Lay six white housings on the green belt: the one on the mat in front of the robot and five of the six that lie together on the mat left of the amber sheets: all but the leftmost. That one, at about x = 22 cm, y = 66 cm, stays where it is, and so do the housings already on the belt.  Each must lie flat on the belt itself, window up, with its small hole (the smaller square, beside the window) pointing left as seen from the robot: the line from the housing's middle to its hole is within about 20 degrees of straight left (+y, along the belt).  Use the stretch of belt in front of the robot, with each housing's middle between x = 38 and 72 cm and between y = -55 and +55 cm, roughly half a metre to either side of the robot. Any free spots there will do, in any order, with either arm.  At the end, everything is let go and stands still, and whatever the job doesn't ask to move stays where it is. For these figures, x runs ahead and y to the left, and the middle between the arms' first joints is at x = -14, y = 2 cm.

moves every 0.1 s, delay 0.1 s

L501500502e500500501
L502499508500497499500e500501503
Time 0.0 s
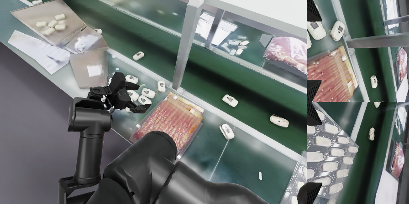C562 R672645209519558579598497479108e578621132 L493650338570559540549501413108e452629230

L504499517500493497500e500502506
L507499524500491496500e500503509
L507500528500489496500e500504512
L507502531499487497500e500504514
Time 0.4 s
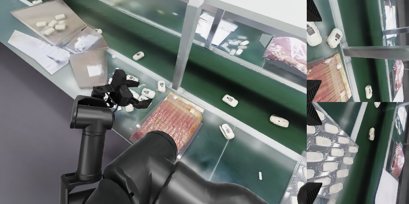C562 R672645209519558579598497479108e578621132 L494650345567556548559498419108e452630233

L507506530497486497500e500504515
L507509528496486498500e500504517
L505514525495486500500e501504517
L505517520494486502500e501504518
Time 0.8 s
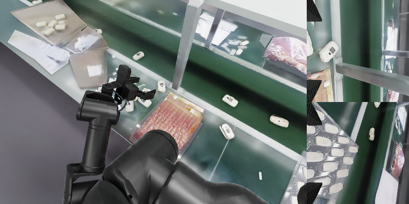C562 R672645209519558579598497479108e578621132 L495654358557557559575493434108e452632239

L505520514493488504500e501504518
L504521509493490506500e501503518
L502520505493491507500e500502517
L501519501493493507500e500502516
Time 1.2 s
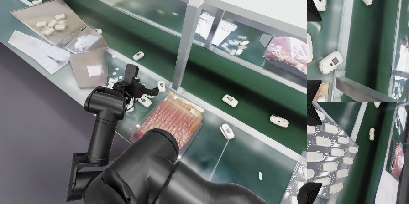C562 R672645209519558579598497479108e578621132 L495663363541567562586493450108e452633246

L500516499494495508500e501501514
L500513497496497507500e501501511
L501509497497498505500e501501507
L500506498498499503500e500500505
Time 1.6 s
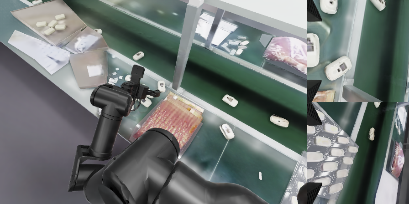C562 R672645209519558579598497479108e578621132 L494669362529575559590499457108e452633250

Le500500503
hold
hold
hold
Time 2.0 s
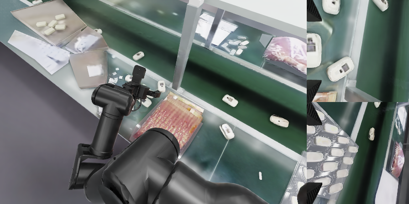C562 R672645209519558579598497479108e578621132 L494670362527576558591500458108e452633251

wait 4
L499506499500500500489
L498511499500499500489
L498514497499499500491
L499514497499500500495
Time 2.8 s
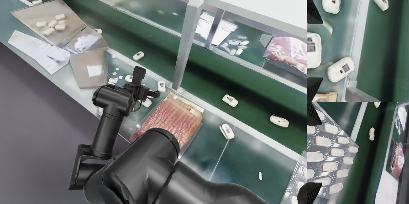C562 R672645209519558579598497479108e578621132 L494672362527576559591500458100e452633250

L499513498e493495495
L499510497e493495496
L497507498
L499506499
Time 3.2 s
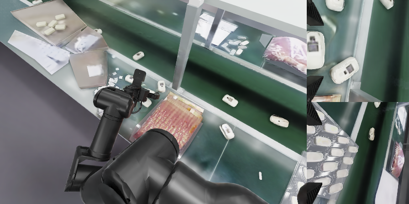C562 R672645209519558579598497479108e578621132 L494676362528576558591500458097e451632249

L499505499500500500471
L499503499500500500471
L499501499500499500476
L500501499500500500490
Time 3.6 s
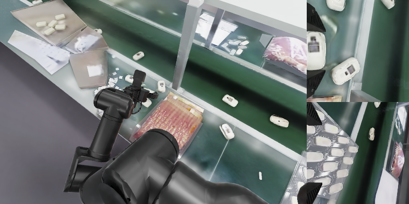C562 R672645209519558579598497479108e578621132 L494677362528576559591500458078e450632248

L500501499500500500491
L500501499500500500491
L500501499499500500491
L500495499
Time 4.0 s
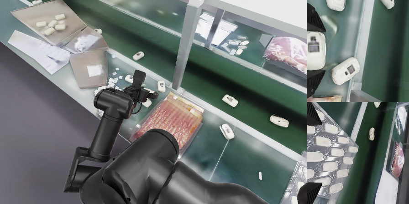C562 R672645209519558579598497479108e578621132 L494677362528576559591500458078e451632248

L499489499
L499483502
L499480505
L500480504e494496507
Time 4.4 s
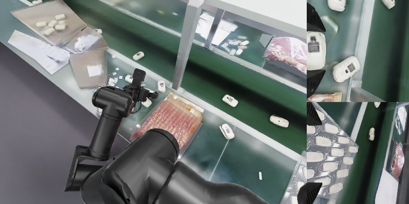C562 R672645209519558579598497479108e578621132 L494674361528577557591499458078e450632250

L500483504e492495506
L496490503
L497496502
L498498501
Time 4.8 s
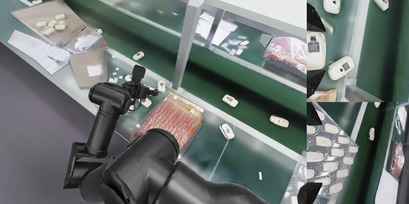C562 R672645209519558579598497479108e578621132 L494670361528577558591499458078e449631252

L499498501
L499498502
L499498502
L499498501
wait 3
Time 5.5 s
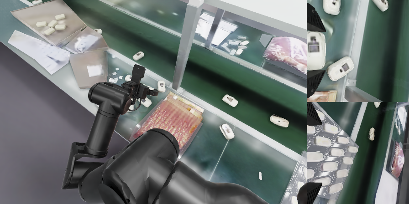C562 R672645209519558579598497479108e578621132 L494669362528577558591499458078e449631253

hold
L506500512501502500490e502502512
L517497536501506500490e506502539
L525492554501509500490e510499561
L519490547501507500490e509496552
L510496522500503500490e505497525
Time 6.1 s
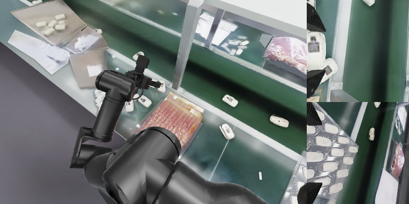C562 R672645209519558579598497479108e578621132 L499667376531576557587501451078e451631266

L503501505
hold
hold
hold
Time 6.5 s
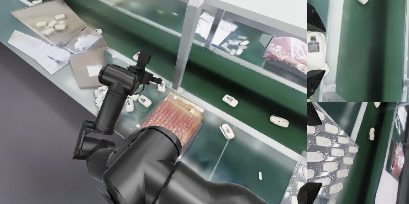C562 R672645209519558579598497479108e578621132 L500667380532576556586501450078e452630272

hold
L504501504e502501504
L510504515500501498490e510503513
L518506529500502497490e521505524
L527508538499503497490e530504534
L534505542499504498490e535501540
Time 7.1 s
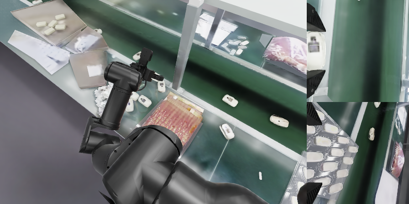C562 R672645209519558579598497479108e578621132 L504669388535576555585499448078e457631278

L535502541500505499490e535496541
L533498536500506501490e532493537
L526497528499505502490e527491531
L518495518500504501490e517493520
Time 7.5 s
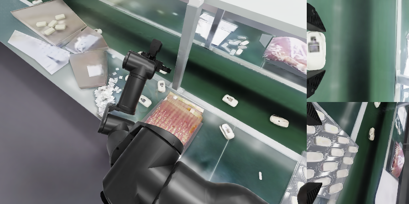C562 R672645209519558579598497479108e578621132 L516670403538576552582499442078e469630292

L508498508e507497508
L501500502
hold
hold
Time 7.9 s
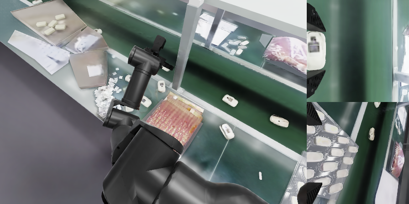C562 R672645209519558579598497479108e578621132 L520669406539576552580500440078e473629296

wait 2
L500506500
L500512500
L500516499
L500517498
L500515498
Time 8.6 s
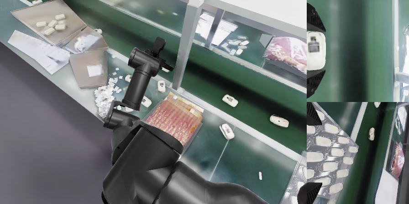C562 R672645209519558579598497479108e578621132 L520672406539576552580500440078e474629295

L500514498
L500512498
L500510498
L500509498
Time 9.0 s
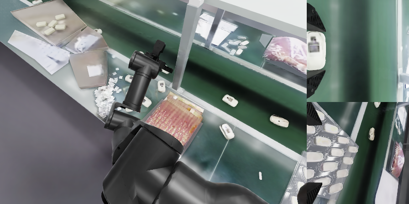C562 R672645209519558579598497479108e578621132 L520676406539576552580500440078e474630295

L500507498499500501518
L500505498499500501518
L500502499500500500515
L499500500500499500507
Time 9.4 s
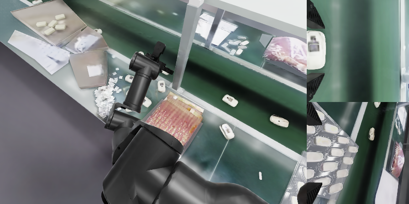C562 R672645209519558579598497479108e578621132 L520678406539577551580500440091e474630294

hold
hold
hold
hold
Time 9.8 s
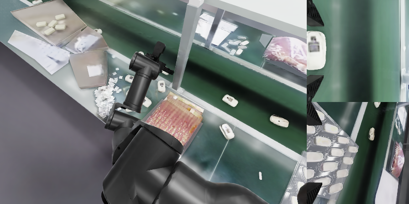C562 R672645209519558579598497479108e578621132 L520678406538577551580500440095e474630294

L500494500
L500489500
L500484501
L500482502
L500484501
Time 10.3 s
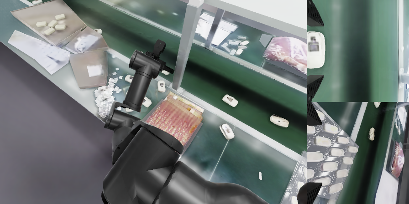C562 R672645209519558579598497479108e578621132 L520674406538577551580500441095e474630295

L500491501
L500496501
hold
hold
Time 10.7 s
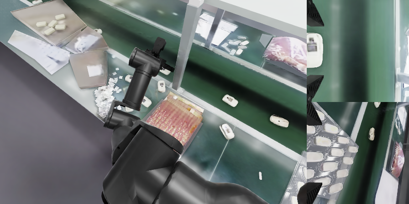C562 R672645209519558579598497479108e578621132 L520672406538577552580500441095e474629296

hold
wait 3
L500500499500501499500e498501498
L499501497501503497500e496503494
L495502493502505495500e491505488
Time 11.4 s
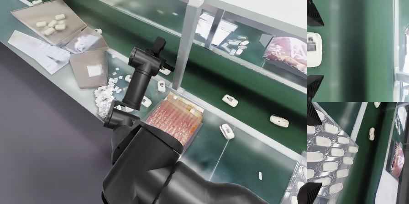C562 R672645209519558579598497479108e578621132 L520671406540576551580499439095e473629295

L490504487502507494500e487507482
L486503482502509493500e484508478
L479502476503511492500e481508473
L472502469504513493500e478507469
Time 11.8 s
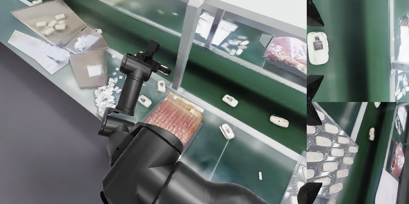C562 R672645209519558579598497479108e578621132 L517670401554569548571494430095e468631288

L464502461504514496500e475505466
L458501454504515498500e474502464
L453501447504517501500e474499463
L448503441502518504500e474496463
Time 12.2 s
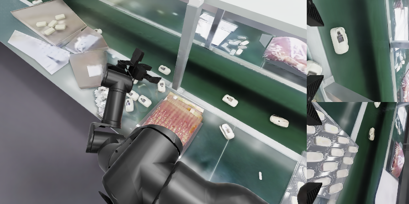C562 R672645209519558579598497479108e578621132 L504669384568563538553495415095e458633276

L446502437501518506500e475493464
L446502436500517508500e476491465
L448503438499516510500e479490468
L452502444499514510500e482489472
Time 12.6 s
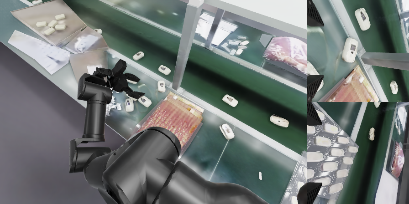C562 R672645209519558579598497479108e578621132 L483669359570568520528500404095e449630263

L459501452498511509500e485490477
L468501462498509507500e489492483
L480500477499506505500e494495490
L491501490e497498495
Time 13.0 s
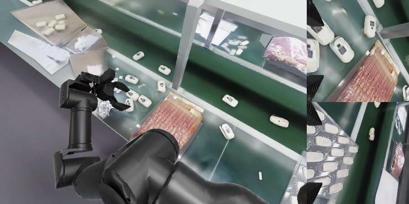C562 R672645209519558579598497479108e578621132 L469669342565576509513500401095e444626255

L497501496
L499501498
L499501498
L500501498
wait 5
L500506499
L501512498500499500500
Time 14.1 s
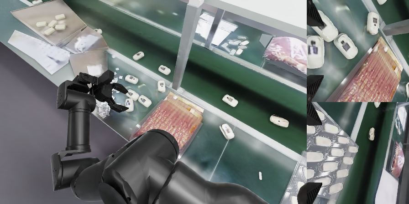C562 R672645209519558579598497479108e578621132 L468669340564577508512500401095e443626254

L502516498e491491494
L502514498e486487495
L499513496
L500511498
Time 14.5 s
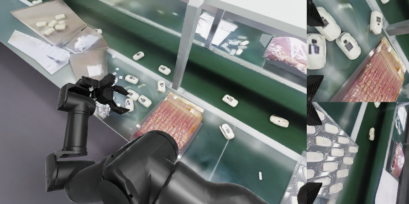C562 R672645209519558579598497479108e578621132 L468674340564577509513501401095e440623252

L500508500e491490501
L500506501e489488501
L499505498499500501473
L500503499499500500473
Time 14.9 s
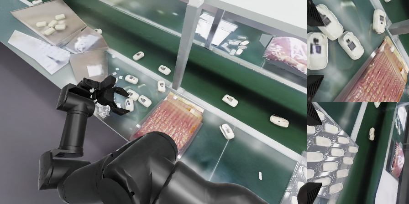C562 R672645209519558579598497479108e578621132 L468677340564577509513500401093e438621252

L501501500500500500478
L501501500500500500491
L501500501500500500492
L500501500500500500492
hold
L500494501
L500488501
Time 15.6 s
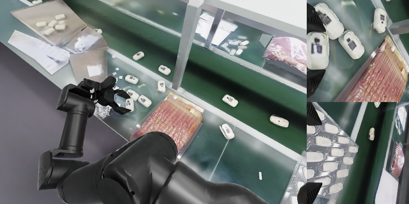C562 R672645209519558579598497479108e578621132 L468677339564577508513500401077e437620252

L500484500
L499484500e488485498
L499483501e486482499
L497485499
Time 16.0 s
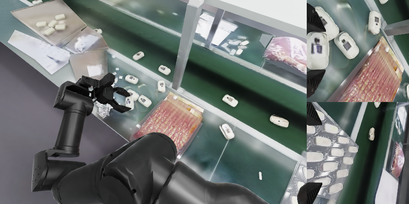C562 R672645209519558579598497479108e578621132 L469671339564576509513500401077e435618251

L499485500
L500489500
L500494501e494492500
L499498500e495492501
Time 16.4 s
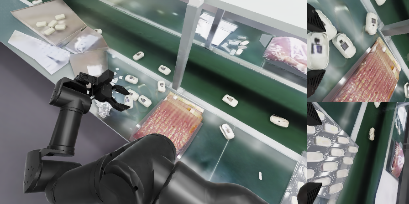C562 R672645209519558579598497479108e578621132 L468667339564576509513500401077e433615251

hold
hold
hold
hold
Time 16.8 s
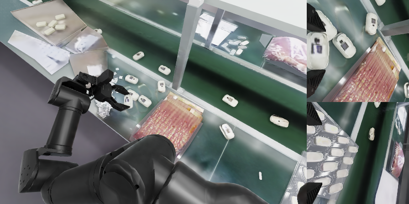C562 R672645209519558579598497479108e578621132 L468667339564577509513500401077e432613251

L506500507500498498490e502503504
L521502525502494495490e508511512
L540503548504490492490e517521524
L556501565504487490490e525527535
L564496574505486489490e530527542
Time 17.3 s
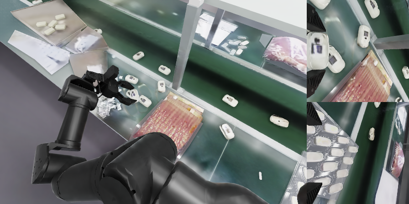C562 R672645209519558579598497479108e578621132 L478668353568571518525502403077e436618257

L565489573505486490490e532522544
L558485565503488492490e531516542
L546484552503491495490e526509536
L529488533502494497490e517504523
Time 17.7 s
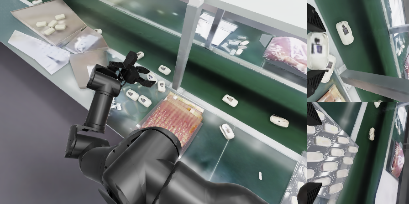C562 R672645209519558579598497479108e578621132 L501665380570562536543503410077e447626272

L513494513e507501510
L503498503
hold
hold
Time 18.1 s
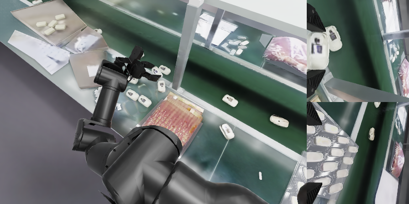C562 R672645209519558579598497479108e578621132 L506663386570560539546503412077e451627278

hold
L504501506500498500490e503500504
L513504519498494499490e511502513
L526508534495488498490e521503526
L536510545493484498490e530501536
L540510547492484501490e536497542
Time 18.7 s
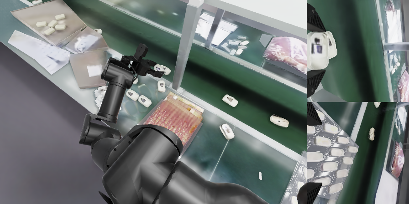C562 R672645209519558579598497479108e578621132 L512666396565561545558498419077e457628284

L538508545492484505490e539491544
L533503539493485508490e537486542
L525498529494488510490e532483536
L516495520496491509490e525484528
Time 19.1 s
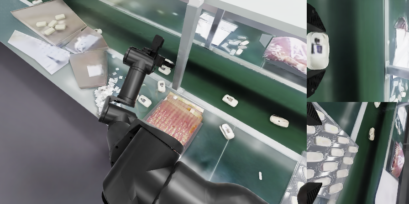C562 R672645209519558579598497479108e578621132 L524670412547572551576496435077e471624300

L509494512498495506490e515489517
L504497505499498503490e507495508
L501499502
hold
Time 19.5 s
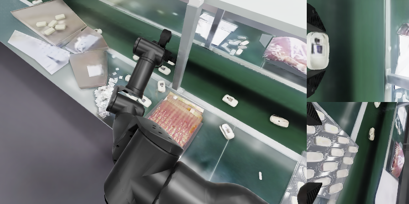C562 R672645209519558579598497479108e578621132 L528669417538576552581500441077e477620306

hold
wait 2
L499506500
L500512500
L500515499
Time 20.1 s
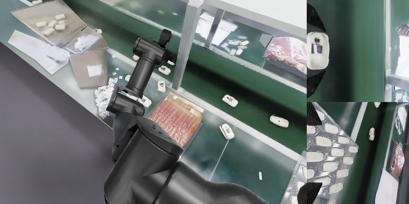C562 R672645209519558579598497479108e578621132 L527669417538576552581500441077e477620306

L501516497
L500514498
L501513497
L501512498
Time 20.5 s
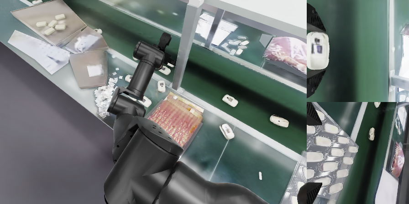C562 R672645209519558579598497479108e578621132 L527674417538576552581500441077e477622306

L501509498
L501507498
L501507499
L501506498500500500519
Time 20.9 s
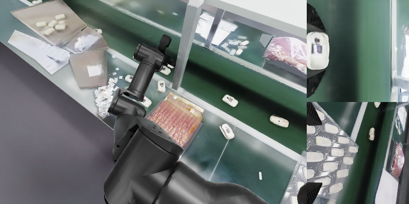C562 R672645209519558579598497479108e578621132 L527677417538576552581500441077e478622305

L501504498500500500519
L501502498500500500516
L500501499500500500507
hold
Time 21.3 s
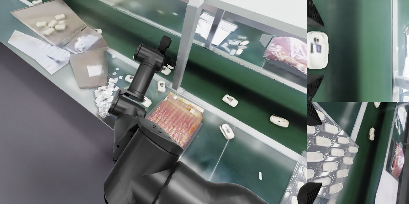C562 R672645209519558579598497479108e578621132 L527678417538576552581500441094e478622305

hold
hold
hold
L500494500
L500488500
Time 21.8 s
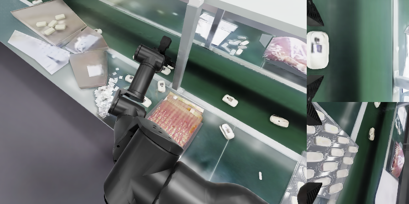C562 R672645209519558579598497479108e578621132 L527678416538577552581500441095e478623305

L500483501
L500481502
L500487502
L500493502
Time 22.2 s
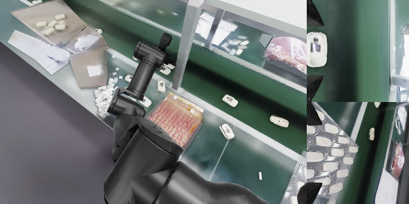C562 R672645209519558579598497479108e578621132 L527673416538577552581500441095e477622305

L500498501
L500498501
L500498501
L500498501
L500498501
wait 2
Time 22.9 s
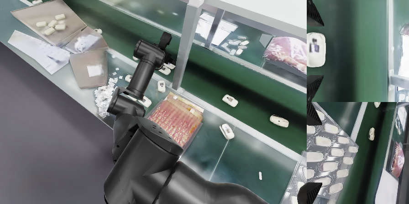C562 R672645209519558579598497479108e578621132 L527672416538577552581500441095e477622305

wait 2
L497499500e498500499
L491499499502503500500e491501496
L481498497505506502500e481503490
L471499492507509505500e472504484
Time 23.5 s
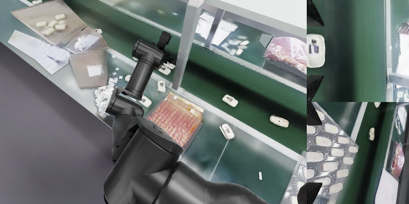C562 R672645209519558579598497479108e578621132 L526671416540575553579502438095e474622304

L468496486508514507500e466502480
L466494478508518509500e461498478
L468494468508523513500e457494476
L472496457506528516500e456489475
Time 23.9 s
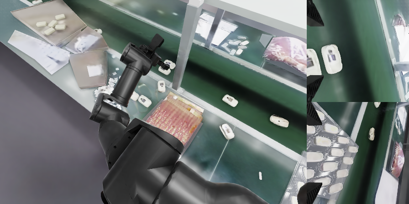C562 R672645209519558579598497479108e578621132 L514667410544573552562517423095e461621297

L477499446503532519500e457483476
L478503436501534523500e459478479
L479507429498536525500e462474481
L478511425495537526500e468471486
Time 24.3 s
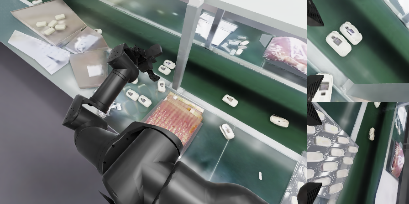C562 R672645209519558579598497479108e578621132 L505666387542584533513531406095e445614289

L474511426493536527500e473471490
L471511431492533526500e479472493
L471508440492529524500e484475496
L473506452493524521500e489479499
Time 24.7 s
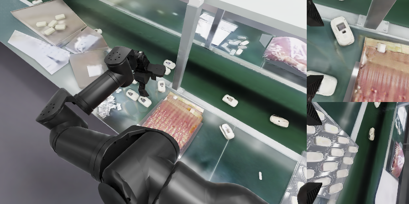C562 R672645209519558579598497479108e578621132 L495670358518598508457516411095e435603285

L479503465495518515500e493485500
L486501479497511509500e496491499
L493501492498504504500e498496500
L498501498
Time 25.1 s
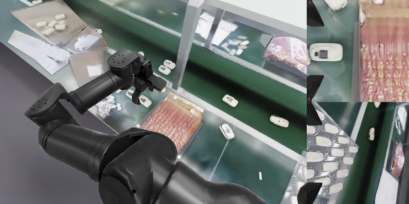C562 R672645209519558579598497479108e578621132 L488671346501600500437500422095e432598285

hold
hold
hold
L500507499500500500468
L500512499500500500468
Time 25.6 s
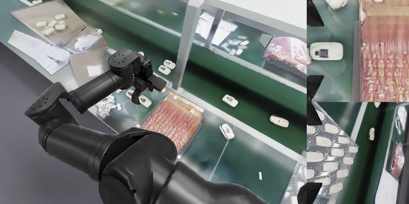C562 R672645209519558579598497479108e578621132 L488671346500600500437500423093e432597285

L500510499500500500473
L500509500500500500489
L500511501e499493504
L499511500e499493504
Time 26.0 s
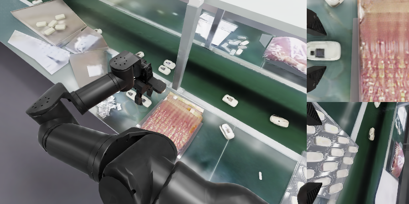C562 R672645209519558579598497479108e578621132 L488675346501600500437500423063e432597285

L498509499
L499507499
L499504499500500500470
L500501500500500500470
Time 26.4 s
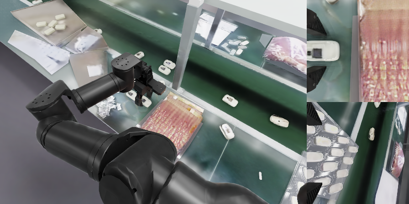C562 R672645209519558579598497479108e578621132 L488678346500600499436499423060e432596287

L500501500500500500477
L500501500500500500491
L500501500500500500491
L500501500500500500491
L500495500
L500488500
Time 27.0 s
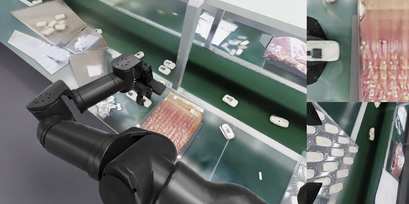C562 R672645209519558579598497479108e578621132 L488678346500600499436499423044e432596287

L500484501
L500484500
L500485500
L500487500
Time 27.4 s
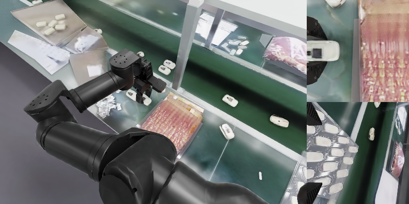C562 R672645209519558579598497479108e578621132 L488673346500600499436499423044e431596286

L500492500
L500497499e498494500
Le498494500
hold
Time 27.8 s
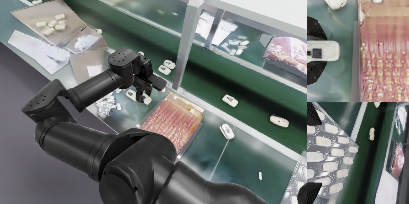C562 R672645209519558579598497479108e578621132 L488670346500600499437499423044e431595286

hold
hold
hold
hold
hold
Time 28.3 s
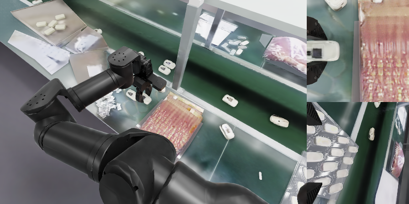C562 R672645209519558579598497479108e578621132 L488670346500600499436500423044e431594286

hold
L502500499e500501499
L506501499501501499490e502505500
L514502498e504510501
L522502496501503498490e507514503
L531501495501505497490e510518505
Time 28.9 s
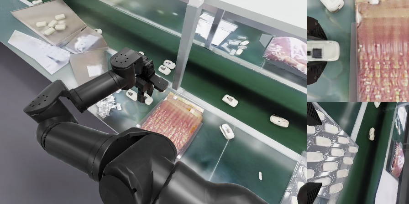C562 R672645209519558579598497479108e578621132 L491670345501600500435501424044e432597286

L538499495501505496490e514521506
L545497496502506495490e517522509
L551493496503508495490e520522512
L556489495504509495490e524521515
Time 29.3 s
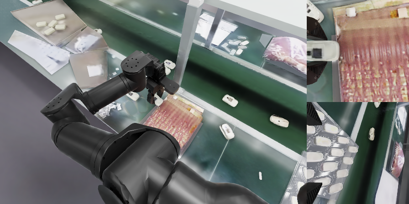C562 R672645209519558579598497479108e578621132 L506670344505600503430505429044e438604289

L559485495505510495490e526519517
L560481495506510495490e528516518
L558478495507511495490e529513519
L555476494507511495490e528509519
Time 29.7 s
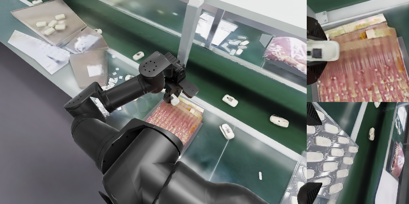C562 R672645209519558579598497479108e578621132 L528664342512599509422515439044e448611296

L549475494507510496490e527506519
L542476494507509497490e525503518
L535479495506507498490e521501515
L526484496505506498490e516500512
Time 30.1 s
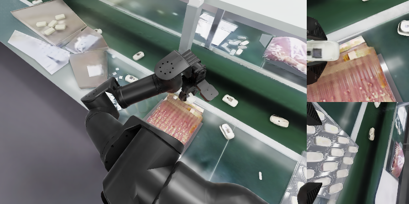C562 R672645209519558579598497479108e578621132 L545655340517597516416523452044e457613302

L516490497503504499490e510500507
L507496498e505500503
L504499499
L502500500
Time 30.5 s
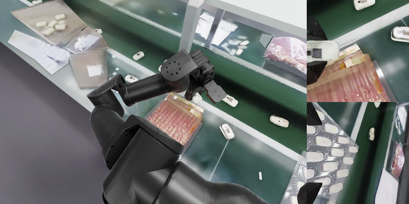C562 R672645209519558579598497479108e578621132 L551651339519596519414526456044e461613305

hold
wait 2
L503502500499499499490e502501501
L508507503496497499490e508502503
L515513505493495499490e517504506
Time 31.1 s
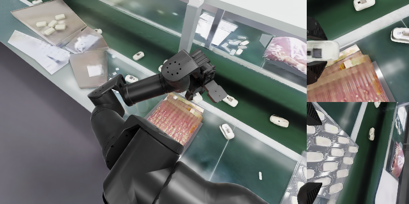C562 R672645209519558579598497479108e578621132 L552652339519596518415526455044e462614306

L522518508491493499490e525504510
L528523509489491500490e532503513
L532525510488490502490e539500516
L534524511489490503490e543496517
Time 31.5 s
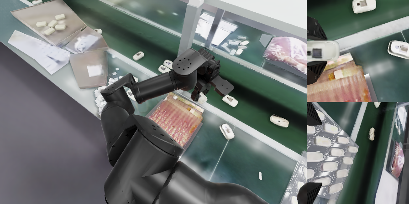C562 R672645209519558579598497479108e578621132 L561660342519598506420519442044e472615309

L534522514491489505490e545491517
L531519517494489507490e546487517
L526514520497489508490e545483515
L520509523499489508490e540480513
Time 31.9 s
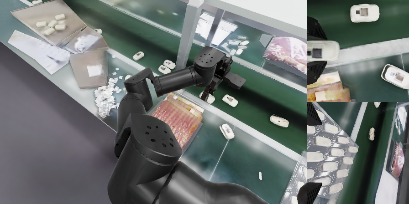C562 R672645209519558579598497479108e578621132 L574669347511599496430505429044e490611316

L515504525501490507490e536479511
L510499525503492507490e529480508
L505497520503493505490e522484506
L503497513502496503490e513490503
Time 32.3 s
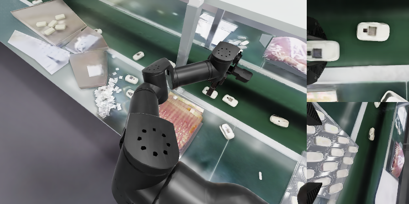C562 R672645209519558579598497479108e578621132 L579670356502600498439500421044e503604319

L500499506e505496501
hold
hold
hold
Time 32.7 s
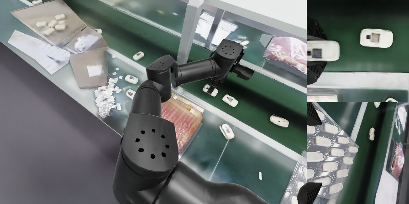C562 R672645209519558579598497479108e578621132 L580670358500600500441500419044e506602320

hold
L500506500
L500512500
L500516499
L499516498
L499515498
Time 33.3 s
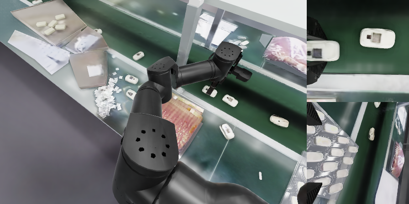C562 R672645209519558579598497479108e578621132 L580674358500600500441500419044e506603320

L499514499e500498501
L500510498e500496502
L498505502
L498504503
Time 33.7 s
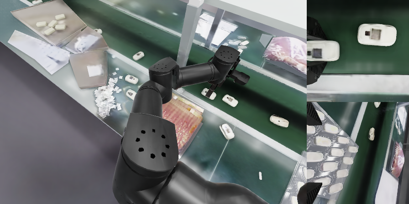C562 R672645209519558579598497479108e578621132 L580678357500600499441500419044e507603319

L498504501500500500518
L499502500500500500518
L499502500500500500514
L499502500500500500506
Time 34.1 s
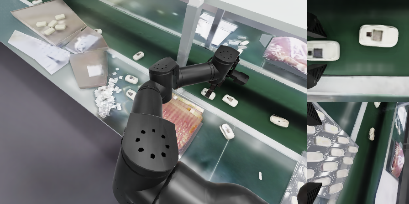C562 R672645209519558579598497479108e578621132 L580679358500600500441500419057e507603319

L499502500
L499502499
hold
hold
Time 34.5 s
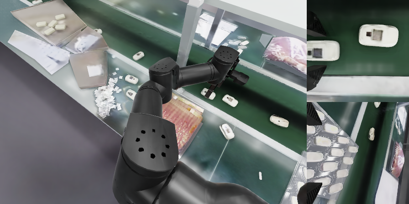C562 R672645209519558579598497479108e578621132 L580679358500600500441500419060e507603319

L499494501
L500488500
L501484501
L502482501
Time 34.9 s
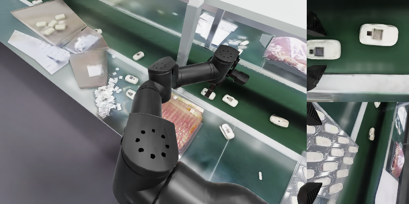C562 R672645209519558579598497479108e578621132 L580677358500600499441499419060e506603320

L500482502
L501487502e498488506
L501494502e499490504
L500497502
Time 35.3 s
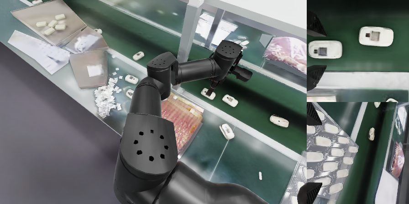C562 R672645209519558579598497479108e578621132 L580672358500600499441499419060e505600321

hold
L501498501
L501498501
hold
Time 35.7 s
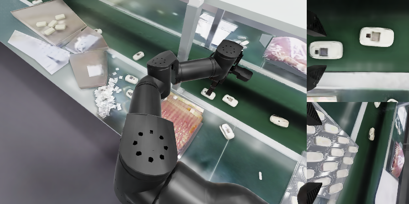C562 R672645209519558579598497479108e578621132 L580672358500600500441500419060e505599322

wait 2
L496499501501501501500e497498501
L486496502503505503500e489495504
L470494504505509506500e476490506
L456493502506513509500e466486507
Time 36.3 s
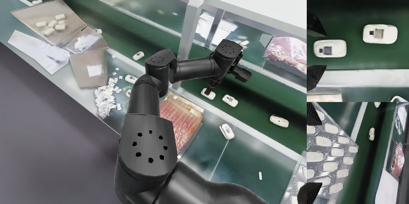C562 R672645209519558579598497479108e578621132 L576670358497600503437500422060e501597323

L443494496506516512500e457483506
L434496489505517513500e452481504
L429498481503517514500e449480500
L428500473500516514500e450481495
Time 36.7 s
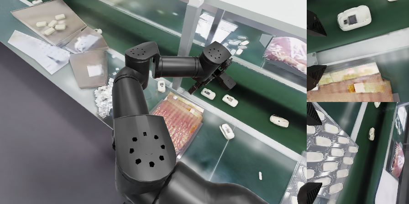C562 R672645209519558579598497479108e578621132 L552668356482598512423494437060e485591324

L433501467498515513500e454484492
L442501467497512510500e460486490
L457500470497509507500e470490491
L474500481498505504500e482494494
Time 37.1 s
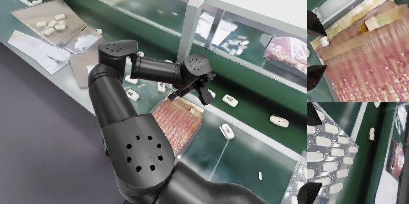C562 R672645209519558579598497479108e578621132 L526669344469594514414479452060e468585322

L491500491499503502500e493498498
L498499499
hold
hold
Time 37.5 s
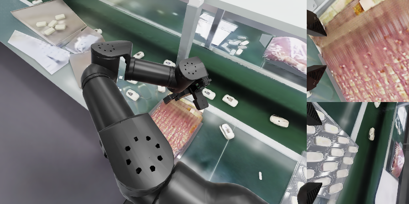C562 R672645209519558579598497479108e578621132 L522669341467593514413476456060e464583320

hold
L494501504501498500500e495499498
L476503513504493499500e482496492
L451506523509488498500e464492482
L430506527512484499500e453490473
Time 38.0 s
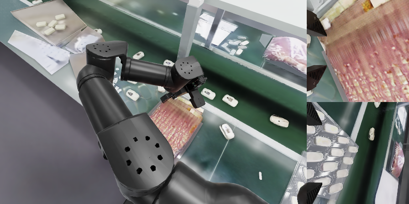C562 R672645209519558579598497479108e578621132 L515669345467593517416480450060e459582318

L419504524514482499500e450488465
L416501518514482499500e452487460
L420499509512484500500e459488460
L436496505511487501500e469490466
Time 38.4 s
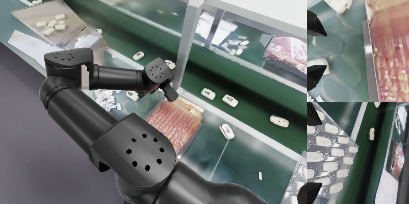C562 R672645209519558579598497479108e578621132 L483670355464589527431494428060e440578305

L461498500507492500500e482495477
L486500499502497500500e493498490
L497500499
hold
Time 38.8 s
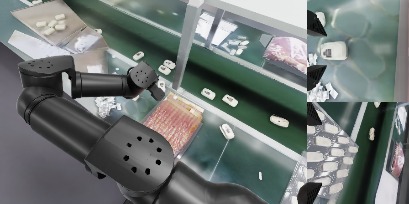C562 R672645209519558579598497479108e578621132 L470669356460587530439499421060e433575296

hold
hold
L497505502
L495510504500498500500
L494511504
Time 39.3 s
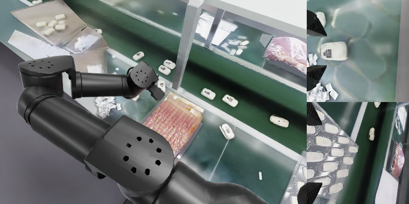C562 R672645209519558579598497479108e578621132 L469670357460587530439500421060e433576296

L496512502
L497513499
L499513498
L499510499
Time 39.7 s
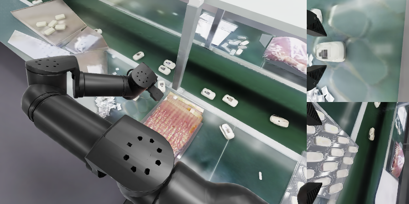C562 R672645209519558579598497479108e578621132 L468674358460587530440500420060e434576298

L499507499
L499504499500499500473
L499503499500499500473
L500502499500500500479
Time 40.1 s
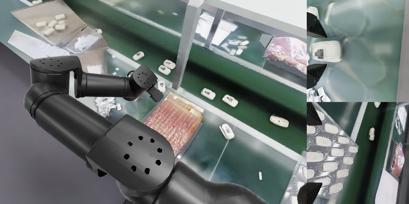C562 R672645209519558579598497479108e578621132 L468676358460587530441500420049e435577299

L500502499500500500491
L500502499500500500491
L500502499500501500491
L500495499
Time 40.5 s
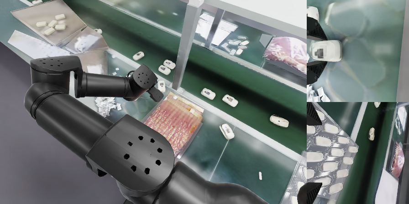C562 R672645209519558579598497479108e578621132 L468676358460587530441500419043e435577299

L499489499
L499485500
L501483502
L502483502
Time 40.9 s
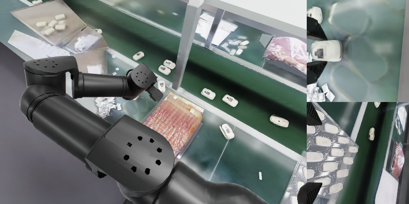C562 R672645209519558579598497479108e578621132 L467673357460587529440499420043e434576297

L501485502
L501491502
L501497502
L501498502
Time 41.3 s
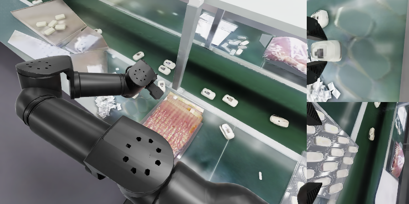C562 R672645209519558579598497479108e578621132 L467669357460587530440500420043e433575296

L501498501
L500499501
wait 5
L509499501499501499490e504501505
L534499502495506498490e513504517
L566498500491513497490e526507532
L592493497489519496490e538508541
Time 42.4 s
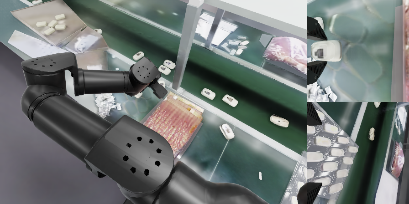C562 R672645209519558579598497479108e578621132 L477668357463589528436497424043e437576300

L607487488488524496490e549508544
L611479480488526496490e556506543
L604474472489526497490e558503537
L590473469490524498490e555501529
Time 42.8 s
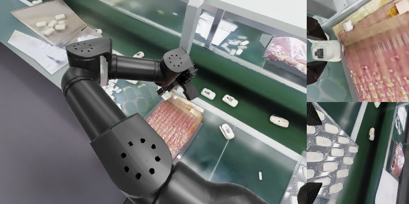C562 R672645209519558579598497479108e578621132 L519662350476595521414489450043e455579316

L568476471493520499490e545500520
L540484482496512499490e528499511
L516494492498505500490e511500504
L503499499
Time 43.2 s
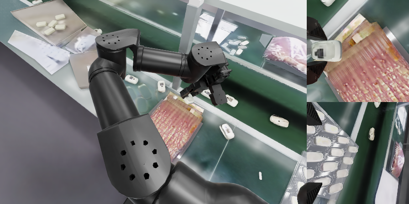C562 R672645209519558579598497479108e578621132 L542654341482597517405488473043e471579324

hold
L499502498
L499502498
L500501498
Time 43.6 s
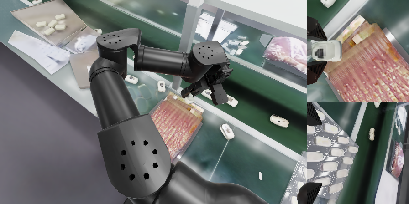C562 R672645209519558579598497479108e578621132 L543654341482597517405487473043e471579324

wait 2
L501502502500498500490e502500501
L506508508500494500490e511501503
L513516516501489501490e524502506
L517521524502485503490e535502508
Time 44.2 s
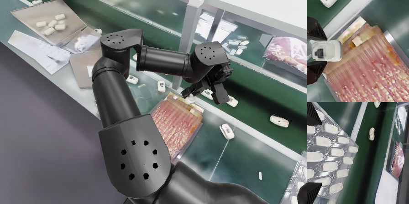C562 R672645209519558579598497479108e578621132 L544657342481597516406487468043e475579325

L518524531504481504490e544501508
L518523539508479504490e548500505
L516518543512479505490e550499502
L513511545514480505490e550498499
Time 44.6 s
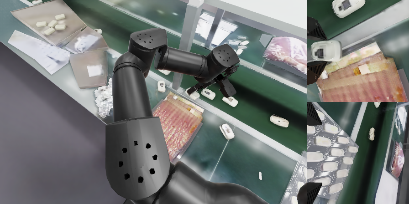C562 R672645209519558579598497479108e578621132 L552666355472594517419486443043e492580327

L510504544515481504490e545497497
L508497541515484503490e538497495
L506493533513488502490e529497495
L503493521508493501490e517497497
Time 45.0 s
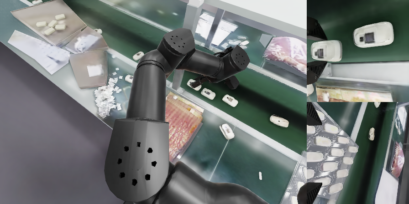C562 R672645209519558579598497479108e578621132 L557668371462588527435496424043e509580326

L500496510504497500490e506498499
L500498504
hold
hold
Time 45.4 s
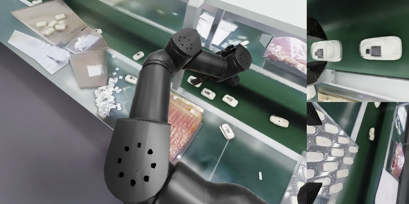C562 R672645209519558579598497479108e578621132 L557667374460587530439500421043e513579325

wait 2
L499505501
L498511501500499500490
L497515500
L498515500
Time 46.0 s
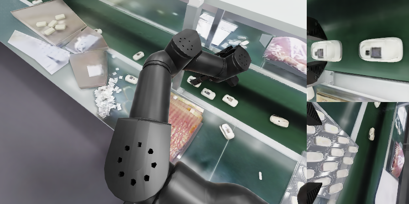C562 R672645209519558579598497479108e578621132 L557669375460587530439500420043e513580325

L499513500499499500490
L499511499
L499510500500499500490
L500510499
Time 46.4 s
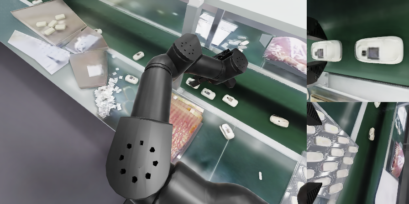C562 R672645209519558579598497479108e578621132 L556673375460587530440500420043e514583324

L500509499
L499508499499499500490
L499507499
L500506499
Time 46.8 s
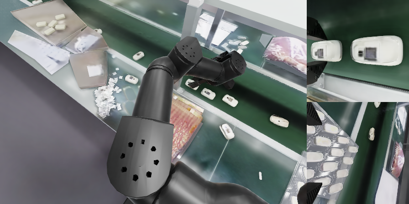C562 R672645209519558579598497479108e578621132 L556676375459587529441500419043e515585324

L501504499500500500518
L501502499500500500518
L500501499500500500515
L499501500500499500506
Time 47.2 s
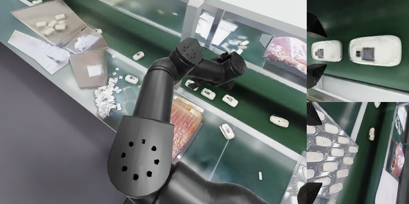C562 R672645209519558579598497479108e578621132 L556677375459587529441500419057e516586323

hold
hold
hold
hold
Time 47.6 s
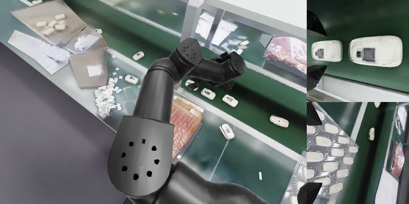C562 R672645209519558579598497479108e578621132 L556677375459586529442500419060e516586323

L500495499
L500489499
L500483502
L499488503
L499496503500500500537
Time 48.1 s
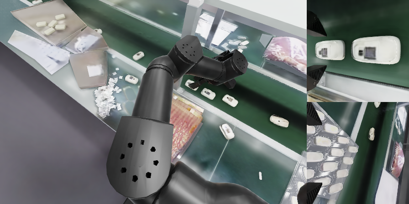C562 R672645209519558579598497479108e578621132 L557674375459587529442499419060e515584324

L498500502500500500537
L498500502500500500529
L498500501500500500512
L498500501
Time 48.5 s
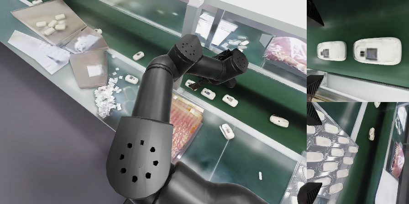C562 R672645209519558579598497479108e578621132 L557673375459587529441499419096e515583324

hold
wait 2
L502499501501503500500e499499500
L510499503503511500500e497499501
L521498505505523501500e494498502
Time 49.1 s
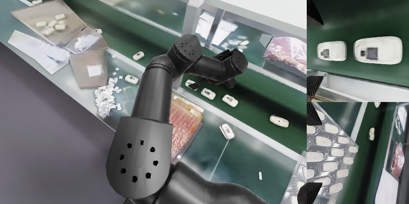C562 R672645209519558579598497479108e578621132 L557673376461586531438501421097e514583324

L533498500506533501500e492497503
L544498491506541501500e489496503
L553498477506547501500e488495504
L557499460505552501500e486495504
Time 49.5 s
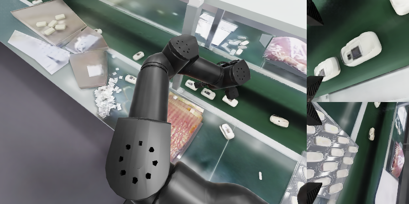C562 R672645209519558579598497479108e578621132 L573672375482582555408506462097e510582325

L555499441504555501500e484494504
L548499424504556501500e483494504
L537499410503555501500e483494503
L522499404502551501500e484495503
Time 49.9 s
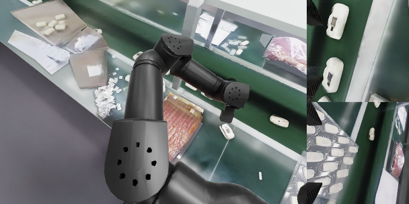C562 R672645209519558579598497479108e578621132 L595671350529577556409505540097e504580327

L508498407502547501500e485495502
L498498415502541502500e487496501
L491498429502533502500e490497501
L490497447501524501500e492497501
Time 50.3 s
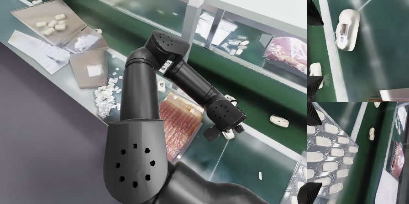C562 R672645209519558579598497479108e578621132 L598671314556577531451501587097e499578328

L492498470501514500500e495498500
L497499489501505500500e498499500
L499500498
hold
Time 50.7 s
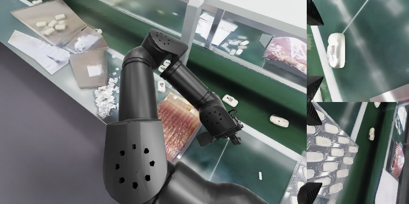C562 R672645209519558579598497479108e578621132 L595670303561577521467500594097e497578328

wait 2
L501505500
L501511500
L501515499
L499516498
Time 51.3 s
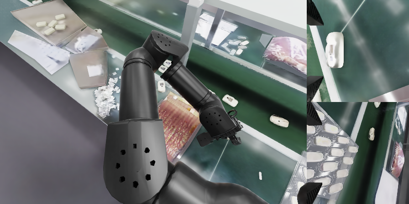C562 R672645209519558579598497479108e578621132 L596672303561576522467499594097e498579328

L499514498
L499510499
L500507499
L500506500
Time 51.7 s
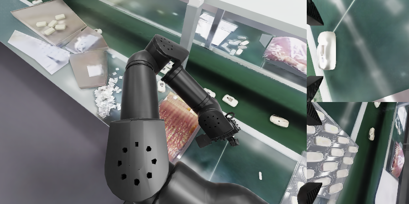C562 R672645209519558579598497479108e578621132 L596676303561577522467499594097e499582327

L499505499500500500471
L499503499500500500471
L499502499499500500475
L499501499500500500490
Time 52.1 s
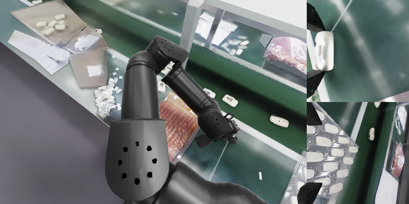C562 R672645209519558579598497479108e578621132 L596678303561576522467499594078e499582327

L499501500500500500491
L499501500500500500491
L500501499499500500491
L500495499
L500489499
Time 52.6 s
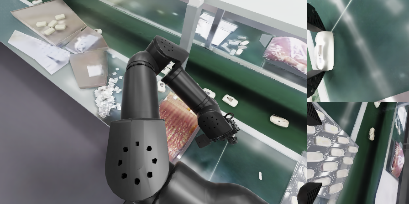C562 R672645209519558579598497479108e578621132 L596678303561576522467500594078e499582327

L500484500
L502481503
L502481503
L503483503
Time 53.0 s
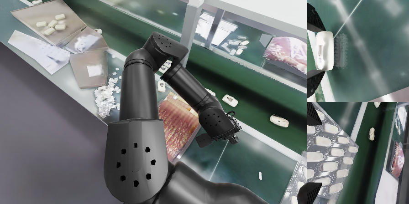C562 R672645209519558579598497479108e578621132 L595673302560577521467501594078e497580328

L503489502
L502494502
L501497502
L501497503
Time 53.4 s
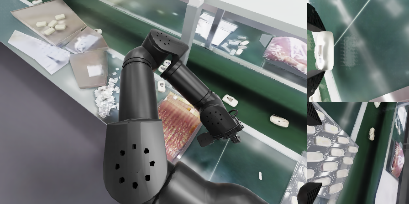C562 R672645209519558579598497479108e578621132 L596670302561577521467500594078e497578328

L501497502
L502497502
L501498501
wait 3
L503500509501498500490e501500500
L508500531502494500490e500503500
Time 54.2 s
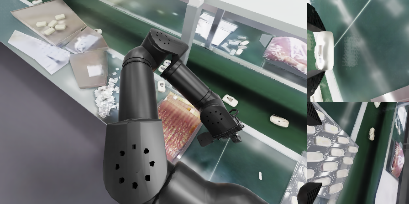C562 R672645209519558579598497479108e578621132 L596670303561577521467500594078e497578328

L513501559503488500490e498507499
L512501583502482499490e496510499
L506500599501478499490e494512499
L495500605500476500490e494512498
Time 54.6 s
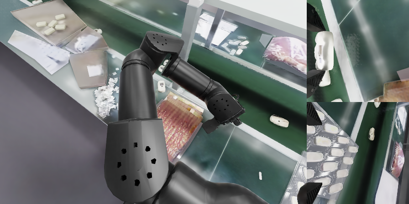C562 R672645209519558579598497479108e578621132 L600669329556575535450497586078e496580327

L484500600499476500490e494512498
L476501587498479499490e493510498
L475502567497483499490e494508498
L481503540498489500490e497506499
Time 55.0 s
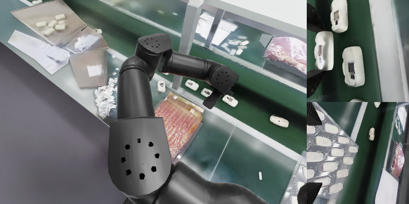C562 R672645209519558579598497479108e578621132 L594669366543576549426498567078e494584327

L492502515499495500490e499503499
L498503501
L499503499
L500502499
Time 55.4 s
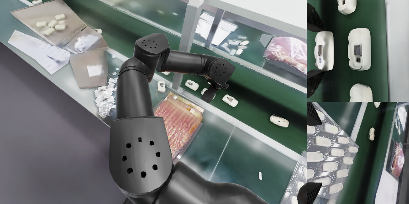C562 R672645209519558579598497479108e578621132 L591669373540576551422499562078e493585327

L500502499
L500502499
L500502499
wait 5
L500506500
L500512500500499500490
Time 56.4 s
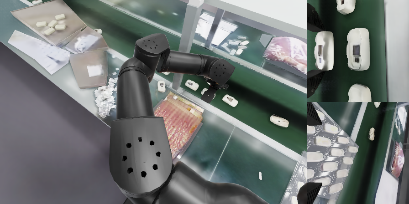C562 R672645209519558579598497479108e578621132 L591669373540576551421499562078e493585327

L500515499
L500515498500499500490
L500513499
L499512499499499501490
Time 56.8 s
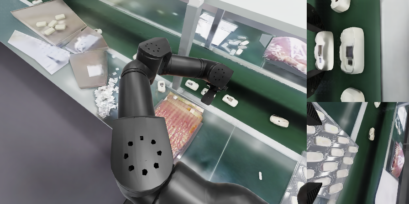C562 R672645209519558579598497479108e578621132 L591674373539576552420500561078e494588326

L499511500
L500508500
L499507499
L499504499500500500518
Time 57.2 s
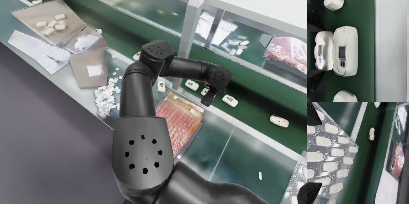C562 R672645209519558579598497479108e578621132 L591678373538577551420500560078e496589326

L499503499500500500518
L500501500500500500515
L500501500500500500507
hold
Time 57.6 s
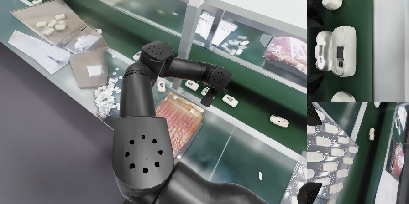C562 R672645209519558579598497479108e578621132 L591678373538577552420500559094e496590326

hold
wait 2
L500494500
L500488500
L500483501
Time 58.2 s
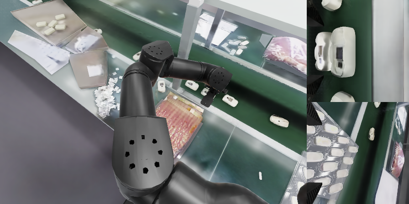C562 R672645209519558579598497479108e578621132 L591678372538577551420500560095e496589326

L500481503
L500484502
L500490502
L500495502
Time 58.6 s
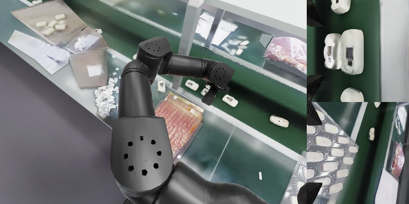C562 R672645209519558579598497479108e578621132 L591673372538577551420500560095e494587326

L500497502
L500497502
L500496502
L500496502
L500497502
hold
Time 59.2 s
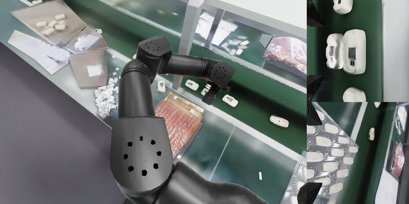C562 R672645209519558579598497479108e578621132 L591672373538577551420500560095e494587326

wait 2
L497500499e497499500
L488499497e488496500
L476499492e477493500
L466499485e467490499
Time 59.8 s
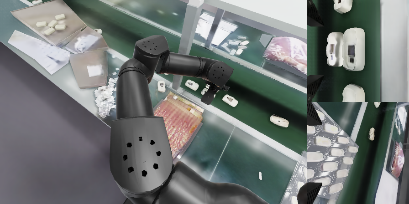C562 R672645209519558579598497479108e578621132 L588671372538577552420500559095e490585326

L459500476499500501500e461489497
L455500468497499500500e457489493
L455500461495499499500e455489490
L458500456494498498500e456490487
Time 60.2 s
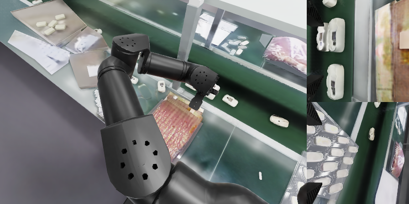C562 R672645209519558579598497479108e578621132 L571670363537578551418502558095e475581324

L464499455493498498500e460493485
L471498456493498498500e466495485
L479496465495498498500e474496487
L488498477496499498500e484498492
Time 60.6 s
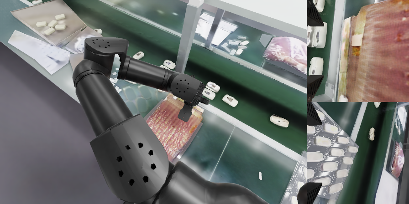C562 R672645209519558579598497479108e578621132 L557669347538581545417509554095e460578319

L496500490e494499497
L499500497
hold
hold
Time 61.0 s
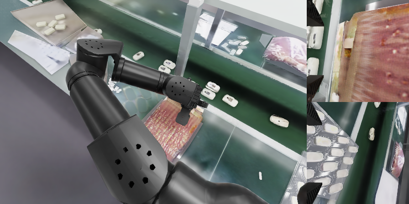C562 R672645209519558579598497479108e578621132 L555669343539581543416511554095e456578317

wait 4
L489501509501495501500e495501497
L457502529504482502500e479503486
L417503545506468504500e463503473
L390503544507461506500e456501464
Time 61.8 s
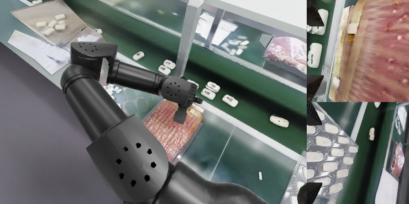C562 R672645209519558579598497479108e578621132 L543669351529580553408508538095e451578314

L391499532506464506500e461498464
L423499515503476505500e475496474
L467499505502490502500e490498489
L494500500
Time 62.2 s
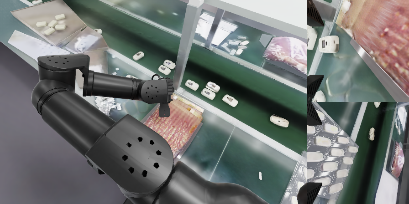C562 R672645209519558579598497479108e578621132 L507669362498577564400500497095e438578302

L500500499
hold
hold
hold
L503502505500500500468
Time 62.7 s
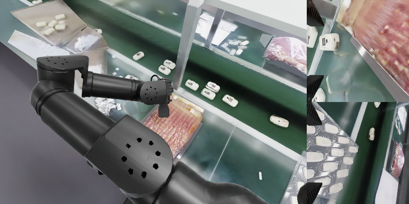C562 R672645209519558579598497479108e578621132 L506669362498576564400500497095e438578302

L507504510500500500468
L510504512500501500473
L509504512500501500489
L509504513
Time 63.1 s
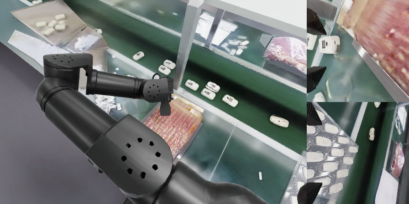C562 R672645209519558579598497479108e578621132 L509670365498577564400500497064e440578304

L509504513
L508503511
L505507506
L503512502
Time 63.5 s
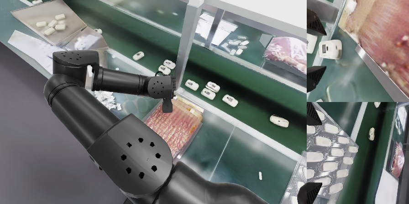C562 R672645209519558579598497479108e578621132 L511672369498577564400500497063e443579308

L500513499
L499510498
L500507499
L500505499500500501470
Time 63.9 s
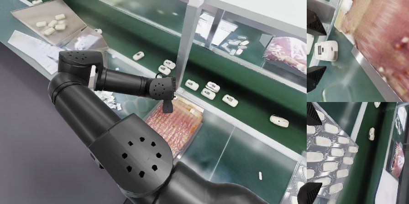C562 R672645209519558579598497479108e578621132 L512675370498576565400500497063e445580309

L500503499499500501470
L500502499499500500477
L500501499500500500491
L500501499500500500491
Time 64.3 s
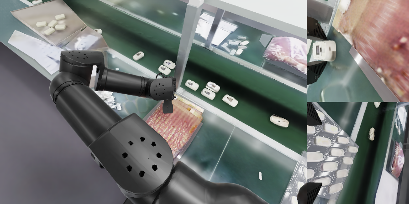C562 R672645209519558579598497479108e578621132 L512676370498577564400500497043e446580309

L500502499500500500491
L500496499
L500489499
L500484500
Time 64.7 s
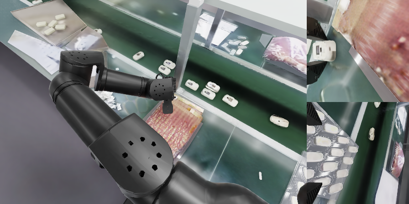C562 R672645209519558579598497479108e578621132 L512675369498577564400499497043e445580309

L501487503
L499492499
L496495496
L496495495
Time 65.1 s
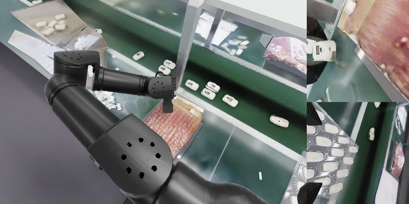C562 R672645209519558579598497479108e578621132 L511672369498577564400500497043e443579308

L496495495
L496495495
L497495496
L497496497
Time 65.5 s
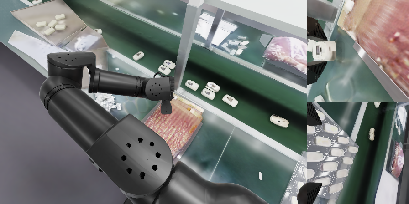C562 R672645209519558579598497479108e578621132 L509671366498577564400500497043e441579305

L498496498
L497496498
L498496498
L498496498
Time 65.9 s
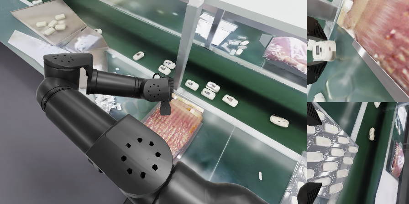C562 R672645209519558579598497479108e578621132 L508670365498577564400500497043e440578304

L498497498
L498497498
L498497498
L498497498
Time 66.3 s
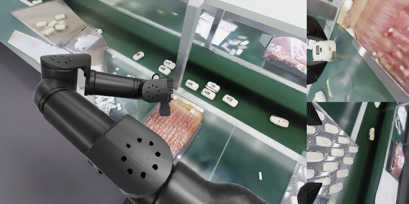C562 R672645209519558579598497479108e578621132 L508669364498577564400500497043e439578303

L497497498
L497497498
L497497498
L498497498
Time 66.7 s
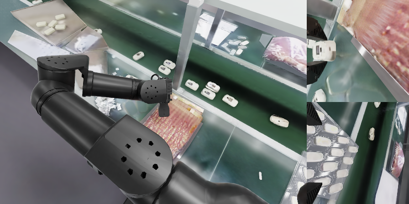C562 R672645209519558579598497479108e578621132 L507668362498577564400500497043e437578302

L499498499
hold
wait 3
L518498483496503493490e496499495
L558491441487510477490e488496485
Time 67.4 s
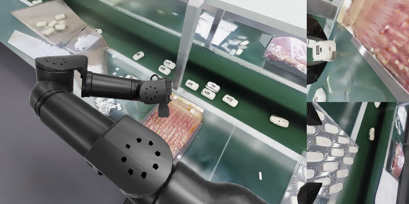C562 R672645209519558579598497479108e578621132 L508668361500577563400502498043e436577300

L587476406480516465490e482495477
L573469417484513470490e485496480
L533480462494506487490e494498491
L508493492499501497490
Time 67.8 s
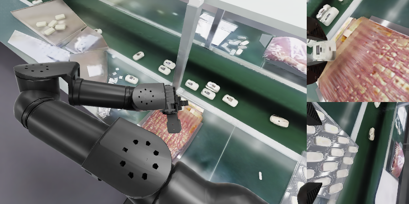C562 R672645209519558579598497479108e578621132 L534661331539582543408539509043e431576294

L501498501
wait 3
L504499503501501499490e502500502
L513500509503504498490e506502509
L525502516506509496490e513504518
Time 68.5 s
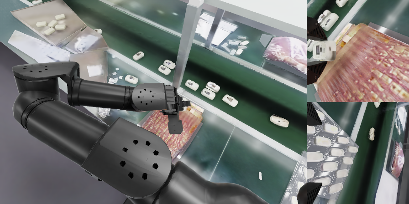C562 R672645209519558579598497479108e578621132 L536659332541580543409541511043e432576295

L539502521509513495490e520505525
L549503523511517494490e527506532
L561503521513522493490e534507535
L568504519514525493490e542506537
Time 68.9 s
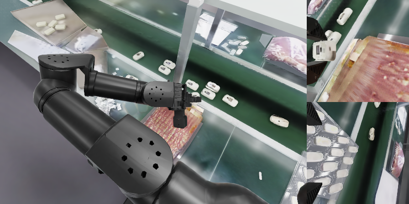C562 R672645209519558579598497479108e578621132 L554659340558570543419546536043e441578305

L574503512515529494490e550503538
L577503505516532495490e556501536
L578504495515534496490e562500532
L575507486515536498490e567498527
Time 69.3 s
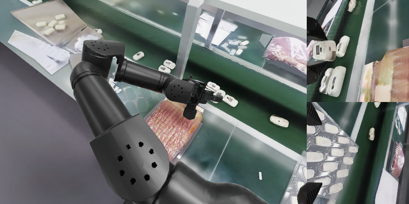C562 R672645209519558579598497479108e578621132 L586659342580555525449540576043e462579319

L569509480516537500490e570496521
L561512477516537503490e572494514
L553513476515535506490e571492507
L545512477514533507490e569491500
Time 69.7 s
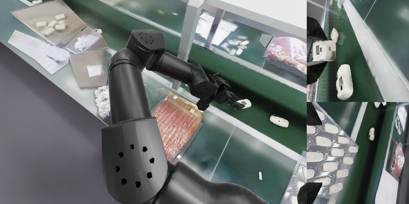C562 R672645209519558579598497479108e578621132 L613663331584553490498521598043e490578327

L537511480514530508490e564490495
L529511485514527509490e558490490
L523508489513523509490e552491487
L518504493511518509490e543492486
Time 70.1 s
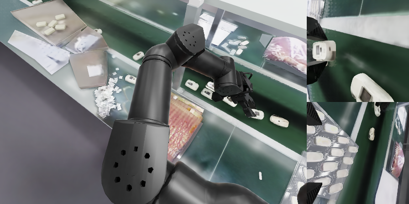C562 R672645209519558579598497479108e578621132 L628667322568566467539505592043e514574325

L513502496509514508490e534493487
L510500498507510506490e525495489
L505501501505506503490e515497493
L502501501502502501490e506499497
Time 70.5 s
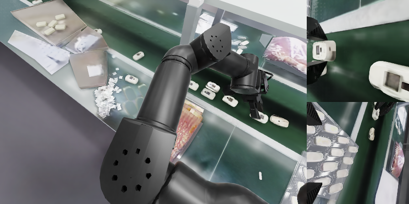C562 R672645209519558579598497479108e578621132 L633667319554576464555500583043e527572321

L499502501
hold
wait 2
L500507500
L500513500500502501490
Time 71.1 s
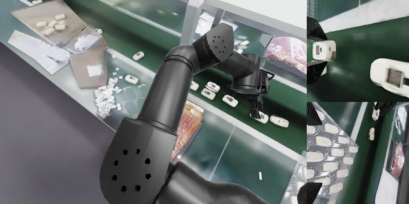C562 R672645209519558579598497479108e578621132 L633668320554576464556499583043e528572320

L500517498
L500516499
L500514499500501500490
L500513499
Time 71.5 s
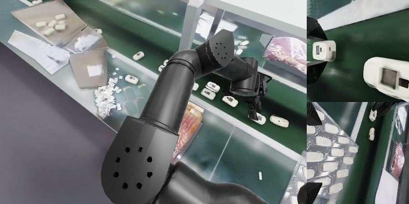C562 R672645209519558579598497479108e578621132 L633673320553577463558500582043e530575319

L499510498500501500490
L499507498e498511500
L500506499e498511500
L501503499498500499518
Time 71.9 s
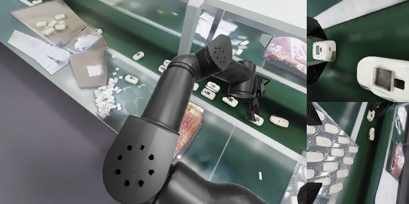C562 R672645209519558579598497479108e578621132 L633676319552577463559499581043e531578318

L500501500499500500518
L500500500500499500515
L501500500500500500506
hold
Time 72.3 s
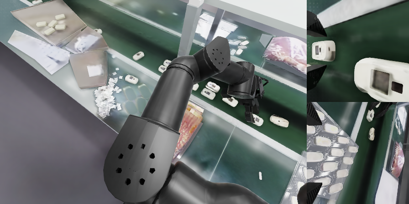C562 R672645209519558579598497479108e578621132 L633677319552577462559500581059e530580318

hold
L500500498
hold
L500494500
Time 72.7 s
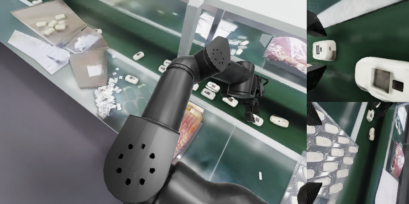C562 R672645209519558579598497479108e578621132 L633677319552577462559500580060e530580318

L500488501
L501483502
L501482502
L500483501
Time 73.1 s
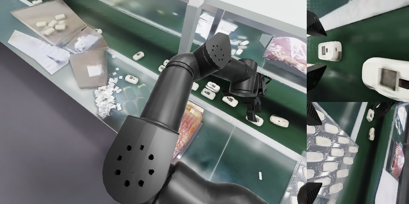C562 R672645209519558579598497479108e578621132 L633673319551577462560500580060e530577319

L500488502
L500494503
L499498502
L499499501
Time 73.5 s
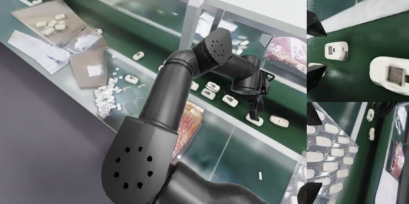C562 R672645209519558579598497479108e578621132 L633669319552577462560500580060e529575320

L499499502
L500498502
L500498502
hold
hold
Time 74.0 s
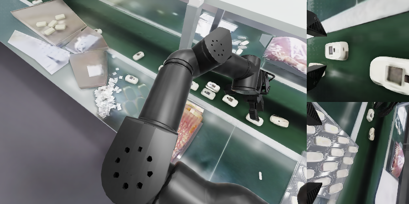C562 R672645209519558579598497479108e578621132 L633669319552577462559500580060e529575320

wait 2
L502498494e500498500
L509491478499498499500e500494500
L515482457498498497500e502488500
L514475437497500497500e503482499
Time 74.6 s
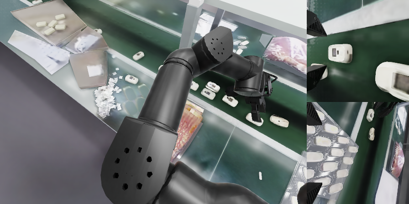C562 R672645209519558579598497479108e578621132 L635667314554576463557500582060e529573320

L506474429e503480498
L497475426500502501500e504480497
L489478432502503502500e503481497
L486483445503504501500e503484497
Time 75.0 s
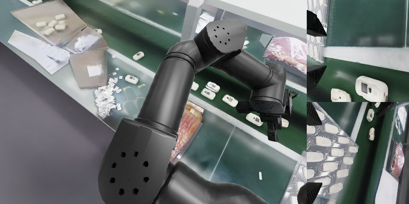C562 R672645209519558579598497479108e578621132 L636658288554575463556501583060e530566319

L489490465502504501500e501490498
L494496486e501496499
L499499496
hold
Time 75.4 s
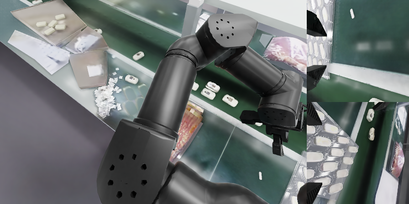C562 R672645209519558579598497479108e578621132 L633654277552577462559500581060e530562319

hold
hold
hold
hold
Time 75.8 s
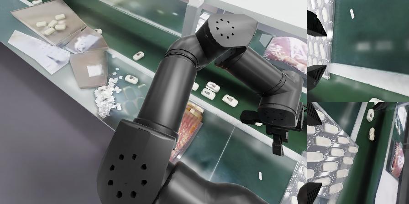C562 R672645209519558579598497479108e578621132 L633654276552577462559500581060e530562319

hold
hold
hold
hold
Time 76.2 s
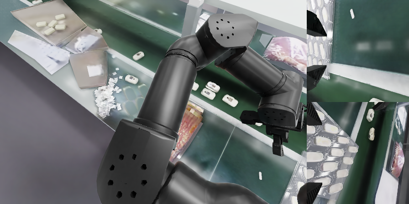C562 R672645209519558579598497479108e578621132 L633654276552577462559499581060e530562319

hold
hold
hold
hold
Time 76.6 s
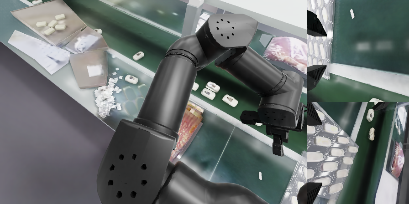C562 R672645209519558579598497479108e578621132 L633654276552577462559499581060e530562319

done
